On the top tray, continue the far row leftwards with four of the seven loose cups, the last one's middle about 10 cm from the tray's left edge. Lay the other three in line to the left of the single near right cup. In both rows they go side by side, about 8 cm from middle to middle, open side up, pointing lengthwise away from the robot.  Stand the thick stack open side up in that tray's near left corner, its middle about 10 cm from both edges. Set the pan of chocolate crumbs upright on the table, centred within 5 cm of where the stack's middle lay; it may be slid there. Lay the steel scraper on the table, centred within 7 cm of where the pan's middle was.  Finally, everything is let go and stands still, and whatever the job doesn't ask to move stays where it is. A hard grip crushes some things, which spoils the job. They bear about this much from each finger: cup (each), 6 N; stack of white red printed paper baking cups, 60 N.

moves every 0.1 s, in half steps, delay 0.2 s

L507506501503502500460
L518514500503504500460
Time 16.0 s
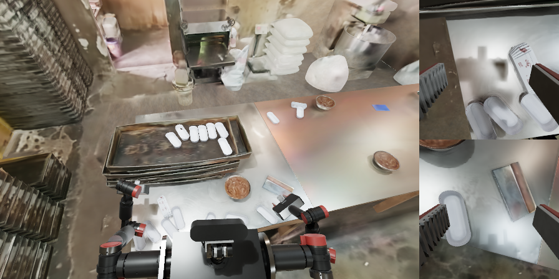C551 R601773359498582557580467550070e631771294 L397772369498596529600501503070e394763318

L536526502507506498460
L548534503513510498468
L577552504520514496481
L601566506525518493493
L615572500526520488500
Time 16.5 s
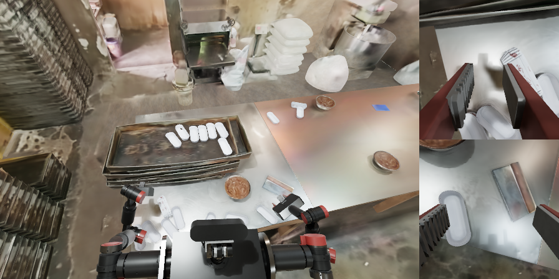C551 R601773359498582557580467550070e631771294 L406776371501593538600501497022e396768310

L619568495527518487500
L619558479526516483500
L618550468524518479500
L617538454523518477500
L615528441521520476500
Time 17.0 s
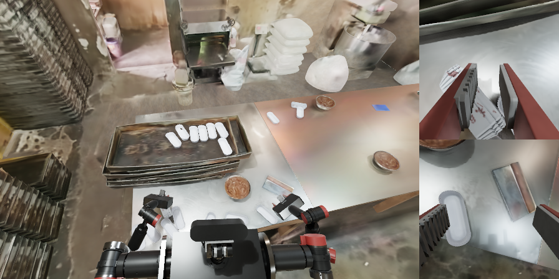C551 R601773359498582557580467550070e631771294 L436791371519578560598492480018e400780280

L615528433518518476500
L614530427515514476500
L618532426514512475500
L620536427513510477500
L605546435509506481500
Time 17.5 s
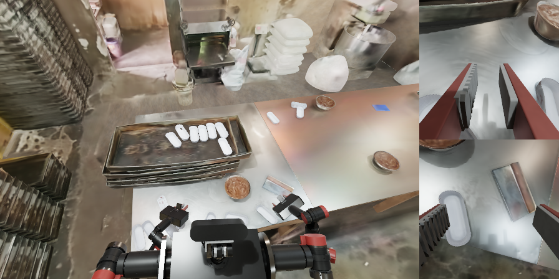C551 R601773359498582557580467550070e631771294 L466798357544558569590477462018e403777247

L591554444506502487500
L554548465502500491500
L526542480
L511522491
L507506492
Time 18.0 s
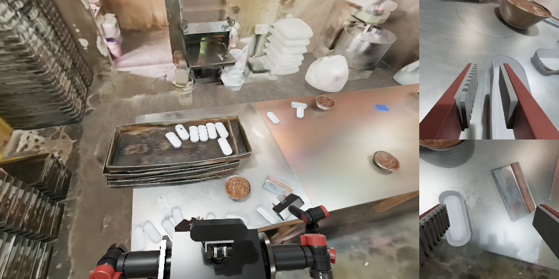C551 R601773359498582557580467550070e631771294 L487811345553548570585470457018e413771230

L504500495
L504500495
L502500494
L502500494
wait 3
L511508502500502500500
L522518506
L526528507500504500500
L525530508
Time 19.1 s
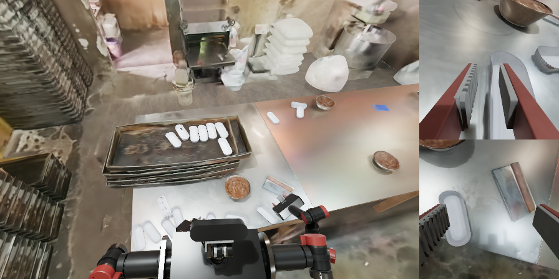C551 R601773359498582557580467550070e631771294 L489814344553548570585469456018e414771230

L517530505
L511528499
L508524497
L505520497
L504510498500500500487
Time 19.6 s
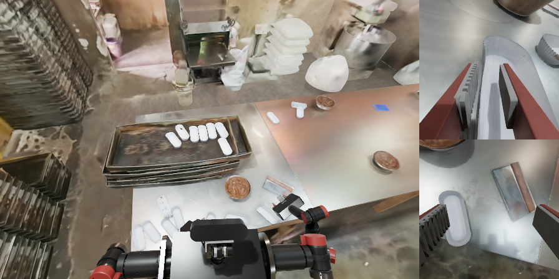C551 R601773359498582557580467550070e631771294 L494821345555548569584469455018e418772232

L501502498500500500487
L500500500500500500495
hold
hold
hold
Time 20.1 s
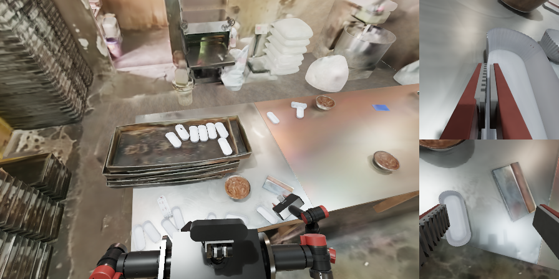C551 R601773359498582557580467550070e631771294 L495823345555548569584469455002e420772232

L500486500
L500470500
L499450502
L499438502
L475428534
L450426566500502500500
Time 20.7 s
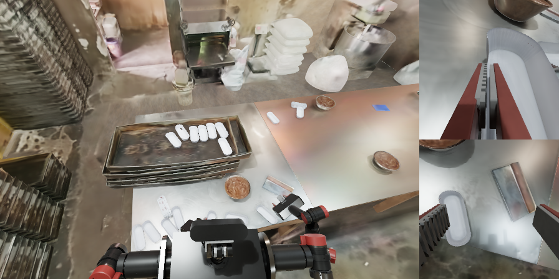C551 R601773359498582557580467550070e631771294 L495815346555548569584469455002e418772234

L437428583
L436434585
L451444568503502500500
L465456549
L483478525
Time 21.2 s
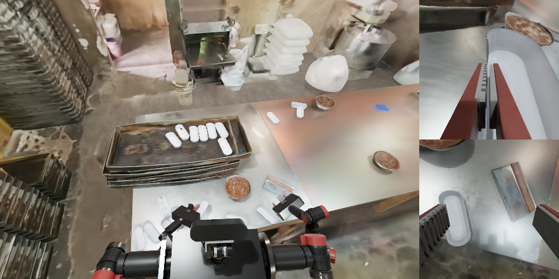C551 R601773359498582557580467550070e631771294 L482797363555547569584469454002e406779250

L495496506
hold
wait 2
L488482516
L475464531
L465430549
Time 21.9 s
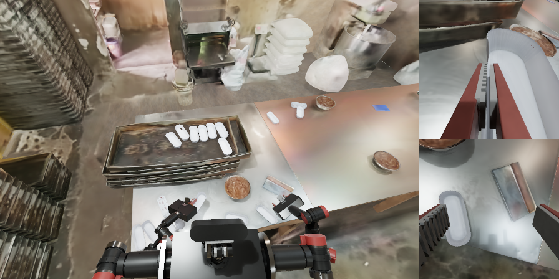C551 R601773359498582557580467550070e631771294 L478793367556547568583469454002e402780260

L458406557
L457384558503498500500
L461378554502496501500
L461378559502494501500
L459380565503492500500
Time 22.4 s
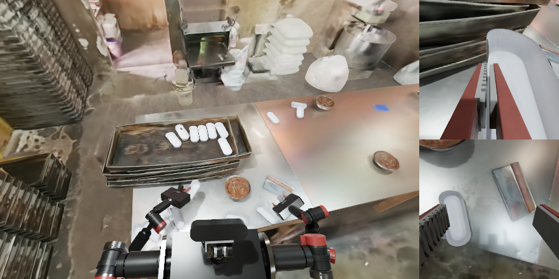C551 R601773359498582557580467550070e631771294 L468771380554548569584469455002e397779282

L451396580501486498500
L446410591500484500500
L442434603502482501500e489444591
L437450615502478501500
L434470618500476500500
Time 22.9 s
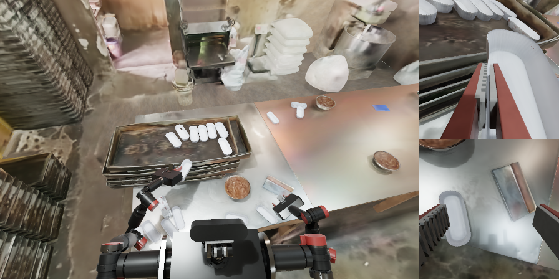C551 R601773359498582557580467550070e631771294 L455744401546547575588469465002e398768313

L433478619500478500500
L431490618500478500500
L430496617502478501500
L427506614502478501500
L425508615501480498500
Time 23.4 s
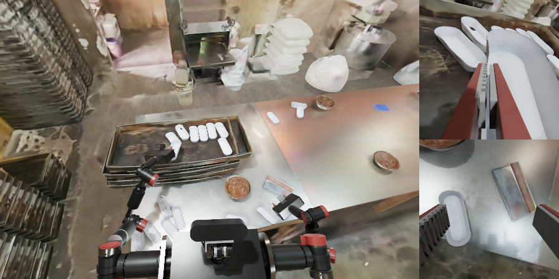C551 R601773359498582557580467550070e631771294 L437739432530548583594469484002e396756327

L424516611500482500500
L421520609500482500500
L420528603500484500500
L421534599502486501500
L440546575502488501500e510462525
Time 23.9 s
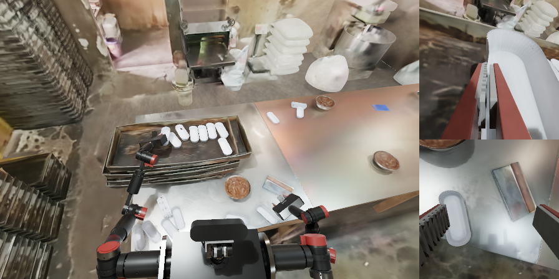C551 R601773359498582557580467550070e631771294 L417745461515548586595469502002e396746336

L455552554501492498500
L481540528
L493530508
L502512501
hold
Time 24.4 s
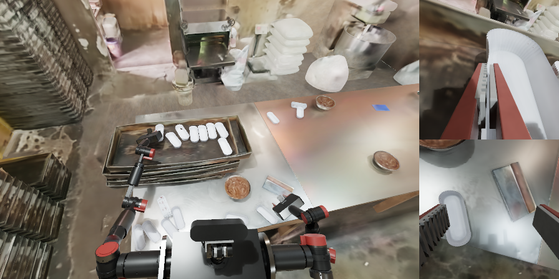C551 R601773359498582557580467550070e631771294 L404757476508548588595469509002e397738341

hold
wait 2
L506510500
L513522501
L511528502
L507528501
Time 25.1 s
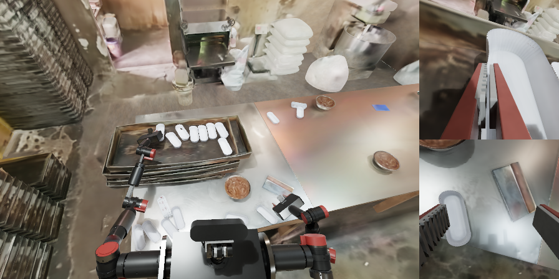C551 R601773359498582557580467550070e631771294 L406757476508547588594468508002e398738341

L503526500
L500522500
L500512500
hold
hold
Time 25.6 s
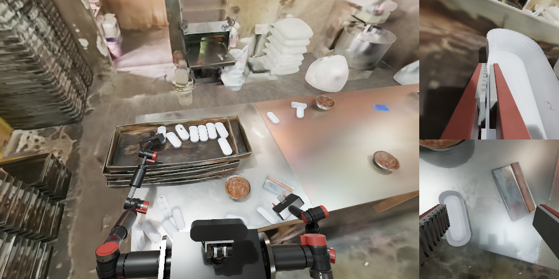C551 R601773359498582557580467550070e631771294 L407764477508547588594468508002e399740340

hold
L500500500500500500515
L500500500500500500515
L500500500500500500508
hold
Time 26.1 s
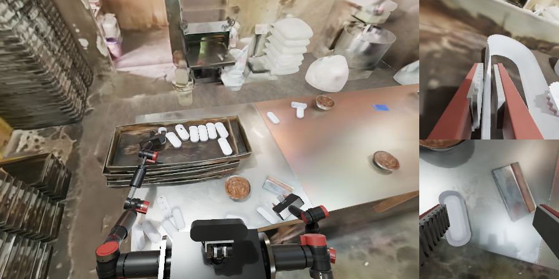C551 R601773359498582557580467550070e631771294 L407764477508547588595468508012e399740340

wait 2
L496484499
L493470499
L486446482502496501500
L478430467504490501500
L476442439509484502500
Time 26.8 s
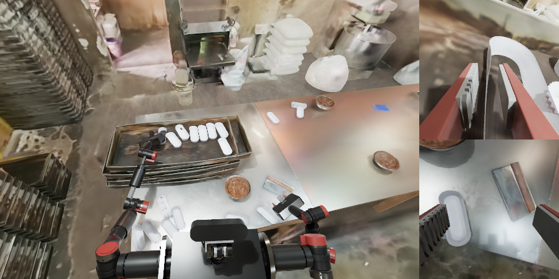C551 R601773359498582557580467550070e631771294 L406761475508548588594468509017e399741339

L478460416509480502500
L478474395506478502500
L484472382507478504500
L489480370506480502500
L496484366504482501500
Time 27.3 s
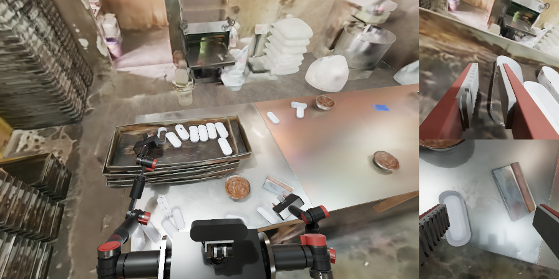C551 R601773359498582557580467550070e631771294 L400745455492540591593469522017e401755329

L498492363503484500500
L499498361503486500500
L497512361500486500500
L497524364500486500500
L490548372502488501500
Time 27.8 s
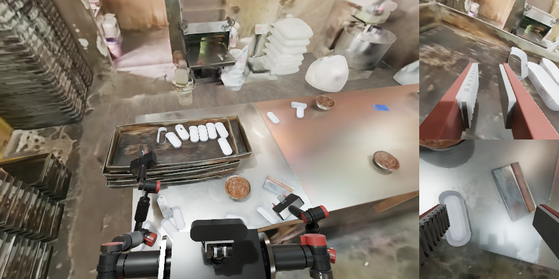C551 R601773359498582557580467550070e631771294 L399742420478536591588469534017e409771308

L484568379502490501500
L477590392500494500500
L475602404500496500500
L471610408
L470612410496500502500
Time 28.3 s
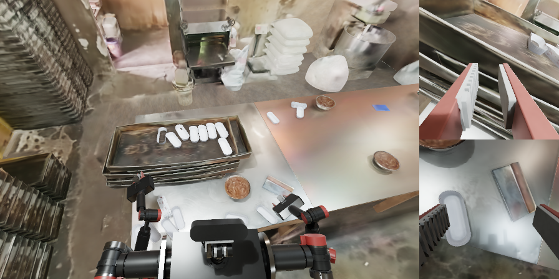C551 R601773359498582557580467550070e631771294 L396757389470534589585467541017e413780272

L472604404492502501500
L475598395489502498500
L476586385486504495500e471420363
L478576380484506494500e469406372
L481564377484506494500
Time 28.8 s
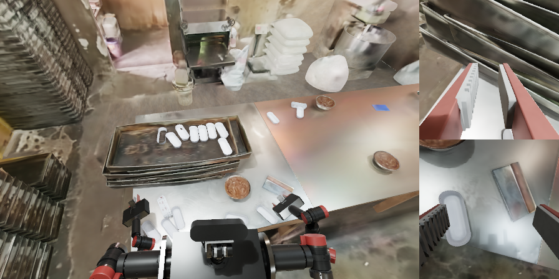C551 R601773359498582557580467550070e631771294 L388783363470539587584468543017e408769229

L482560369481506494500
L483556368480508493500
L486554368481508491500
L493560387483506493500
L497564407484504494500
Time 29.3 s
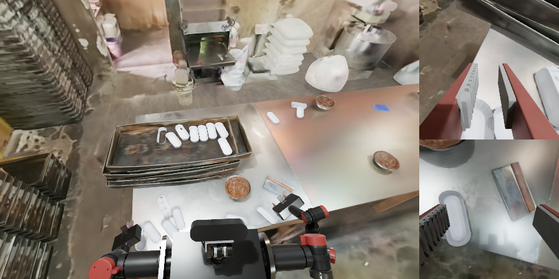C551 R601773359498582557580467550070e631771294 L383799331478553582585469542017e405743202

L504550453493502496500
L508538488
L504520501
L500504500
hold
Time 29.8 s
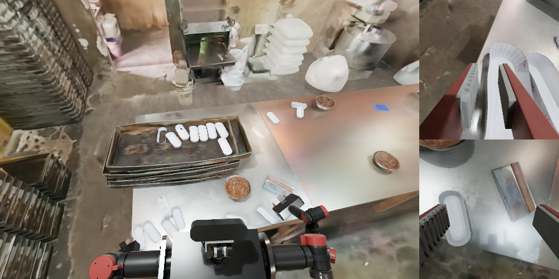C551 R601773359498582557580467550070e631771294 L383813315483561577585469543017e412732196

Le490500499
Le490500499
hold
hold
hold
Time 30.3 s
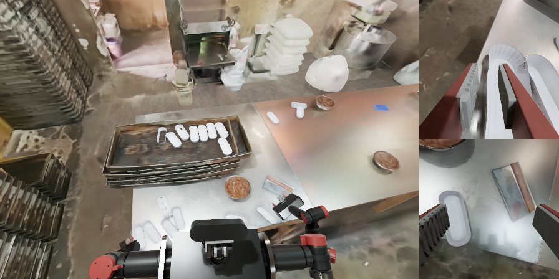C551 R601773359498582557580467550070e631771294 L383812315482560578585469543017e412733197

hold
hold
hold
hold
L501516508500502500500e483514507
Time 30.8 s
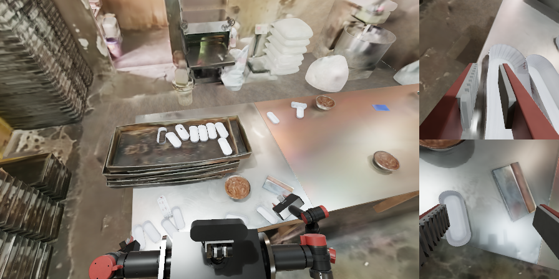C551 R601773359498582557580467550070e631771294 L383812315482560578585469543017e412733197

L504532514498506499500e481528513
L508536515499506502500
L509536511
L508530507
L507524504
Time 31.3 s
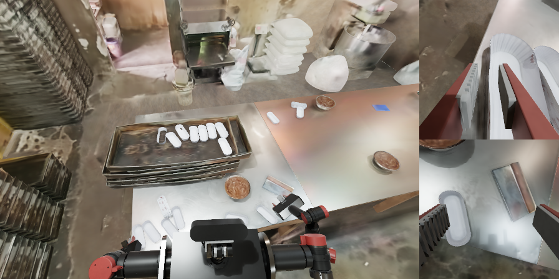C551 R601773359498582557580467550070e631771294 L384819317485561577586469542017e411737199

L503512503500500500488
L500502503500500500488
hold
hold
hold
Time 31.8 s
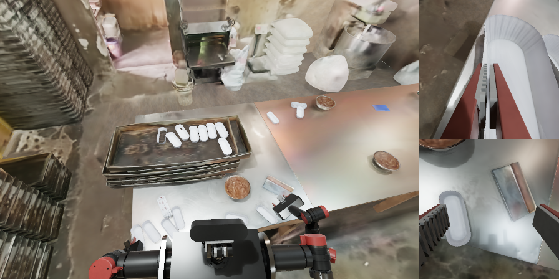C551 R601773359498582557580467550070e631771294 L385823318485562577586469542002e414740201

hold
L500486500
L500472500
L500458500
L500448497
L497446521502492501500
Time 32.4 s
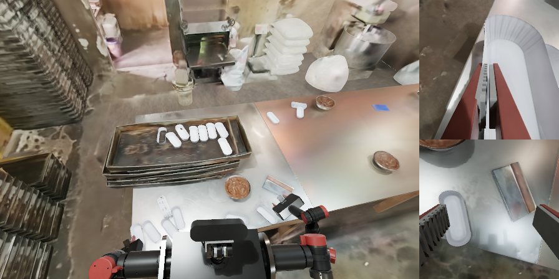C551 R601773359498582557580467550070e631771294 L385819319484561578586469541002e411739200

L494450546502484501500
L491460564502478501500e454562537
L489472573502474501500e478590558
L488470583503470500500
L489466589503468500500
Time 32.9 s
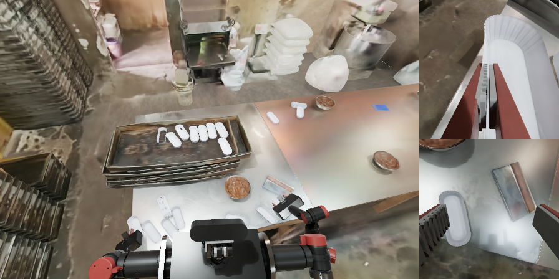C551 R601773359498582557580467550070e631771294 L384807328474561575580470552002e403744204

L489456591503468500500
L489446591504466501500
L492446573504474501500
L494454553503482500500
L496476526501490498500
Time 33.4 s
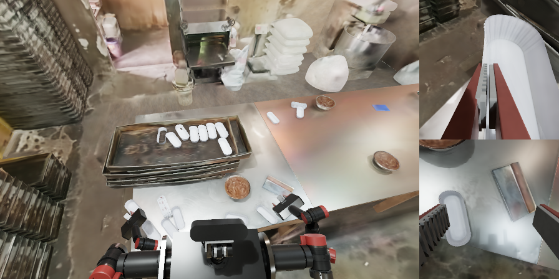C551 R601773359498582557580467550070e631771294 L381796350453559566563470572001e414771231

L499490510
hold
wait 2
L500476516500494500500
L498450530500488500500
L499412544503486500500
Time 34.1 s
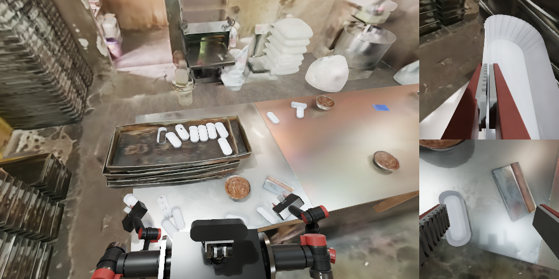C551 R601773359498582557580467550070e631771294 L380791355449559562557470576001e420776247

L499386547503484500500
L502370552503490500500
L505366555
L509374566504504498500
L511382579504508498500
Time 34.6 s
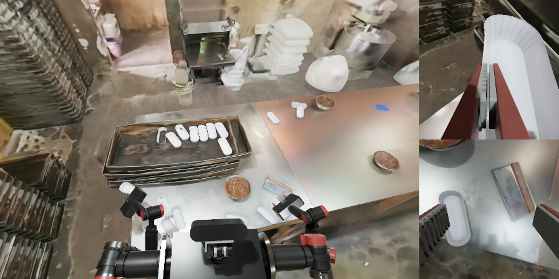C551 R601773359498582557580467550070e631771294 L380766366442559557550471581001e431777282

L514404603504516498500e484434640
L515422619503522497500e472438614
L514444627501524498500
L514458632503526500500
L513476637500530500500
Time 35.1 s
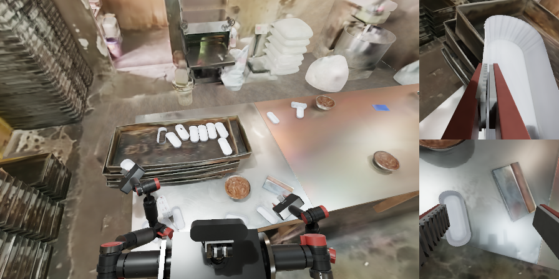C551 R601773359498582557580467550070e631771294 L383741391451559565560469574001e430762318

L512486638500532500500
L510494637501532498500
L510500637501534498500
L509508635500536500500e430458540
L506516636498538499500e423450539
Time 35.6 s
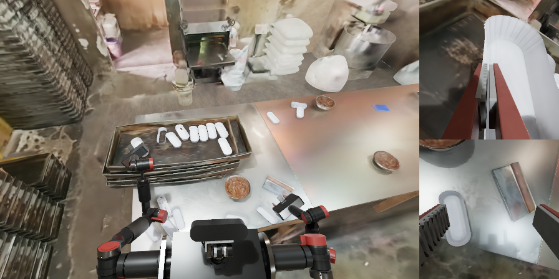C551 R601773359498582557580467550070e631771294 L387738428472559576578469554001e420750333

L501524623498538499500
L500526612498536499500
L499534595498532499500
L497534580500528500500
L497550561500520500500
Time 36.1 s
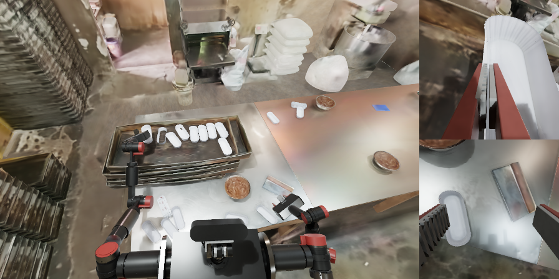C551 R601773359498582557580467550070e631771294 L389745461500561579592469524001e403737342

L497558548500516497500
L499554526498510499500
L498544509
L499538504
L500536500
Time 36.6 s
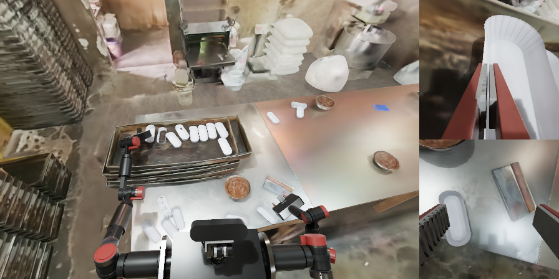C551 R601773359498582557580467550070e631771294 L388759473512562578595469510001e396724347

L502524501
L500518500
L500508500e490506496
Le490506496
hold
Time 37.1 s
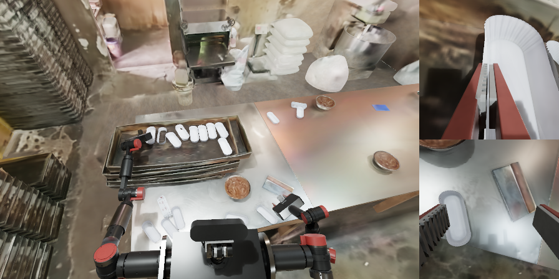C551 R601773359498582557580467550070e631771294 L388765474512561578595469509001e396725346

hold
hold
L500498500501500498515
L500498500500500500515
L500500500500500500509
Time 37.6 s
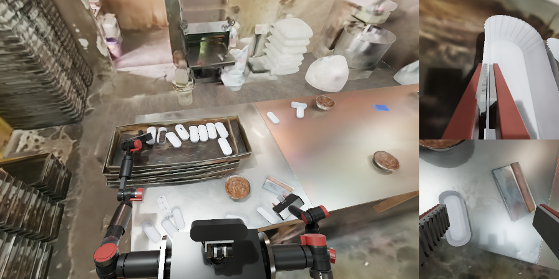C551 R601773359498582557580467550070e631771294 L389765474512561578595469509005e395725346

hold
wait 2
L496484499
L493470499
L495452485500496500500
L497440470500492500500
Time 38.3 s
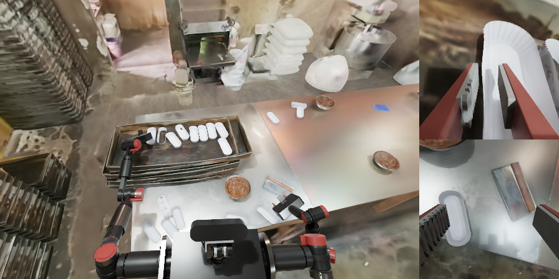C551 R601773359498582557580467550070e631771294 L388764473513561578595469509016e395726345

L505452451502486501500
L513468437500482500500
L520476419500478503500
L524472409502476501500
L533478390502474501500
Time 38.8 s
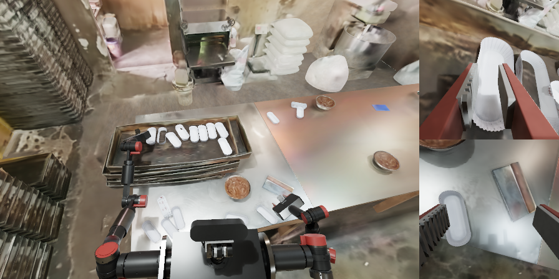C551 R601773359498582557580467550070e631771294 L389749462503560580593469520016e399738341

L535478379503470503500
L538488371503470503500e560566446
L537490367506472502500e556560443
L535500366507474504500
L535512366507474504500
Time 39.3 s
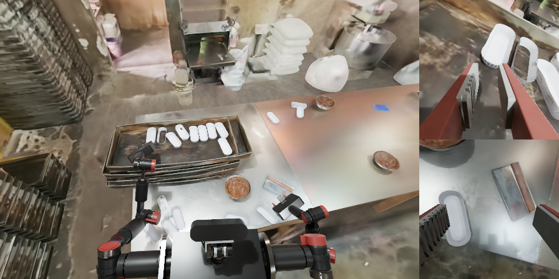C551 R601773359498582557580467550070e631771294 L398743432480557580585469543016e414756329

L534532367506476505500
L533548372506478505500
L531576386505484504500
L526596398503488503500
L523612411500490503500
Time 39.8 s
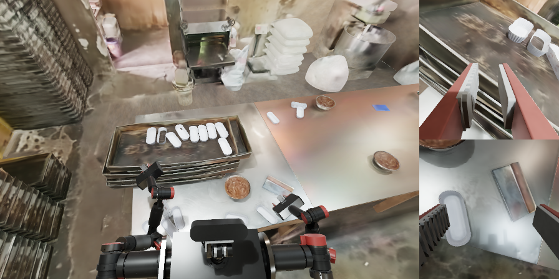C551 R601773359498582557580467550070e631771294 L407749398461550577575469558016e426771305

L522618421500492503500
L522620423e452518367
L525620423497498503500e448506380
L531612416497496503500
L536602407
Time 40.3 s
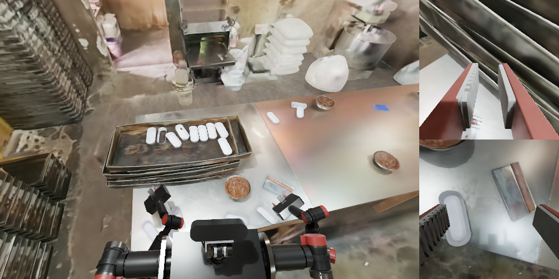C551 R601773359498582557580467550070e631771294 L413778376454548575570468564016e421781268

L542588398499498502500
L545578391499496502500
L548566385
L547558379499496502500
L535544387e513462421
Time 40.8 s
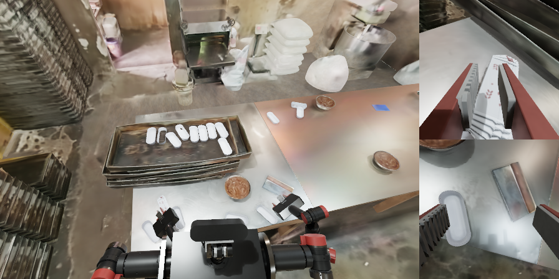C551 R601773359498582557580467550070e631771294 L423802350451547573568468566016e415777243

L526534398e512460426
L515522428
L506514454
L500504482
L500502494e511492488
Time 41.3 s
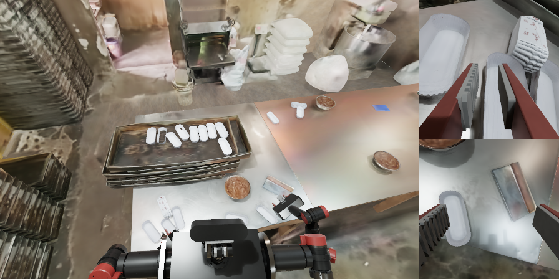C551 R601773359498582557580467550070e631771294 L431812325449548572567469568016e416769226

Le511494491
hold
hold
hold
L498514511
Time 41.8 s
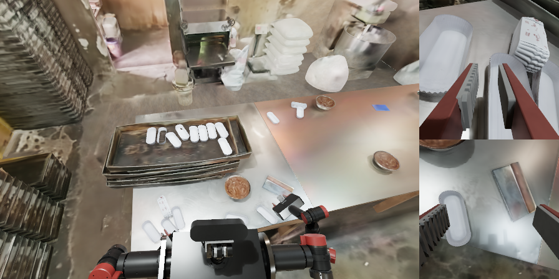C551 R601773359498582557580467550070e631771294 L431812324449547572567469567016e416768225

L497530521500504500500
L500538521
L504538514e508506509
L505532510e514502505
L505526507
L505514504500502500488
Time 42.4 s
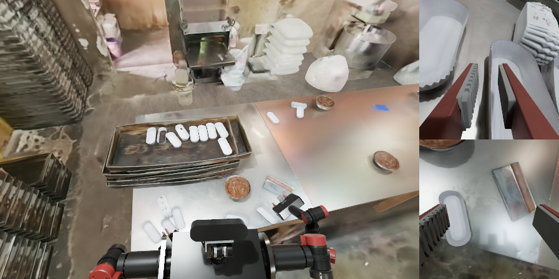C551 R601773359498582557580467550070e631771294 L431820327450548573568470567016e417769227

L502504501500502500488
hold
hold
hold
hold
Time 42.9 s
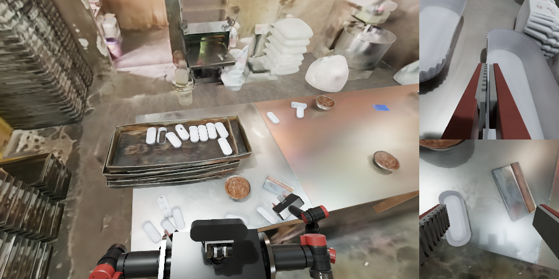C551 R601773359498582557580467550070e631771294 L431823328451548573569470566002e417769228

L500484500
L502470501
L499448502
L496432502
L465424525
L435422550e492496493
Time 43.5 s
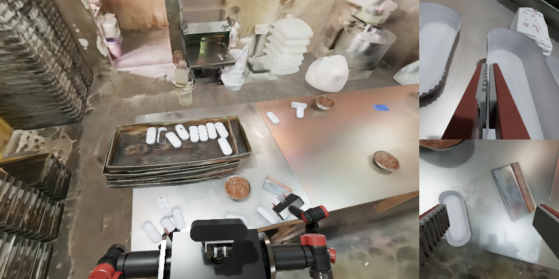C551 R601773359498582557580467550070e631771294 L431814329451547573569469566001e417769227

L423428560503498500500e492504503
L425436562
L442450551
L459462538
L481480518
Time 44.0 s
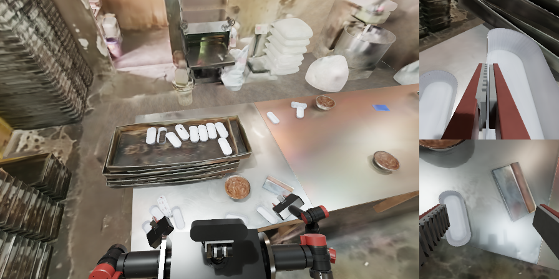C551 R601773359498582557580467550070e631771294 L415795342450547573569469566001e416769227

L493492505
hold
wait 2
L484484515
L468468530502500501500
L454438553
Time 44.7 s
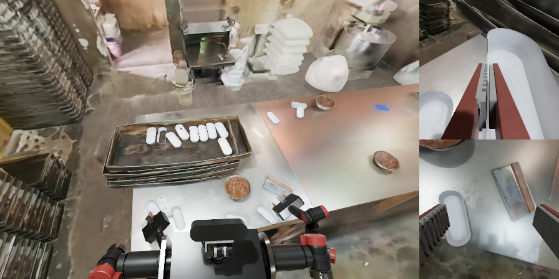C551 R601773359498582557580467550070e631771294 L411791346451547573569469566001e416771231

L445414566503498500500
L451394571504494498500
L464386572
L478382577504496498500
L487382579
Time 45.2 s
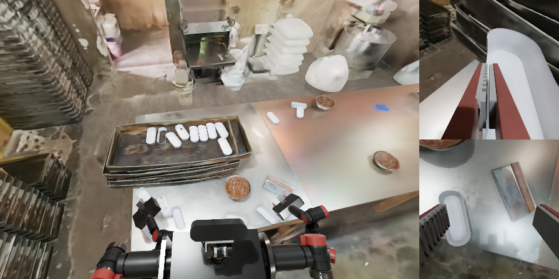C551 R601773359498582557580467550070e631771294 L399771361449545573568470567001e423777251

L485392593501502498500e541472696
L484402606501504498500e515456686
L477428621503510500500
L469452630501516498500
L460476633500522500500
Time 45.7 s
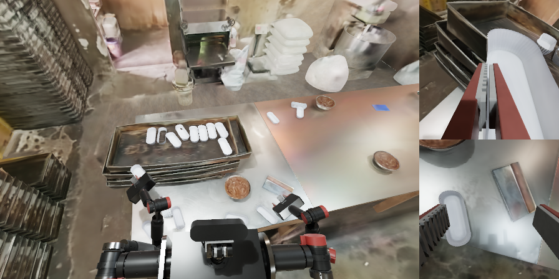C551 R601773359498582557580467550070e631771294 L393744385450545574569469565001e434773297

L459486634503524500500
L456500632500524500500
L455510631498526499500
L456510632500530500500
L458512633500532500500
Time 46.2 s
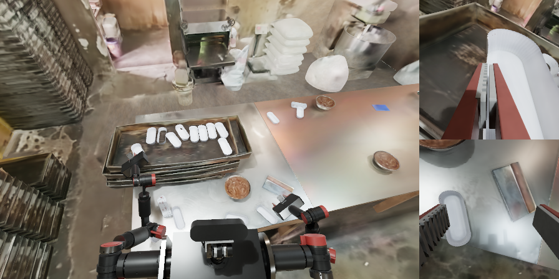C551 R601773359498582557580467550070e631771294 L384742420467546582581470549001e418764319

L459514629498530499500
L460516624500530497500
L465520610501530498500e415430540
L469524596500526500500
L475536577498520499500
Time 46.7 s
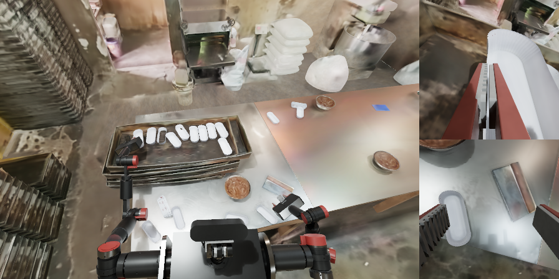C551 R601773359498582557580467550070e631771294 L374747455493547588592469524001e395751331

L481546564500516497500
L490550536501510498500
L494546513
L498540506
L499538502
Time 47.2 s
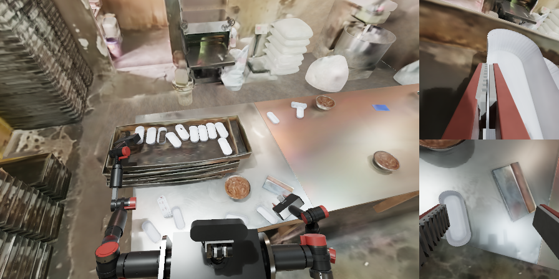C551 R601773359498582557580467550070e631771294 L369758471507547588595469509001e384737338

L500526500
L500518500
L500508500
hold
hold
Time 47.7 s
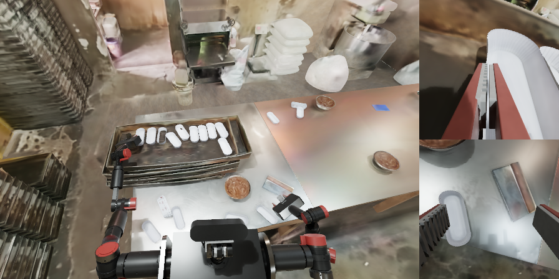C551 R601773359498582557580467550070e631771294 L369764471507547588595469509001e385737338

hold
hold
L500500500500500500516
L500500500500500500516
L500500500500500500508
hold
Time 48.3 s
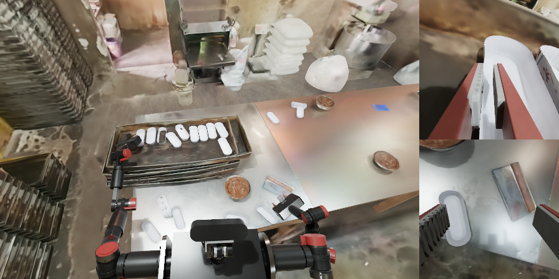C551 R601773359498582557580467550070e631771294 L369765471507547588595469509012e385737337

hold
hold
L498484499
L496470499
L514452481499508502500
L534438464498516506500
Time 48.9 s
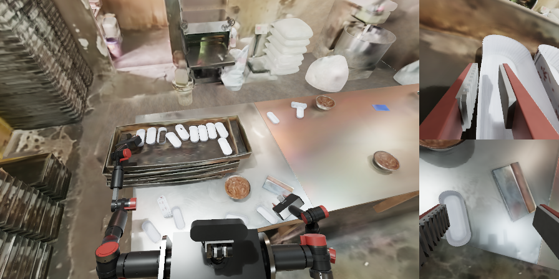C551 R601773359498582557580467550070e631771294 L369764471507547588595469509017e384738337

L567448442496526507500
L593464425495532509500
L604474418496534510500
L605478417498536511500
L606480415498538511500
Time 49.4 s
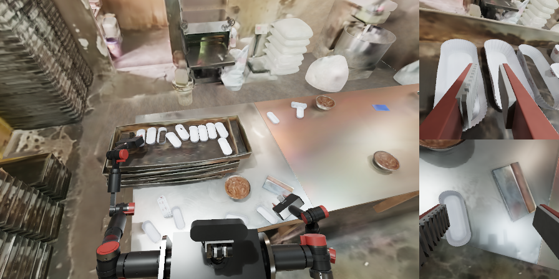C551 R601773359498582557580467550070e631771294 L385749458522550584596475490017e382743333

L606484415498538511500
L608486414501540511500
L606490412502540513500
L605496411504542511500
L605500411505544512500
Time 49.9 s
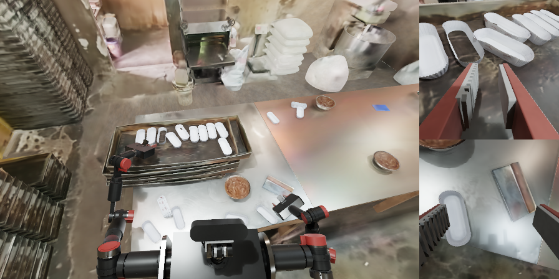C551 R601773359498582557580467550070e631771294 L414744435544553572589485456017e380749327

L603506410505546512500
L605510408508548512500
L602518408509548511500
L600524410511550509500
L600534410513550509500e526526488
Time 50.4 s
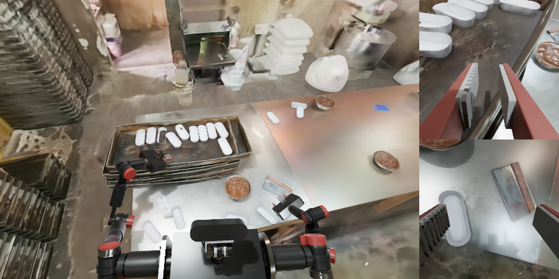C551 R601773359498582557580467550070e631771294 L442745411564556552563499423017e381753324

L599542414516550509500e533530487
L599554417516548506500
L598560421514544505500
L596566424513538503500
L596566427513534503500
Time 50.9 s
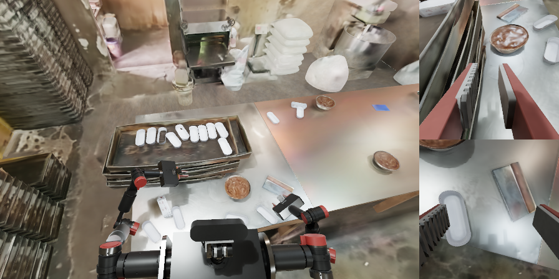C551 R601773359498582557580467550070e631771294 L469756389578557527522516404017e387759321

L596568427511528502500
L597566428509522502500
L597566428506516502500
L599564427506514502500
L599564427504512501500
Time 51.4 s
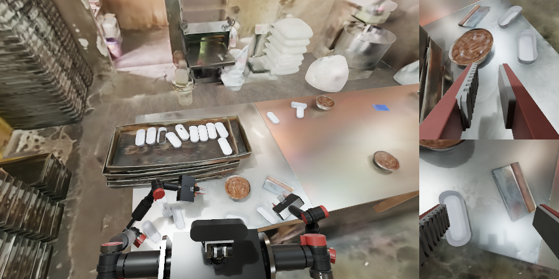C551 R601773359498582557580467550070e631771294 L495773369581557511495526404017e398768313

L600562428503510503500
L600562428503508503500e575526448
L600560428503506503500e580522440
L600562428502506504500
L599564430502506504500
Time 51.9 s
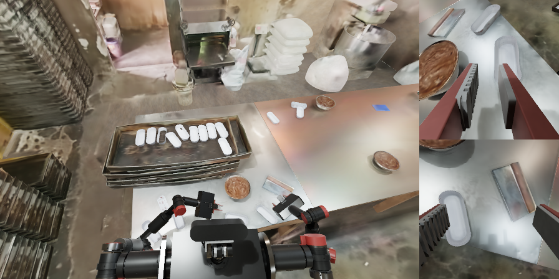C551 R601773359498582557580467550070e631771294 L521791351581559506485530406017e414775301

L586568445503504503500e571504440
L571570459e568500440
L540554482500502500500
L516538500
L503518505e515498489
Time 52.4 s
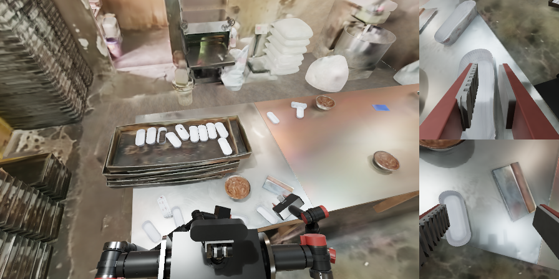C551 R601773359498582557580467550070e631771294 L543809336579561503480531407017e431777288

L500506503e515498486
hold
hold
hold
hold
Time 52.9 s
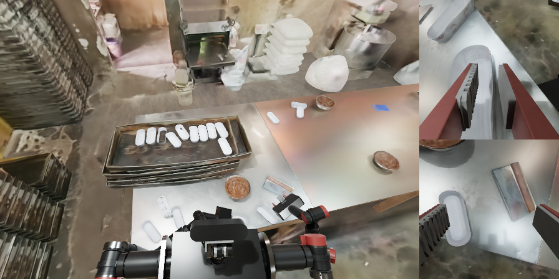C551 R601773359498582557580467550070e631771294 L544812337579561503480531407017e433777286

L502516501
L505534504
L505538507
L505536510e517494496
L503530508e520494496
L505522507
L503512503500502500488
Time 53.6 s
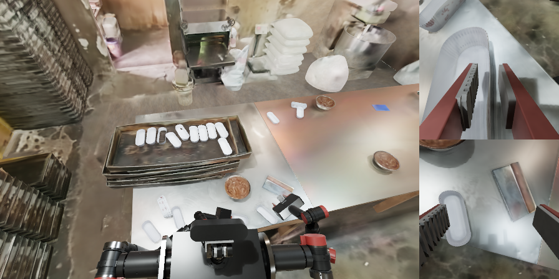C551 R601773359498582557580467550070e631771294 L544820339579561504479532408017e435776286

L502502501500502500488
hold
hold
hold
hold
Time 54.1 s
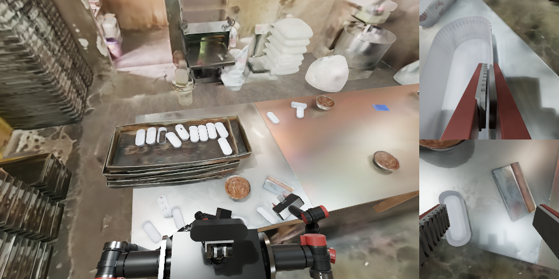C551 R601773359498582557580467550070e631771294 L545823339579561502479531407002e435776287

L500486500
L499474502
L499460502
L500450500e519496487
L484430512500496500500e518496489
L468416525500494500500
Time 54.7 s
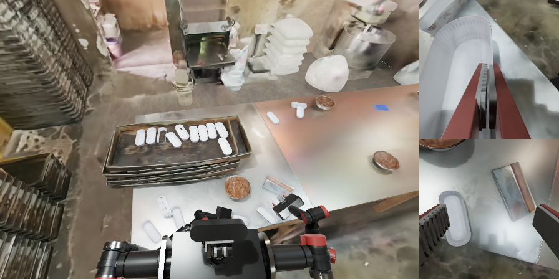C551 R601773359498582557580467550070e631771294 L545816339579561502479531407002e436776287

L453420538500492500500
L443426546500490500500
L450444539500492500500
L462460528500494500500
L481480515
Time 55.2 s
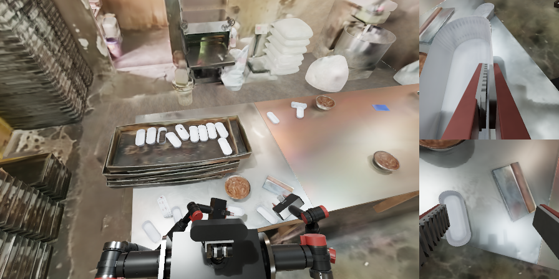C551 R601773359498582557580467550070e631771294 L535796347579561507485531406001e437775288

L496496505
hold
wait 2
L481480513500496500500
L465462525500492500500
L440440544500486500500
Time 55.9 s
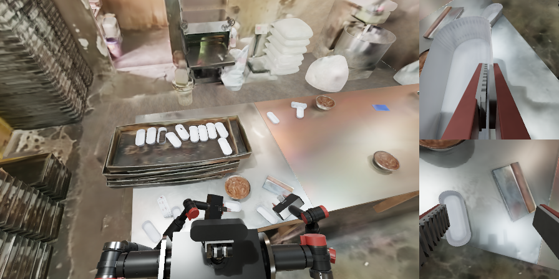C551 R601773359498582557580467550070e631771294 L530792351579561509487531406001e435775290

L421426553500482500500
L410418560503478500500
L406418561502476501500
L402420563500474500500
L402420563501472498500
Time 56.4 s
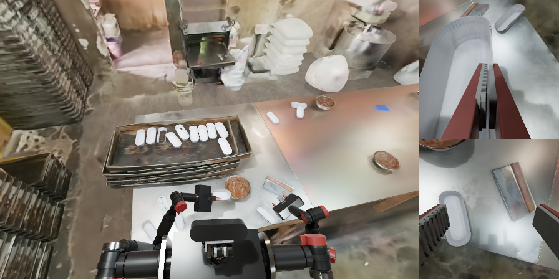C551 R601773359498582557580467550070e631771294 L512774363576561521502530405001e433773297

L401424565502470501500
L399426566502470501500e480472565
L397430572500468500500e474468565
L394436575502466501500
L396444579502466501500
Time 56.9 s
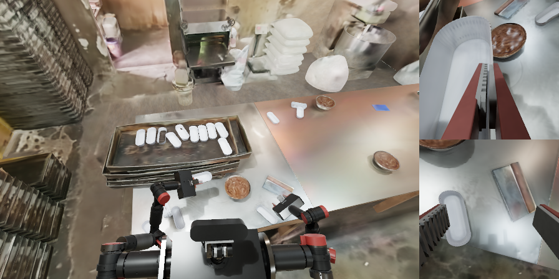C551 R601773359498582557580467550070e631771294 L485755381567561541528530409001e430767311

L395452583500464500500
L395464589500464500500
L394472593502462501500
L394482596502462501500
L394490596500462500500
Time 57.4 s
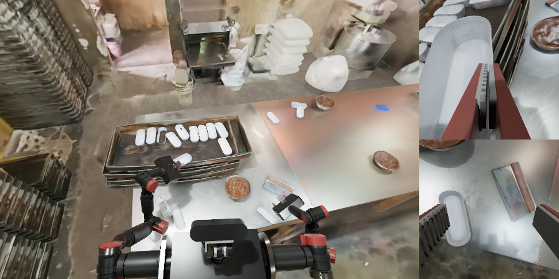C551 R601773359498582557580467550070e631771294 L457742402551561561556531423001e423759325

L394498596500462500500
L394502596502462501500
L391506594502462501500
L390508589500462500500
L386510584500462500500
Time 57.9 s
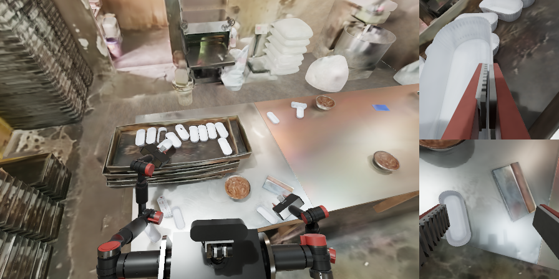C551 R601773359498582557580467550070e631771294 L429741428526561575579531447001e415753332

L383510581502464501500e462472522
L382512577502464501500e459468523
L379514577500464500500
L380516573500464500500
L377514570502464501500
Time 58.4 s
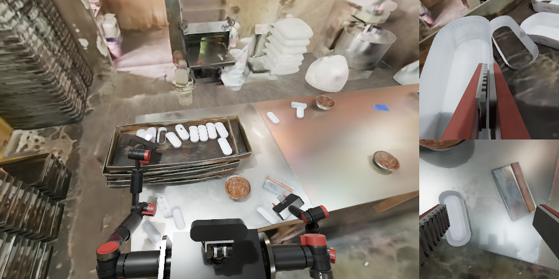C551 R601773359498582557580467550070e631771294 L399745450499561579592530477001e407745338

L385518564502468501500
L392522559502470501500
L419536544500476500500
L443546532500484500500
L471540515499494502500
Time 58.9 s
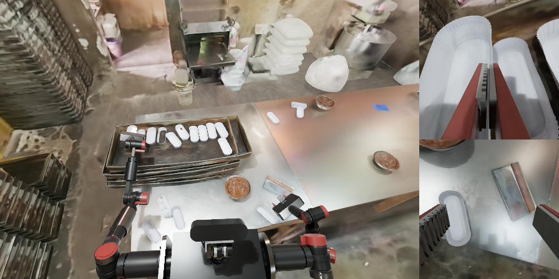C551 R601773359498582557580467550070e631771294 L369752467476561575595530506001e400731345

L492526503
L499512502
L500504500
hold
hold
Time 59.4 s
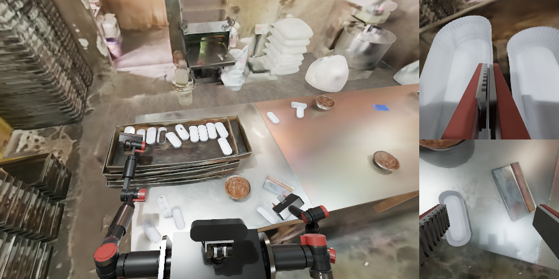C551 R601773359498582557580467550070e631771294 L364759470472561574595530510001e398727346

L497516495
L495530490
L498534493
L498530499
L497514500
hold
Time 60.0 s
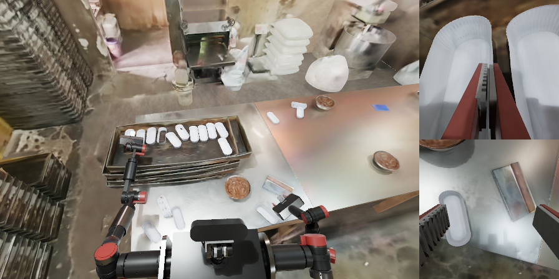C551 R601773359498582557580467550070e631771294 L364764469472562574595530510001e398730345

hold
hold
hold
R500508503498496509460 L500500500500500500510
R503514505495494514460 L500500500500500500510
R508532509492488527460 L503486500500500500506
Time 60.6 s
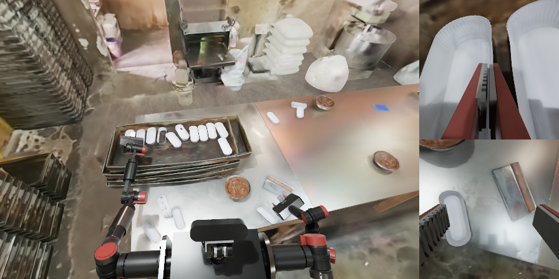C551 R601774359496582557580468551066e631771292 L363766469472562574595530511004e398730345

R509546514490482542468 L506472500
R512562513488482550480 L509450489
R512570513489482555492 L512430481501500498500
R508580507491486553500 L507430456501498493500
R506586502491490550500 L500436433501498490500
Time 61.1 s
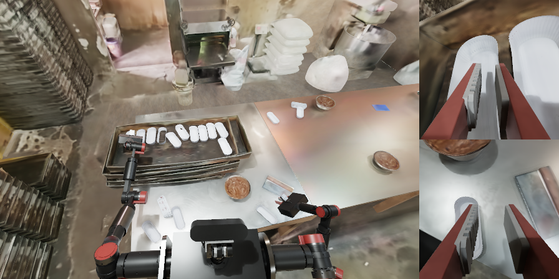C551 R603785362461579547577499564021e632772276 L364757467471561574594531511011e398731344

R500592497493494542500 L496448414499500489500
R492596493494498532500 L495448405501500487500
R489574491495500517500 L496456393502500486500e484542473
R491548489 L495460384503500484500e481540473
R495522493 L495470378500500484500
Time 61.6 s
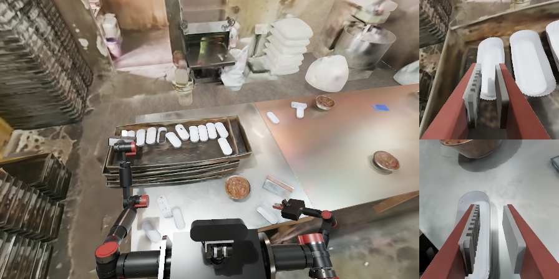C551 R603808362432562539566530569019e626774271 L364740447477563575597521512011e399738341

R498506499 L498472378500500484500
L499474380502500483500
L498474381503500484500
L499478401502500489500
L499484422501500490500
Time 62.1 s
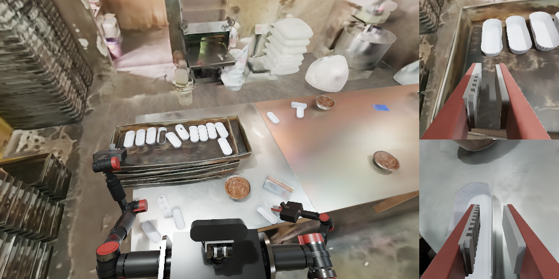C551 R602812361431561539566531568019e624775269 L363731415487564576599506512011e396745336

L500490452501500493500
L500494473e487500497
L501498487e488502495
hold
hold
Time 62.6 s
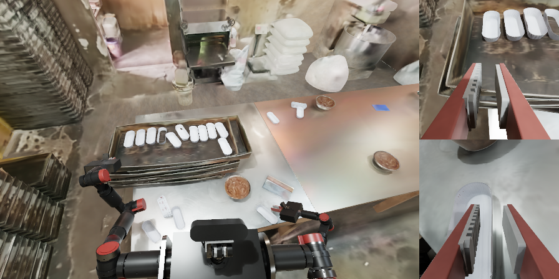C551 R602812361431561539566531568019e624775269 L363728400491564576599500512011e395745335

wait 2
R490516502
R478532504500502500500
R479538500
R484540497
R490534494
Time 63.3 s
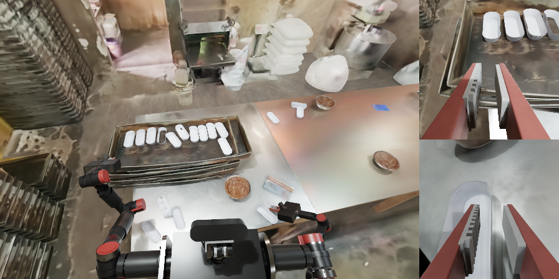C551 R600816362431561540566531568019e622775269 L363728399491564577599500512011e394745335

R492526493
R495514496500502500487
R498504499500502500487
R500502500500500500495
hold
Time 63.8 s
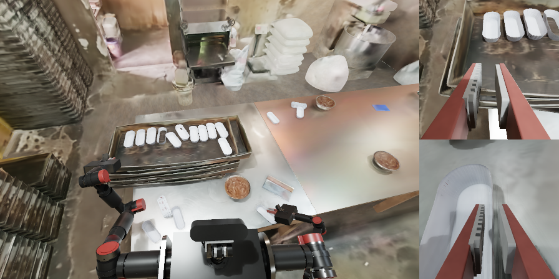C551 R598822361431561540567531568008e619776267 L363728399491564577599500512011e394745335

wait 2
R500486500
R500474500
R500460500
R500450500
R485430514
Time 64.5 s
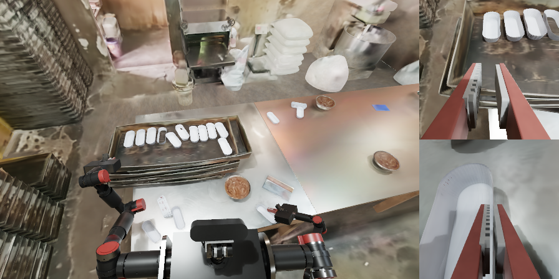C551 R597819361432561540567531567003e619776268 L363728399491564577599500512011e394745335

R468416528500502500500
R455416543
R446424549501504498500
R455440543
R464458532
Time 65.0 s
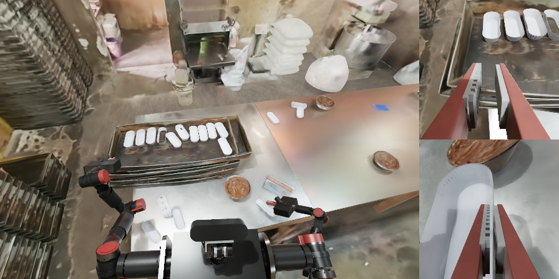C551 R591800367432561542569531566003e620776273 L363728399491564577599500512011e394745335

R483478517
R495492506
R498500499
hold
hold
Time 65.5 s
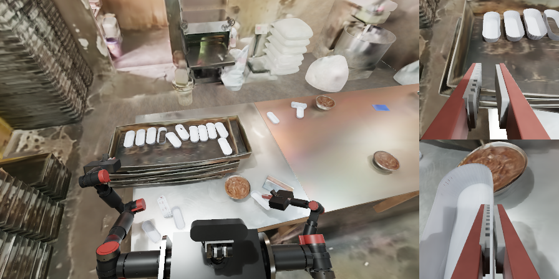C551 R584792373433561542569530566003e618777282 L363728399491564577599500512011e394745335

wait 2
R484480515500502500500
R466460529500504503500
R445432545502504501500
R433416553501506498500
R424404559503506500500
R423400560503506500500
R422398562503506500500
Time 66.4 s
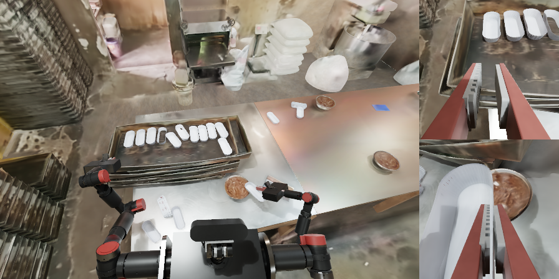C551 R572777383435561545572532562003e613776296 L363728399491564577599500512011e394745335

R423400563503506500500
R424404572503508500500
R424408577501510498500
R426420590501514498500
R429432600502518501500
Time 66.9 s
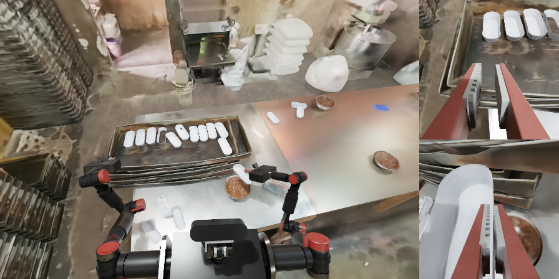C551 R552752400438560550576531556003e600766324 L363728399491564577599500512011e394745335

R426454605502524501500
R422472610500528500500
R418498609500532500500
R416518607501536498500
R417538598500536497500
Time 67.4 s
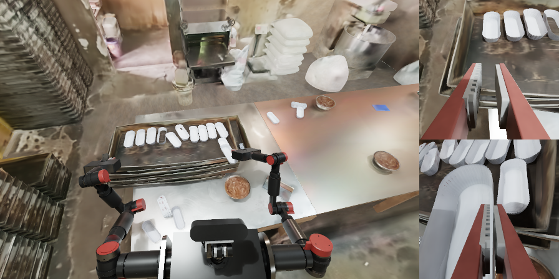C551 R532741428450561562587532538003e584751340 L363728399491564577599500512011e394745335

R418550593500536497500
R440560565501524498500
R463566536501514498500e459492486
R483552517500508500500e473502485
R490532502
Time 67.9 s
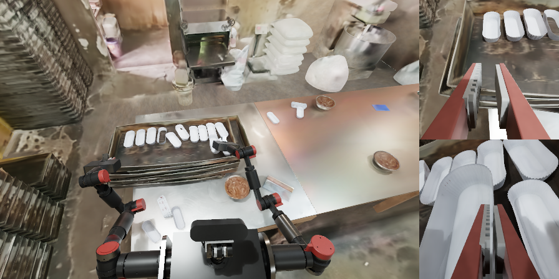C551 R514753450471561574594531511003e568741342 L363728399491564577599500512011e394745335

R500514500
hold
hold
hold
hold
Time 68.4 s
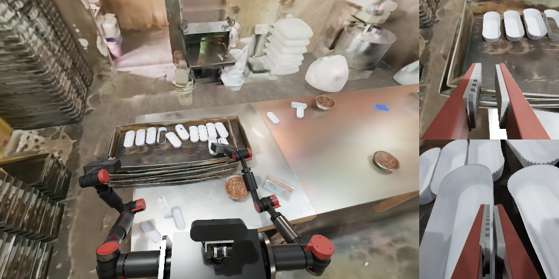C551 R512759451473561574595531509003e565743340 L363728399491564577599500512011e394745335

R504514501
R507528501
R506532500
R500528500
R500516500
R500504500
hold
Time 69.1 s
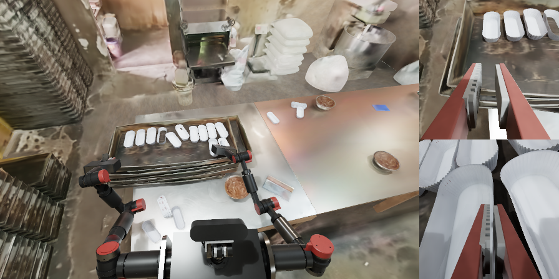C551 R513764452473560575595531510003e566745338 L363728399491564577599500512011e394745335

hold
R500500500500500500509 L508504499498506499505
R500500500500500500509 L517510496496510499505
R504486498500500500505 L522512493496512499500
R508470499 L525514493496514499500
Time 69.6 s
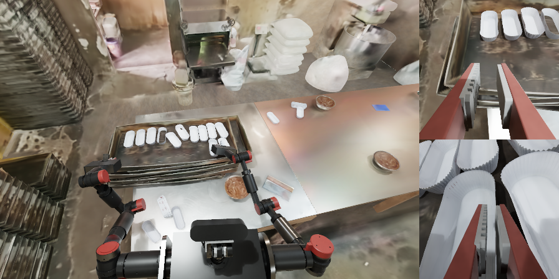C551 R513764452473560575595531510009e566745338 L364729399493564576600500509015e394746335

R522448484498490496500 L552530487493532499500
R535432469497480495500 L577546479487548499500
R557438435498464490540e533518499 L596558472484558500500
R572450406499450486540e547528498 L606564468484566500500
R577468394498446485540 L604568466484570500500
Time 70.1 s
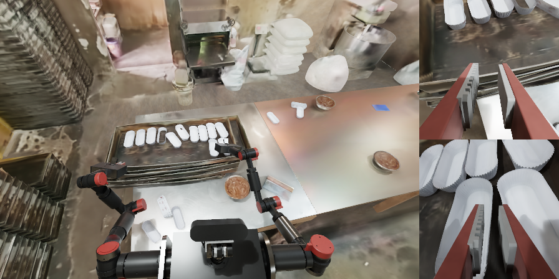C551 R519753446467563570594527520017e570745340 L378737396515570570598499480016e395747334

R578472393500446482537 L600566465484570500500
R579488391503446481525 L594564466486570501500
R581502390503446481513 L588562466487570502500e489518482
R582538404505444483500 L583560463487570502500e482516484
R580568421506442484500 L577558461489570504500
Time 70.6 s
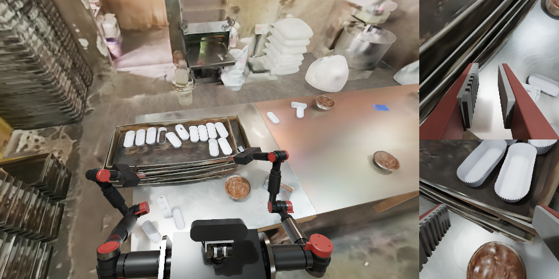C551 R539747418447570548575512565070e586751340 L405754387550578537566494425016e398751332

R573596447505448488500 L578552459489570504500
R567608469502452494500 L577550458490570505500
R564616482501456496500 L575550457492572506500e501494508
R562616490501460496500 L576550455491570508500e505490512
R559618493500464497500 L575558454492570509500
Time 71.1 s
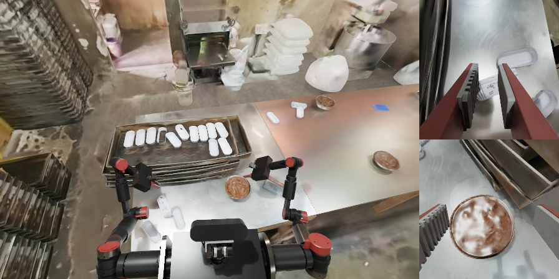C551 R558768402437575522535502594070e605758334 L426769376556582492506487401016e398752331

R559618496500466497500 L575562454493572508500
R554604497500470497500 L573568453492570509500
R549594495498476499500 L573572453492570509500
R533560499500486500500 L572580451492570509500
R520532499500494500500 L571584453495570509500
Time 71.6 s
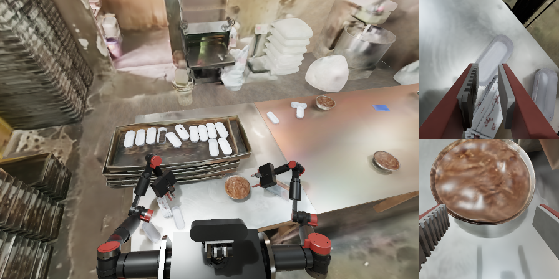C551 R573798400435576501502501600070e616759331 L446786363531584455444477420016e406750335

R513520501501494498500 L558586458496560507500
R510518501 L546588463496548507500
R504508501 L518568476498526506500
L501544490500508503500
L494522498
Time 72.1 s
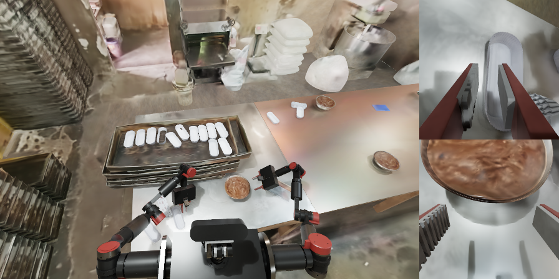C551 R577806399435576497496501600070e618757332 L461808352497582443413470460016e423746337

L498506499
hold
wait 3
L494516495
L486532488498496499500
L484538488
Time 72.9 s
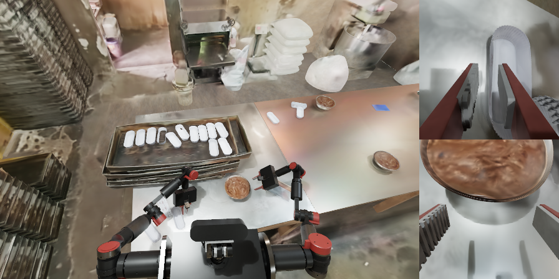C551 R577806399435576497496501600070e618757332 L460813352496582444413469462016e424747336

L484540491
L490534494
L491528495
L496514499500500500489
L498504499500500500489
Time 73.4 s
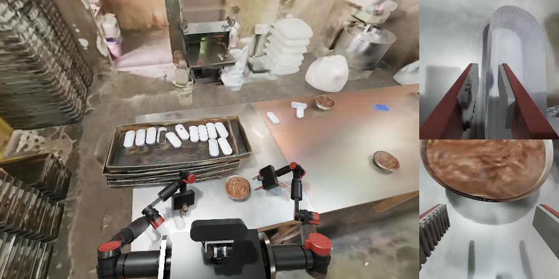C551 R577806399435576497496501600070e618757332 L457822349497582443413470460016e421750334

hold
hold
hold
hold
L500486500
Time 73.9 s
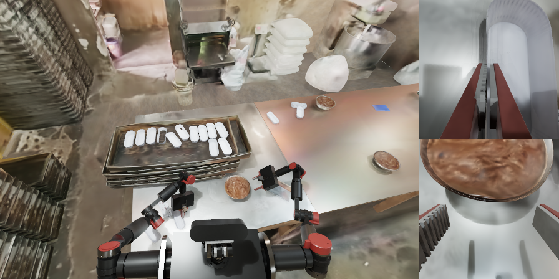C551 R577806399435576497496501600070e618757332 L456823349497582443413469460002e421751334

L500472500
L500460500
L500452500
L506430511500484500500
L514410523500468500500
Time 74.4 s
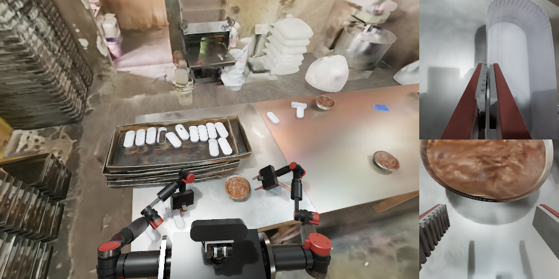C551 R577806399435576497496501600070e618757332 L456817349496582443413469461002e420751334

L521412534501456498500
L524422540501448498500
L519442533500458500500
L514456526500470500500
L508478512500486500500
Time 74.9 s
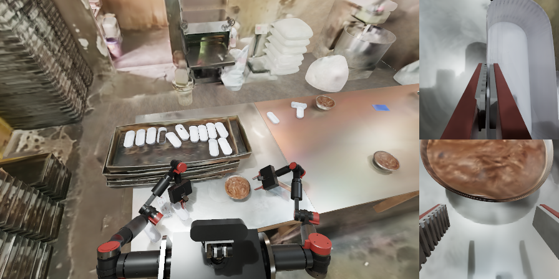C551 R577806399435576497496501600070e618757332 L461796356516582446433469433002e418749335

L503494503
hold
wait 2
L508480512500484500500
L514462526500470500500
L524436545501452498500
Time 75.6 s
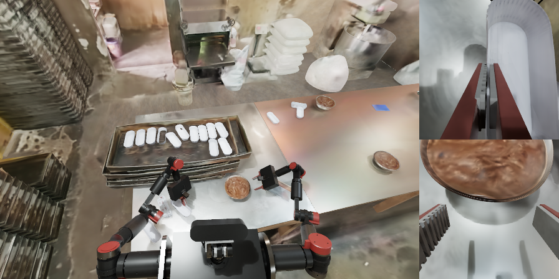C551 R577806399435576497496501600070e618757332 L462792359523582448442468425002e418747336

L532416560501436498500
L537406573501432498500
L541402578501430498500
L541402587501428498500
L538406590500428500500
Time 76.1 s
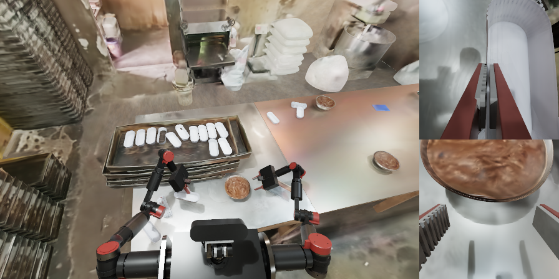C551 R577806399435576497496501600070e618757332 L470772373546582466487468406002e421743339

L533412596500430500500
L531418601501430498500
L523428608503428500500
L516438612503428500500
L508454616502430501500
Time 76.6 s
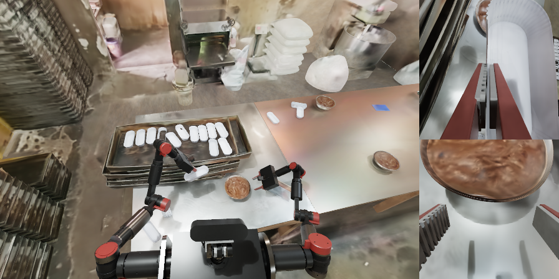C551 R577806399435576497496501600070e618757332 L479749399557582502549468419002e428732343

L502466616500430500500
L499484611503428500500
L496500605502428501500
L496526590502430501500
L498544578502432501500
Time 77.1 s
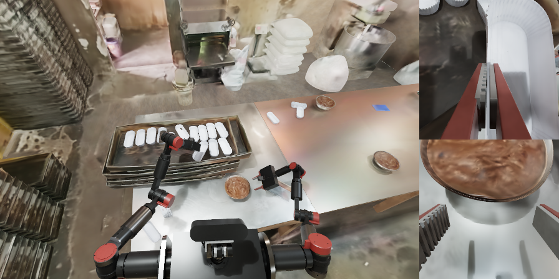C551 R577806399435576497496501600070e618757332 L480741429543582538589468469002e435721345

L501564554502448501500
L499576534500464503500
L500560516499480502500e496514499
L499536504e487516502
L497516503
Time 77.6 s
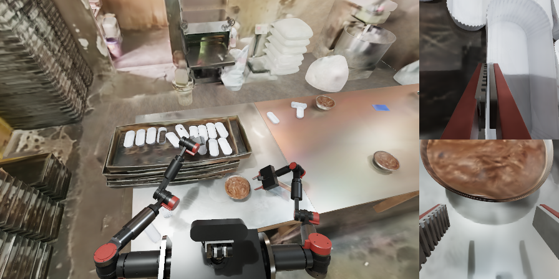C551 R577806399435576497496501600070e618757332 L479755444519583553594469515002e441720343

hold
hold
hold
L498512499
L497524497
L497530497
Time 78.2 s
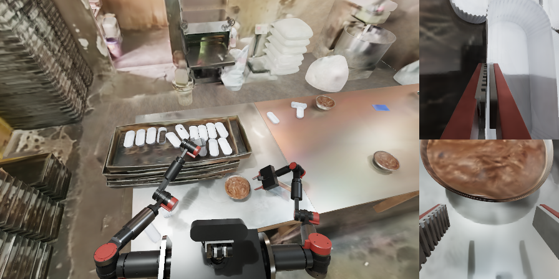C551 R577806399435576497496501600070e618757332 L479759445518583553594469516002e440722344

L497528500
L499522502
L498520499
L498512499e490512499
L500506500
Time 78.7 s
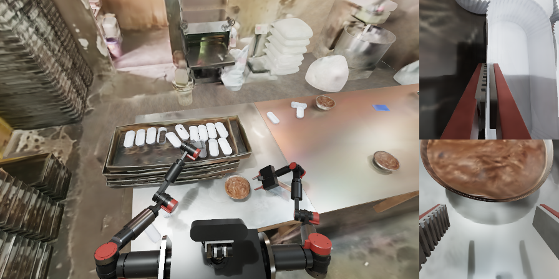C551 R577806399435576497496501600070e618757332 L479765445518582554594469516002e439725343

hold
hold
hold
L500500500500500500515
L500500500500500500515
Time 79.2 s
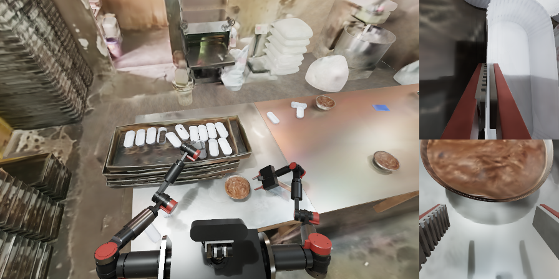C551 R577806399435576497496501600070e618757332 L478766445518582554594469516002e438726343

L500500500500500500508
hold
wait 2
L496486499
L493472499
L481448486500496500500
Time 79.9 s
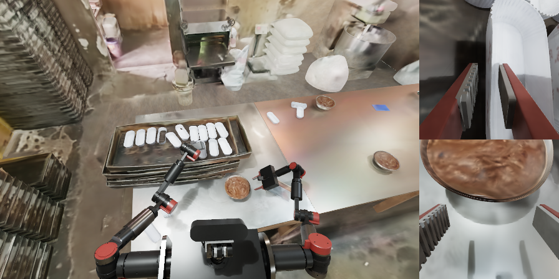C551 R577806399435576497496501600070e618757332 L478766444518583553594469516017e438726343

L471428472503490500500
L457434446504478501500
L447448424503468503500
L443466402504466501500
L440474389507464504500e499566467
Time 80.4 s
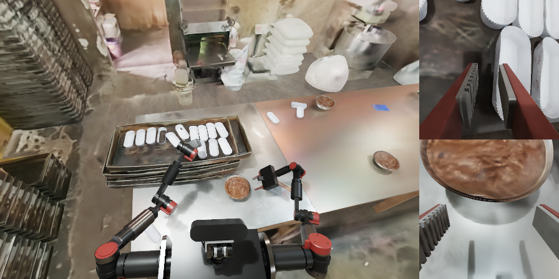C551 R577806399435576497496501600070e618757332 L470750436511581557591469527017e438730341

L440498383509466505500e490572462
L440514383510470506500
L436546391508472507500
L435564401509476508500
L434586415508480507500
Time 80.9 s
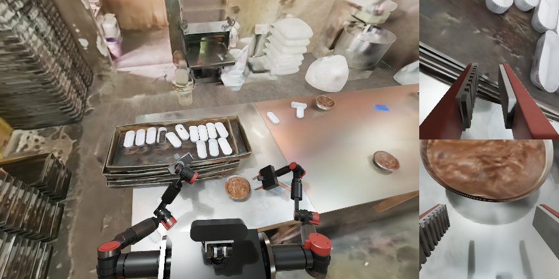C551 R577806399435576497496501600070e618757332 L455748407489576564580469551017e437749330

L434596426506484505500
L432602432503486505500
L432604435502488504500
L433602431502492504500
L434598426502494504500e435552368
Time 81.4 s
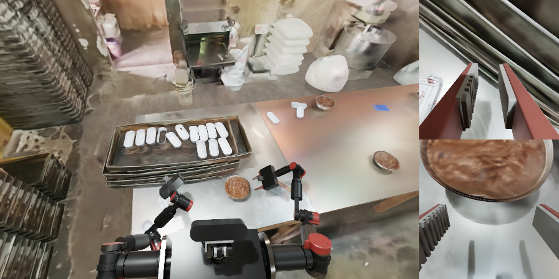C551 R577806399435576497496501600070e618757332 L437770387475571566572469562017e423771308

L435588416500494503500e441538358
L436580406
L438566395
L442554388498500499500e433488343
L444544382e440470335
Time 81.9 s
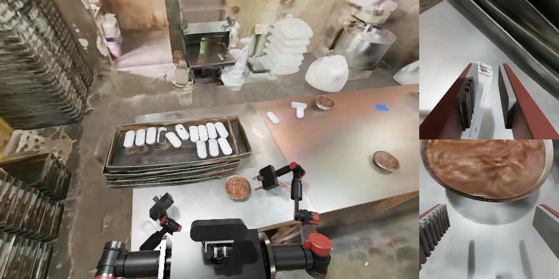C551 R577806399435576497496501600070e618757332 L420793366470570565569469565017e404780275

L447538376496500499500
L451530374496504499500
L452528373496506499500
L463536390494504500500e430394383
L474546408494504500500e449404413
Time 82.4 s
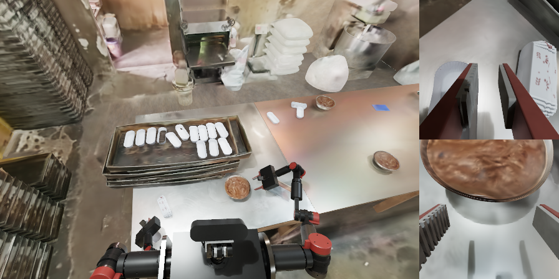C551 R577806399435576497496501600070e618757332 L406803335472571565569468565017e384769237

L490542451
L502536489
L503518503
hold
hold
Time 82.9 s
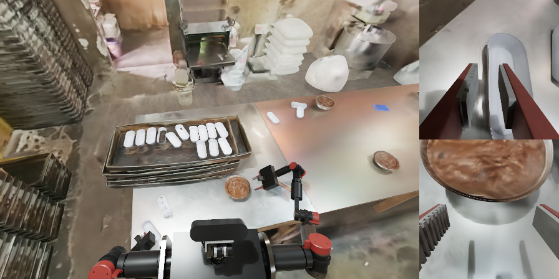C551 R577806399435576497496501600070e618757332 L402812320473572563570470564017e373754222

hold
L501516508500496500500
L501532514500494500500
L504538517
L507538514500498500500
L506530508
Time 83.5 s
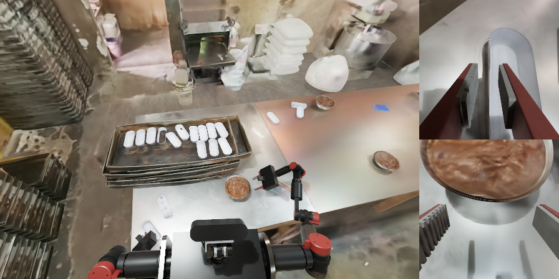C551 R577806399435576497496501600070e618757332 L402817322472573563569470566017e375757224

L505524507
L503512505500500500488
L502502501500500500488
hold
hold
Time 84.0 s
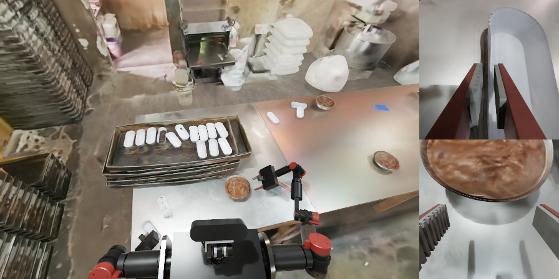C551 R577806399435576497496501600070e618757332 L403823323471573562568470567006e376760226

hold
hold
L500484500
L500468500
L502442507
L504422514
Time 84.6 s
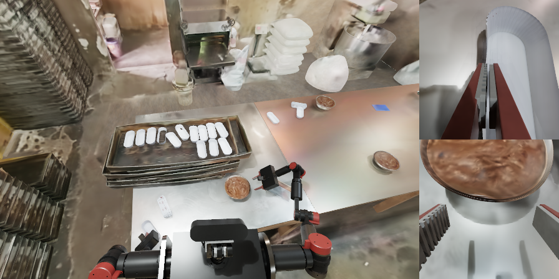C551 R577806399435576497496501600070e618757332 L403821324471573562568470567002e378761227

L521426561
L537436604
L545436622503502497500
L546436617504506498500e607568626
L538444590504506498500e590542598
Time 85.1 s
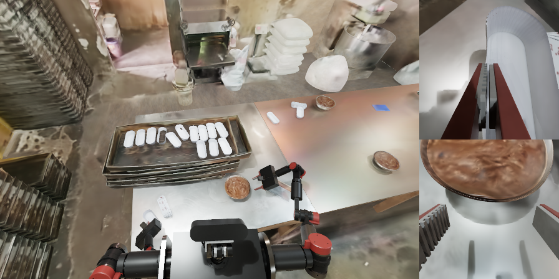C551 R577806399435576497496501600070e618757332 L409804338471573562569471566002e390771237

L530456563503504497500
L515476532
L504492511
hold
hold
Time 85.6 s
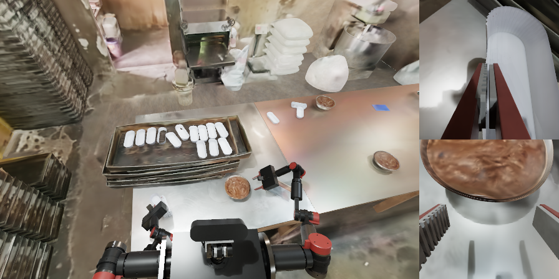C551 R577806399435576497496501600070e618757332 L416792356475572565571468563002e407781260

hold
L510482516500502500500
L521466534500506500500
L535434554500512500500
L542412564500516500500e582494622
L550394565503520497500e589478632
L552388559501520496500
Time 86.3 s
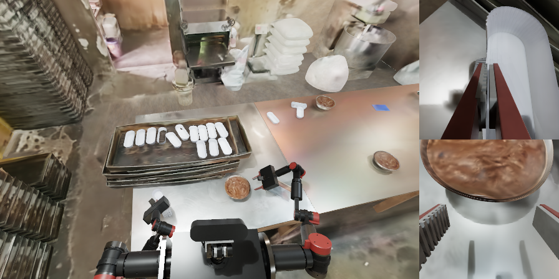C551 R577806399435576497496501600070e618757332 L421783363478573565576471558002e414780274

L551384560503522497500
L551384563501524498500
L552396575501526498500
L551404585501526498500
L548426600501522498500
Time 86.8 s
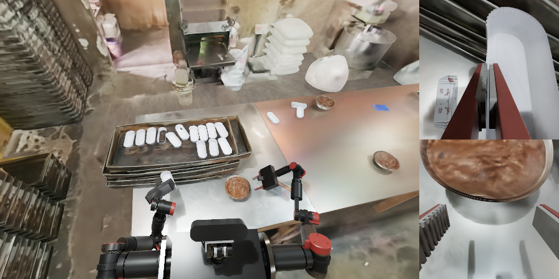C551 R577806399435576497496501600070e618757332 L434755380494573568586469541002e433768309

L546446615501520498500
L542470622500516500500
L539486625500514500500
L538502626501512498500
L538510626501512498500
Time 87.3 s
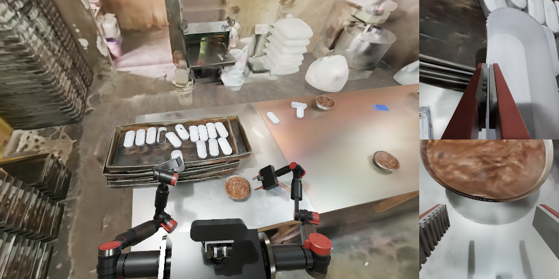C551 R577806399435576497496501600070e618757332 L446742409507573568592469524002e437750329

L538528621500510500500
L539538617502510501500
L528554583500508500500
L518562553500506500500
L507548525
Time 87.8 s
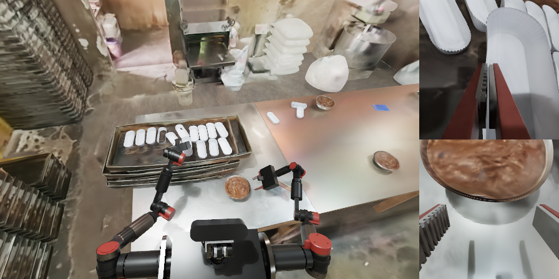C551 R577806399435576497496501600070e618757332 L457749440514573567594469514002e434741337

L502532507
L500514500
L500504500
hold
hold
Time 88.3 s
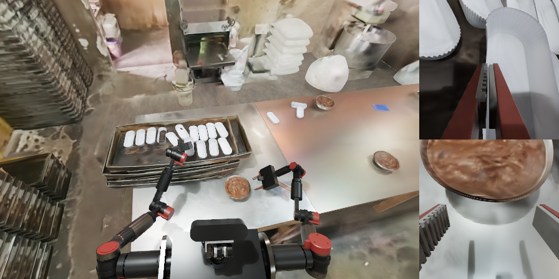C551 R577806399435576497496501600070e618757332 L458757445515573567594469513002e432741337

L498514499
L495526496
L497530497
L498528499
L500522500
L498522499
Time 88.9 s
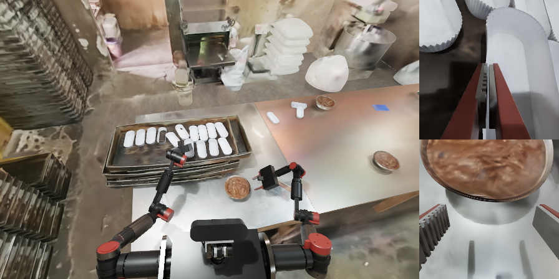C551 R577806399435576497496501600070e618757332 L458762444516573567594468512002e432744336

L500510500
hold
hold
hold
L500502500500500500515
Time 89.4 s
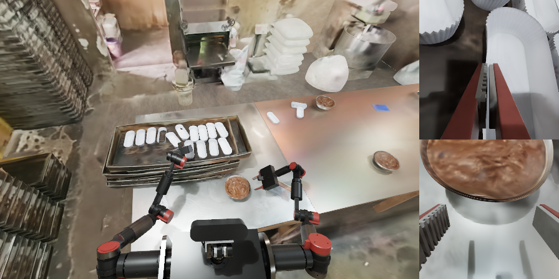C551 R577806399435576497496501600070e618757332 L458765444516573567594468512002e431746335

L500500500500500500515
L500500500500500500508
hold
hold
hold
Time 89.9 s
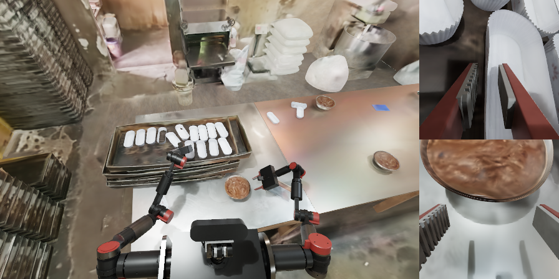C551 R577806399435576497496501600070e618757332 L458765444516573567594468512016e431745335

L496484499
L493470499
L487448478499498502500
L483428456499496504500
L483434416496492507500
L482446384494490510500
L484470369492488512500
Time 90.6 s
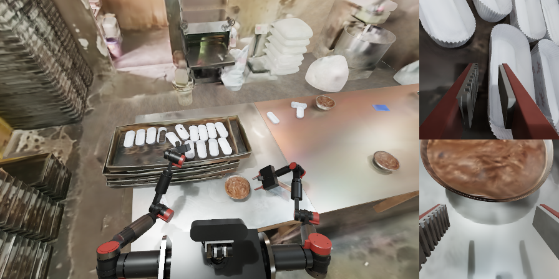C551 R577806399435576497496501600070e618757332 L455753437512574566595471515016e433744335

L484486366492486512500
L480530374488484511500
L478566385485482511500
L474598403482482511500e485562444
L471610418482482511500e475564441
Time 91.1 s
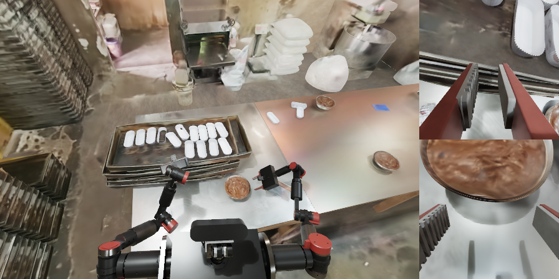C551 R577806399435576497496501600070e618757332 L450750404496579561594483529016e438752326

L464620426485484511500
L466620430488486508500
L469624433489488506500
L470624434490490505500
L477616448493494505500
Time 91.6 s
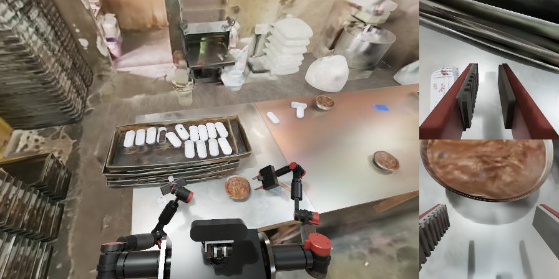C551 R577806399435576497496501600070e618757332 L442780384480585548590496544016e433768309

L482608463496498505500
L490576481
L497548492
L501522498
L498506499
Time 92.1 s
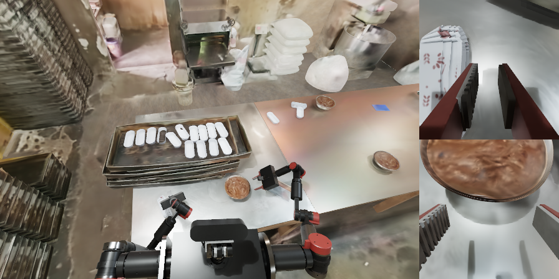C551 R577806399435576497496501600070e618757332 L437806374476587544588501548016e424778291

hold
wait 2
L498520499500498500500
L498540499500496500500
L498552496
L497554497
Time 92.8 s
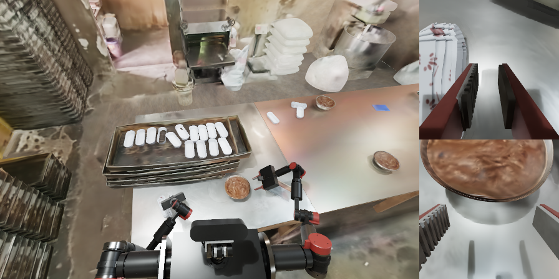C551 R577806399435576497496501600070e618757332 L437809374475586544587500549016e423778289

L482536490
L469518481
L472500483
L481488488
L482482490
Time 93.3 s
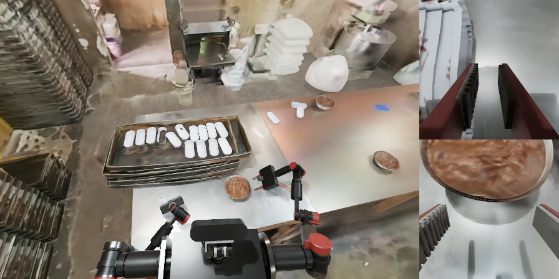C551 R577806399435576497496501600070e618757332 L433819372475586544587500550016e419780283

L482482490
L482484490
L482484490
L482486490
L481488488
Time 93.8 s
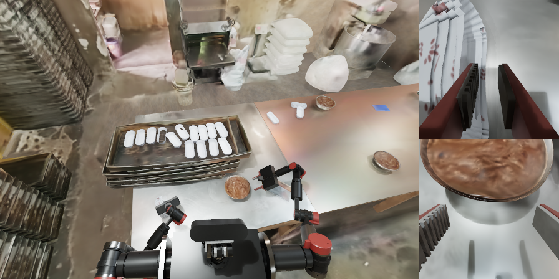C551 R577806399435576497496501600070e618757332 L428814369475586544587500550016e416781282

L479490487
L478490489
L478490489
L478490486
L484478488500500500540
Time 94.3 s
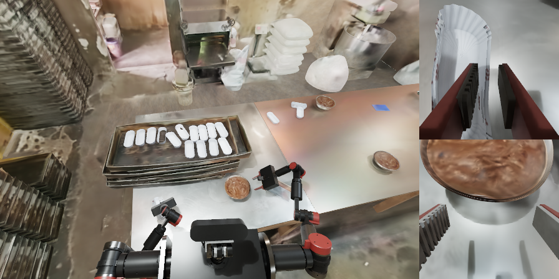C551 R577806399435576497496501600070e618757332 L423811366475586544587500550016e413781280

L488466492500500500540
L482470481500500500540
L472476468500500500532
L474492466500500500520
L478506467500500500507
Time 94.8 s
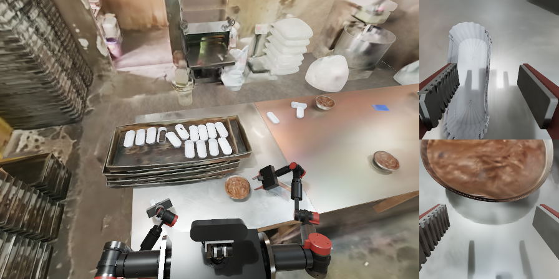C551 R577806399435576497496501600070e618757332 L418805362475586544587500549056e411781279

L487506481
L495502493
hold
hold
L496516510
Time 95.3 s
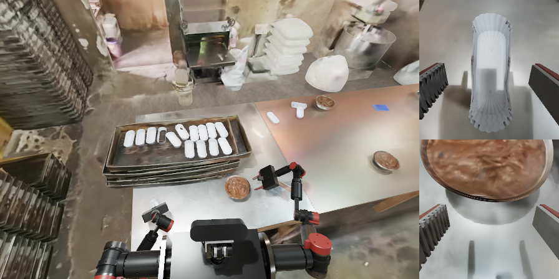C551 R577806399435576497496501600070e618757332 L415805356475587543587500549070e407781273

L494530519
L494540516
L495546512
L498544506
L500540500
L500534497
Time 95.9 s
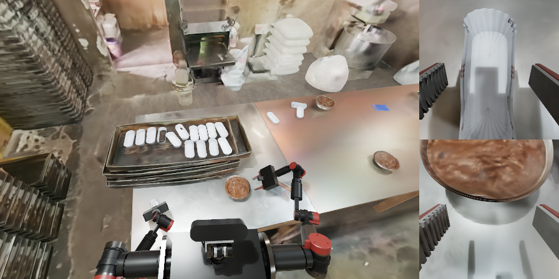C551 R577806399435576497496501600070e618757332 L413813360475586544587500550070e405781271

L498528499
L500514500500500500473
L500504500500500500473
L500500500500500500481
L500500500500500500493
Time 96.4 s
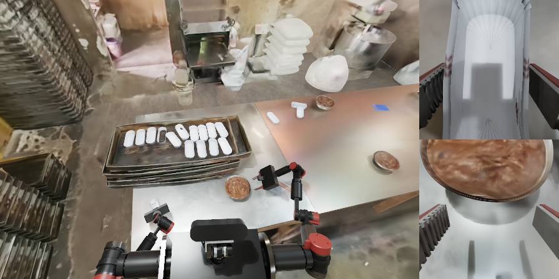C551 R577806399435576497496501600070e618757332 L413820360475586544587500549055e403781268

L500500500500500500495
L500500500498500499495
L500500500500500500495
L500484500500500500505
L500468500
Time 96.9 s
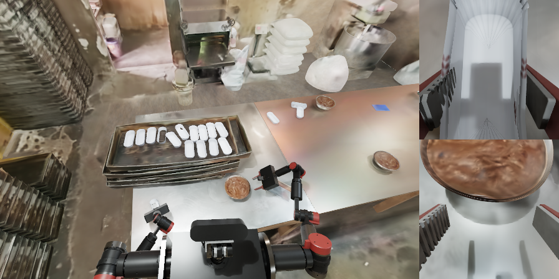C551 R577806399435576497496501600070e618757332 L413820360475586544587500549048e403781269

L500458500
L502456501
L502474501
L502492501
hold
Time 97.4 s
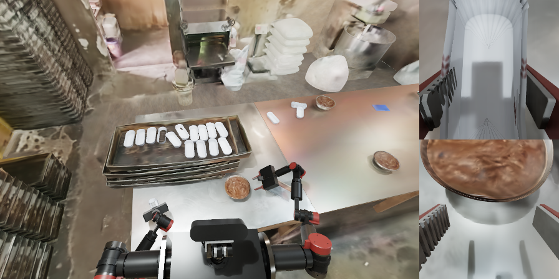C551 R577806399435576497496501600070e618757332 L413813359475587543587500550048e405781272

hold
L499480502
L496458505
L485428532500516500500
L475408555498532499500
L467394564500540497500
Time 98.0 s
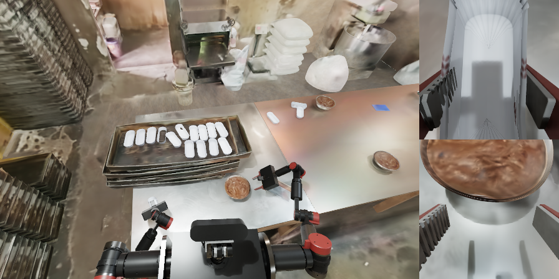C551 R577806399435576497496501600070e618757332 L412806361476587543588501547048e405780277

L466388563501546498500
L466386548501546498500
L469386532501546498500
L473386519503546500500
L474386512503544500500
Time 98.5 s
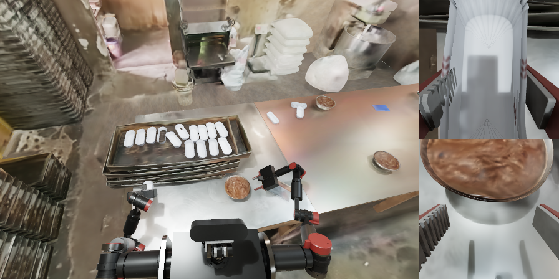C551 R577806399435576497496501600070e618757332 L404779374496588548600500509048e394771304

L473382516503544500500
L469376520503544500500
L459388552503538500500
L453402584503534500500
L446434604503524500500e434408530
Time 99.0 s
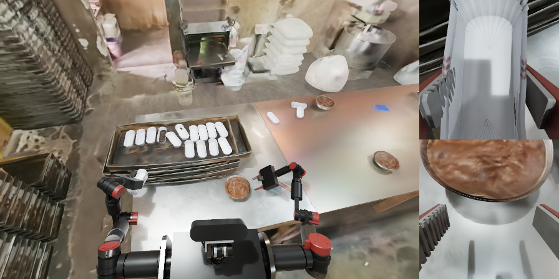C551 R577806399435576497496501600070e618757332 L397749380516587546595500468048e383751327

L444462613501516498500e443420516
L442492606500514500500
L442502603502514501500
L441518589500516500500
L443524577501518498500
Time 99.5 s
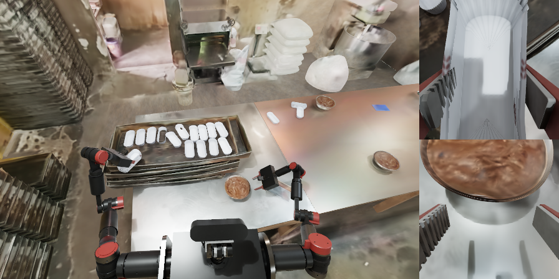C551 R577806399435576497496501600070e618757332 L382738407525587543586500448048e371729334

L449534564500516497500
L454538555501514498500
L462552544501512498500
L470566535500512500500
L483560520500506500500
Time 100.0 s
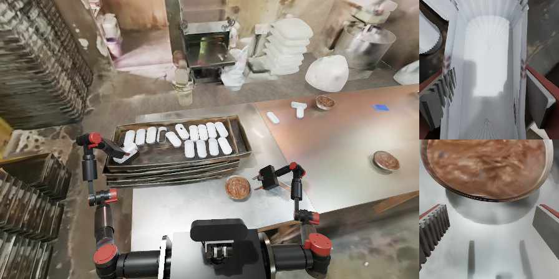C551 R577806399435576497496501600070e618757332 L369748425532587538576500436048e367715337

L495546509
L499542504
L502538501
L502526501
L500518500
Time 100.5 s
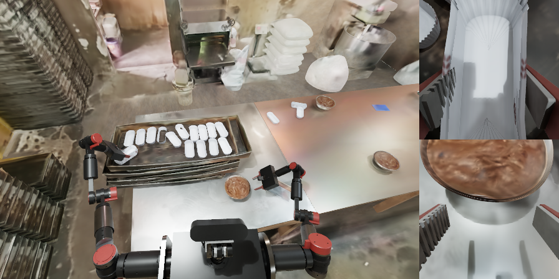C551 R577806399435576497496501600070e618757332 L365761429533586538574501433048e368713338

L500508500
hold
hold
hold
R517506502500498500500 L500500500500500500522
R534510503 L500500500500500500522
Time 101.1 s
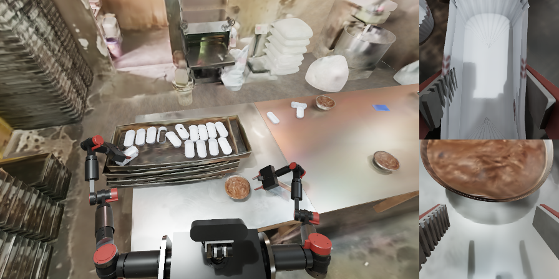C551 R577806399435576497496501600070e618757332 L365763429533586538574501433048e368715338

R524536503 L501484498500500500515
R507562501 L501468498
R483556498 L500442494
R464540498 L499420489500498500500
R473518498 L499422470501490498500
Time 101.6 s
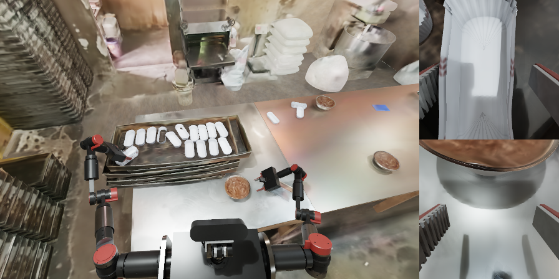C551 R581815400436577497496500600070e619756333 L366760428534587537574500433069e367715338

R492504501 L500434452503486500500
L498446432502484501500
L499450422500480500500
L493446414497480500500
L488438410497480500500e474512475
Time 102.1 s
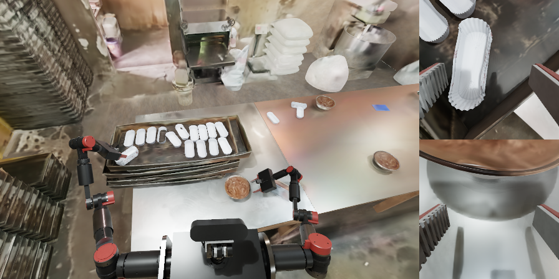C551 R577819400436576497495500600070e617757333 L366741417530586542581501442069e363719334

L489450434499484502500e477502480
L489468458500490503500
L496484480
L498496496
hold
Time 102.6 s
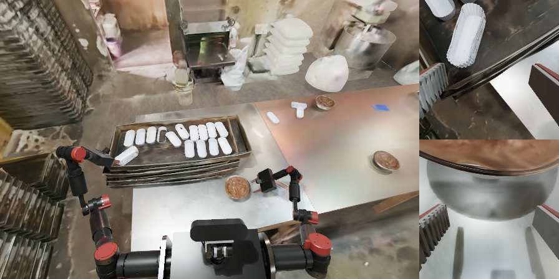C551 R577819400436576497495500600070e617757333 L364729400523586545589501454069e359722329

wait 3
R487506499
R474512499
R467512498
R466512497
R464508495
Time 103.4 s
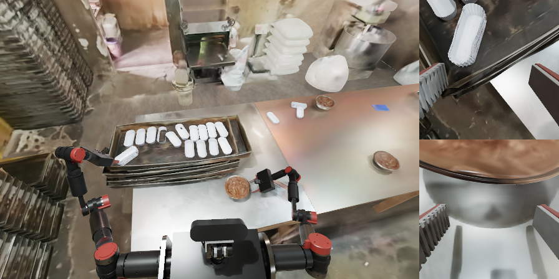C551 R574820400435576497496500600070e615758332 L363728400523586545589501454069e359722329

R463504494
R463500491500500503500
R461500487
R451500481500502503500
R438500477
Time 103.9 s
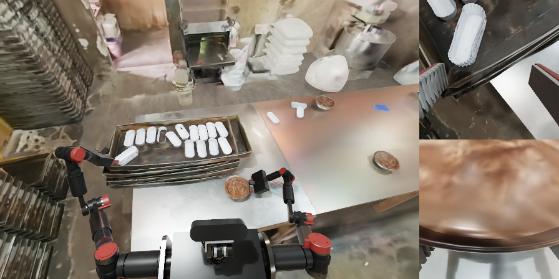C551 R565822399436577498497500600070e610761330 L363728400523586545589501454069e359722329

R429500472500502503500
R424500471500502506500
R424500471500502506500
R423498472500502506500
R423498472502502507500
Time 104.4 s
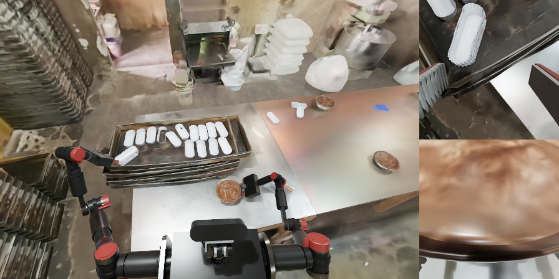C551 R548823392434575499499500600070e603767323 L363728400523586545589501454069e359722329

R423500472500502506500
R425498474500502506500
R422498474500502506500
R422498474499502507500
R423498475500502506500
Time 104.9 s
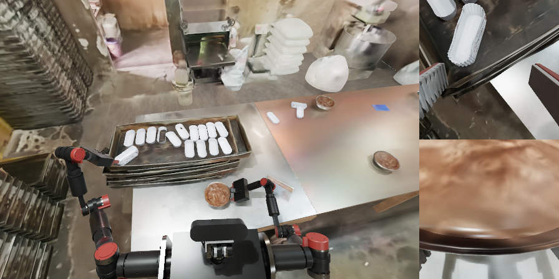C551 R528823385430571501502500600070e593772315 L363728400523586545589501454069e359722329

R423498475500504506500
R422498474502504507500
R422498474502504507500
R422498474500506506500
R425498474500506506500
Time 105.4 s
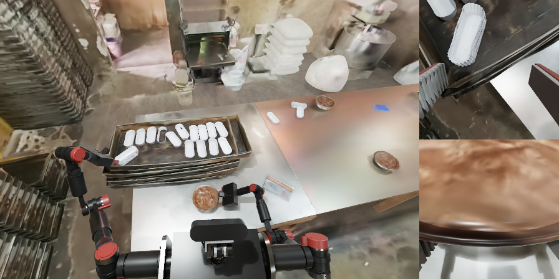C551 R508822378426567504506501600070e583774308 L363728400523586545589501454069e359722329

R423498475500506506500
R423498475500508506500
R422498474500508506500
R420498475502506507500
R422498477502506507500
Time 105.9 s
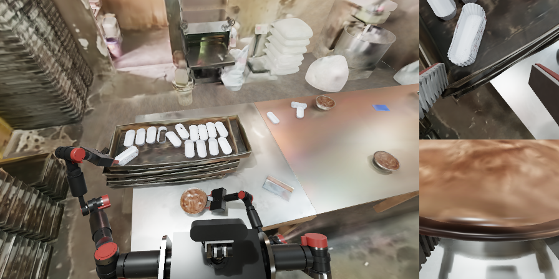C551 R489823372423564509512501599070e573774300 L363728400523586545589501454069e359722329

R422496477500508506500
R422496477500508506500
R423498478502506504500
R422498480502506504500
R421496478502506504500
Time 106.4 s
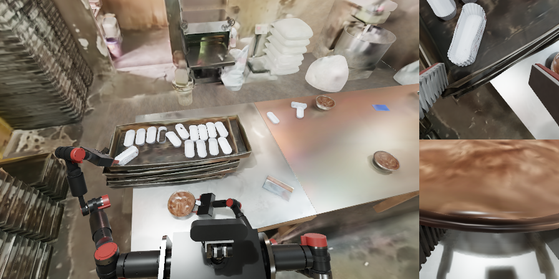C551 R468823366421560515519501598070e563771294 L363728400523586545589501454069e359722329

R421496481
R428496485502502501500
R437494487
R453496490500502500500
R466496494
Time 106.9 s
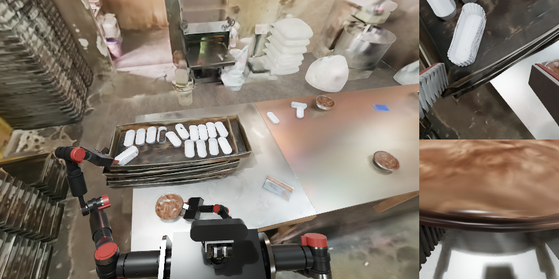C551 R449823361421558519523501597070e553766294 L363728400523586545589501454069e359722329

R483496498
R494498500
hold
hold
hold
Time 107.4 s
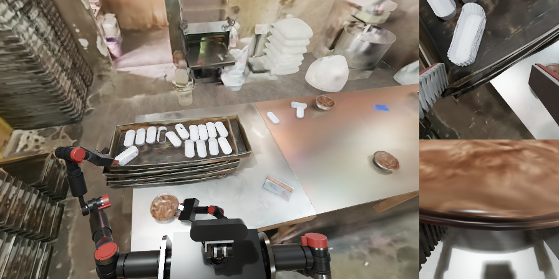C551 R443823360421558519524501597070e550764295 L363728400523586545589501454069e359722329

R513496498
R527494494
R559490493
R586488493
R611492513498502496486
R624492532498502496486
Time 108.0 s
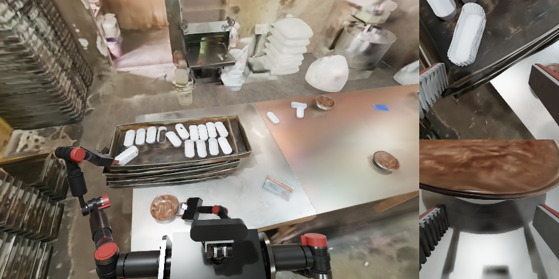C551 R451819360420557520524500597070e554767291 L363728400523586545589501454069e359722329

R628492546498502493492
R629492550498502493500
R628492551498502493500
R625490554499502492500
R625490554498502490500
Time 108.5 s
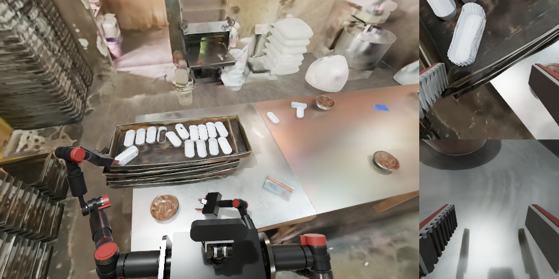C551 R483816369424561520525500597058e569775290 L363728400523586545589501454069e359722329

R627490553497504492500
R627486553498504490500
R627486550496504489500
R629484550498504487500
R629484547496506486500
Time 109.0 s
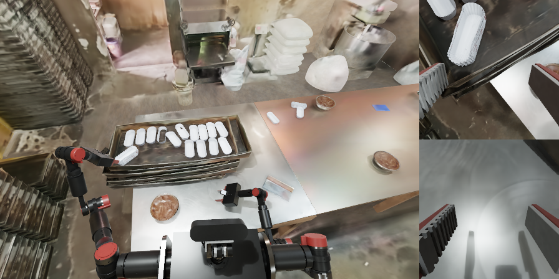C551 R516814383430568520527500596058e585776301 L363728400523586545589501454069e359722329

R630482543496506486500
R632480541495506485500
R631478538495508485500
R630476537495508485500
R633474534493510483500
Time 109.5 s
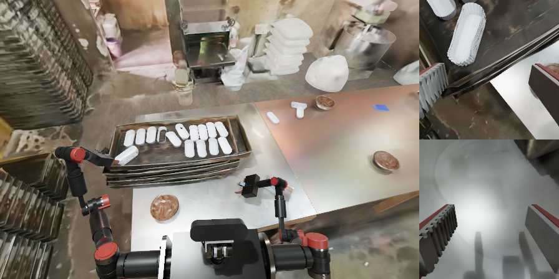C551 R550809394440577520532500595058e601773313 L363728400523586545589501454069e359722329

R631470533495510482500
R632470531493512483500
R632468528493512483500
R632470528493512483500
R632472528493514483500
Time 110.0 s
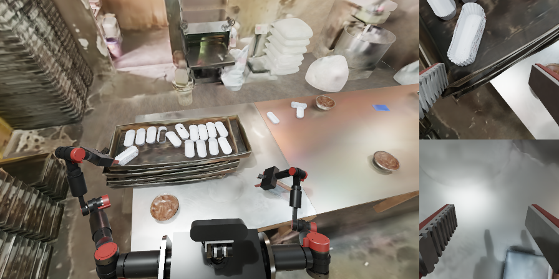C551 R585801402454586520541501591058e616764323 L363728400523586545589501454069e359722329

R635484525492514485500
R636494524492514485500
R618522521492514485500
R597544516492512488500
R553548506495506493500
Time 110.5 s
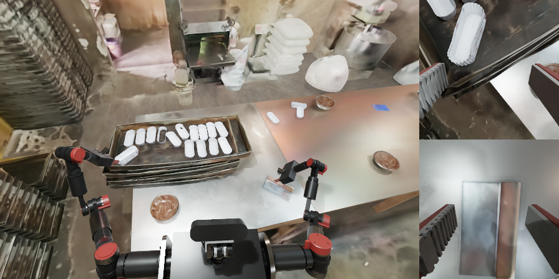C551 R619798409469593518552500586058e629753331 L363728400523586545589501454069e359722329

R520542502
R503522500
R500506500
hold
hold
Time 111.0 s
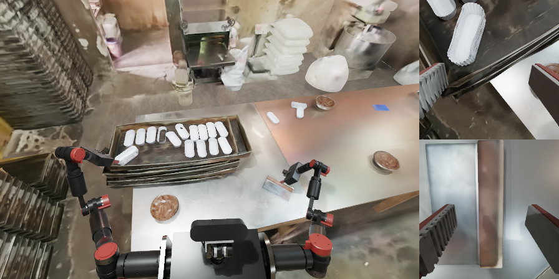C551 R630807410474595516555500583058e632751331 L363728400523586545589501454069e359722329

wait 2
R501520498
R501540498
R501554498
R501558498
R500552497
R500542500
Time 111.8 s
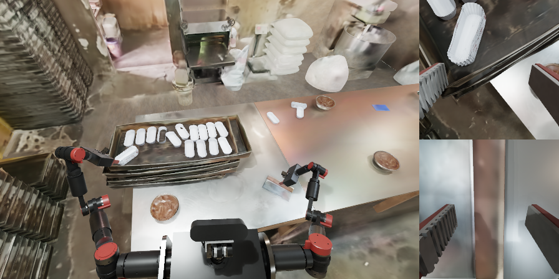C551 R630815411474595517555500583058e631752331 L363728400523586545589501454069e359722329

R500530500
R500524500
R500512500500498500471
R500502500500498500471
R500500500500500500480
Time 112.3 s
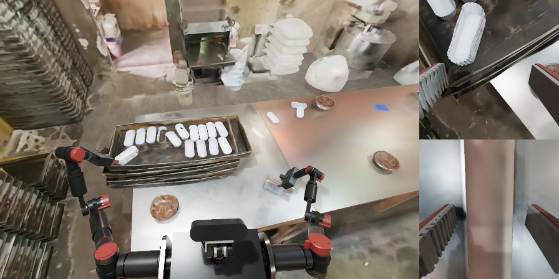C551 R630824410474595517555500584053e630753330 L363728400523586545589501454069e359722329

R500500500500500500491
R500500500500500500491
R500500500500500500491
R500488500
R500472500
R498466499
R500462500
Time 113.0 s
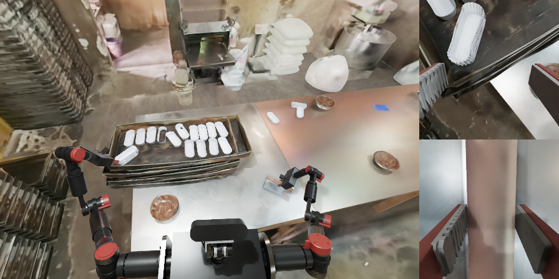C551 R630823410474595516554500584039e630753330 L363728400523586545589501454069e359722329

R500478500
R502494501
hold
hold
hold
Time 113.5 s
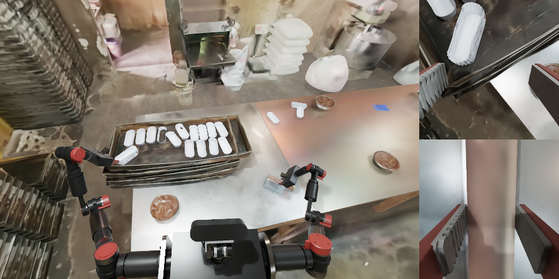C551 R630818410475595516554500584039e631753330 L363728400523586545589501454069e359722329

hold
R491478498
R484458497
R447450488500496500490
R411450477500492500490
R382470474502490501490
R369492470500492500490
R363504471500492500490
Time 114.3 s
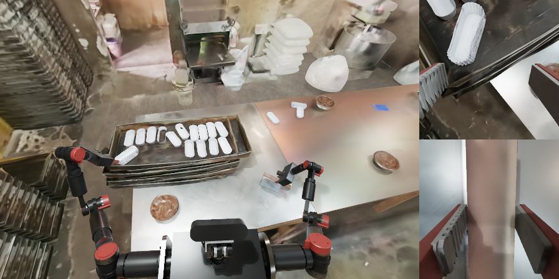C551 R616806408474595517552499585039e627756329 L363728400523586545589501454069e359722329

R364506476500494500490
R364514482500496500490
R363520486500494500490
R366528492
R371534496
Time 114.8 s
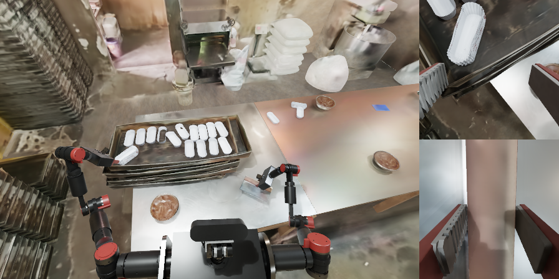C551 R581808401473595514547500588039e610764327 L363728400523586545589501454069e359722329

R401540498
R428542498
R463538500
R484532500
R494528500
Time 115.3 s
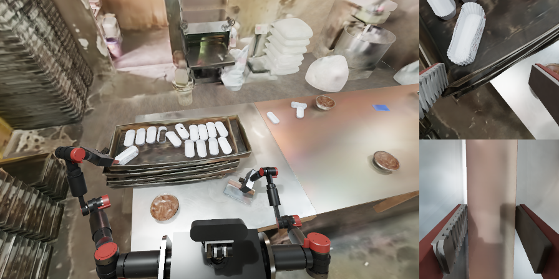C551 R555818400473595514546500589039e596766326 L363728400523586545589501454069e359722329

R498522499
R500510500
hold
hold
hold
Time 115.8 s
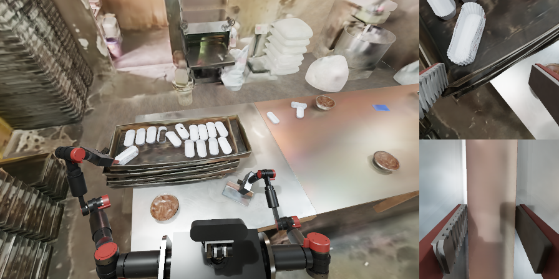C551 R554824400473595514547500589039e595767324 L363728400523586545589501454069e359722329

R500500500499500502519
R500500500499500502519
R500500500500500500512
hold
hold
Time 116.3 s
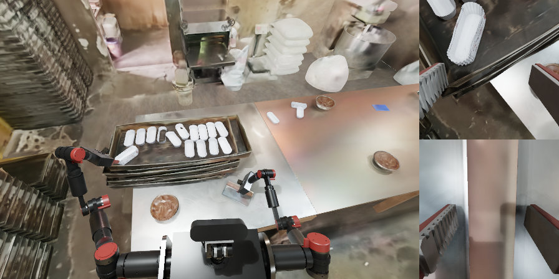C551 R554824400473595513546501589056e595767324 L363728400523586545589501454069e359722329

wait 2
R500480500
R500462500
R501440496
R501426490
R500422484
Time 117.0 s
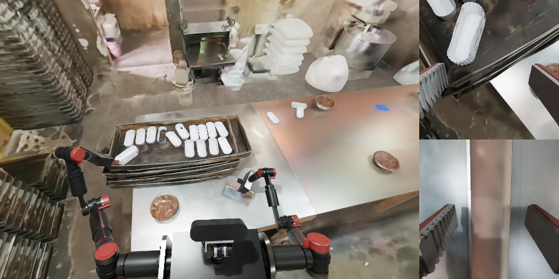C551 R554818400473595514546500589057e595766326 L363728400523586545589501454069e359722329

R503424479
R504426471
R506430466
R504446471
R503460479
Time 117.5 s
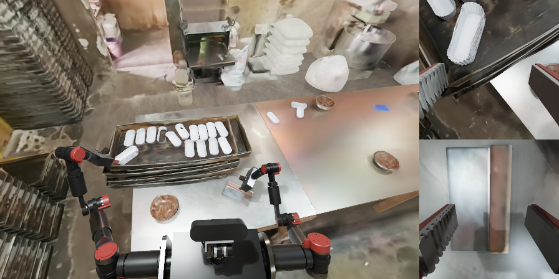C551 R554798394473595514546500589057e595764328 L363728400523586545589501454069e359722329

R502480489
R501494498
hold
hold
hold
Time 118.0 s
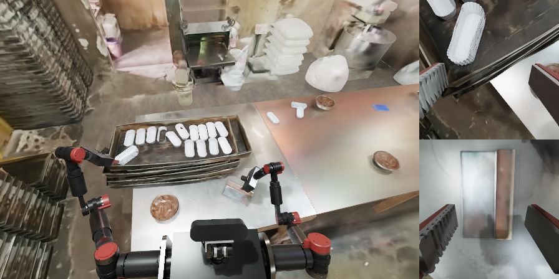C551 R555791390473595514546500589057e595763329 L363728400523586545589501454069e359722329

hold
hold
hold
hold
hold
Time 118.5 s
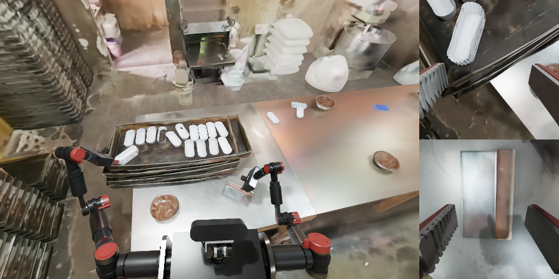C551 R555791390473595514546500589057e595763329 L363728400523586545589501454069e359722329

hold
hold
hold
hold
hold
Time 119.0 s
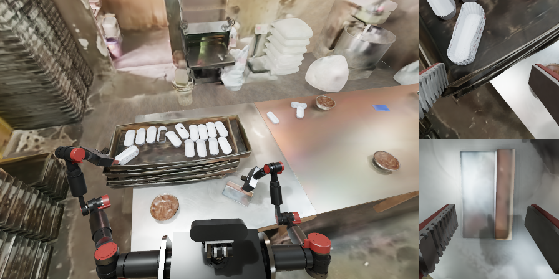C551 R555791391473595514546500589057e595763329 L363728400523586545589501454069e359722329

done
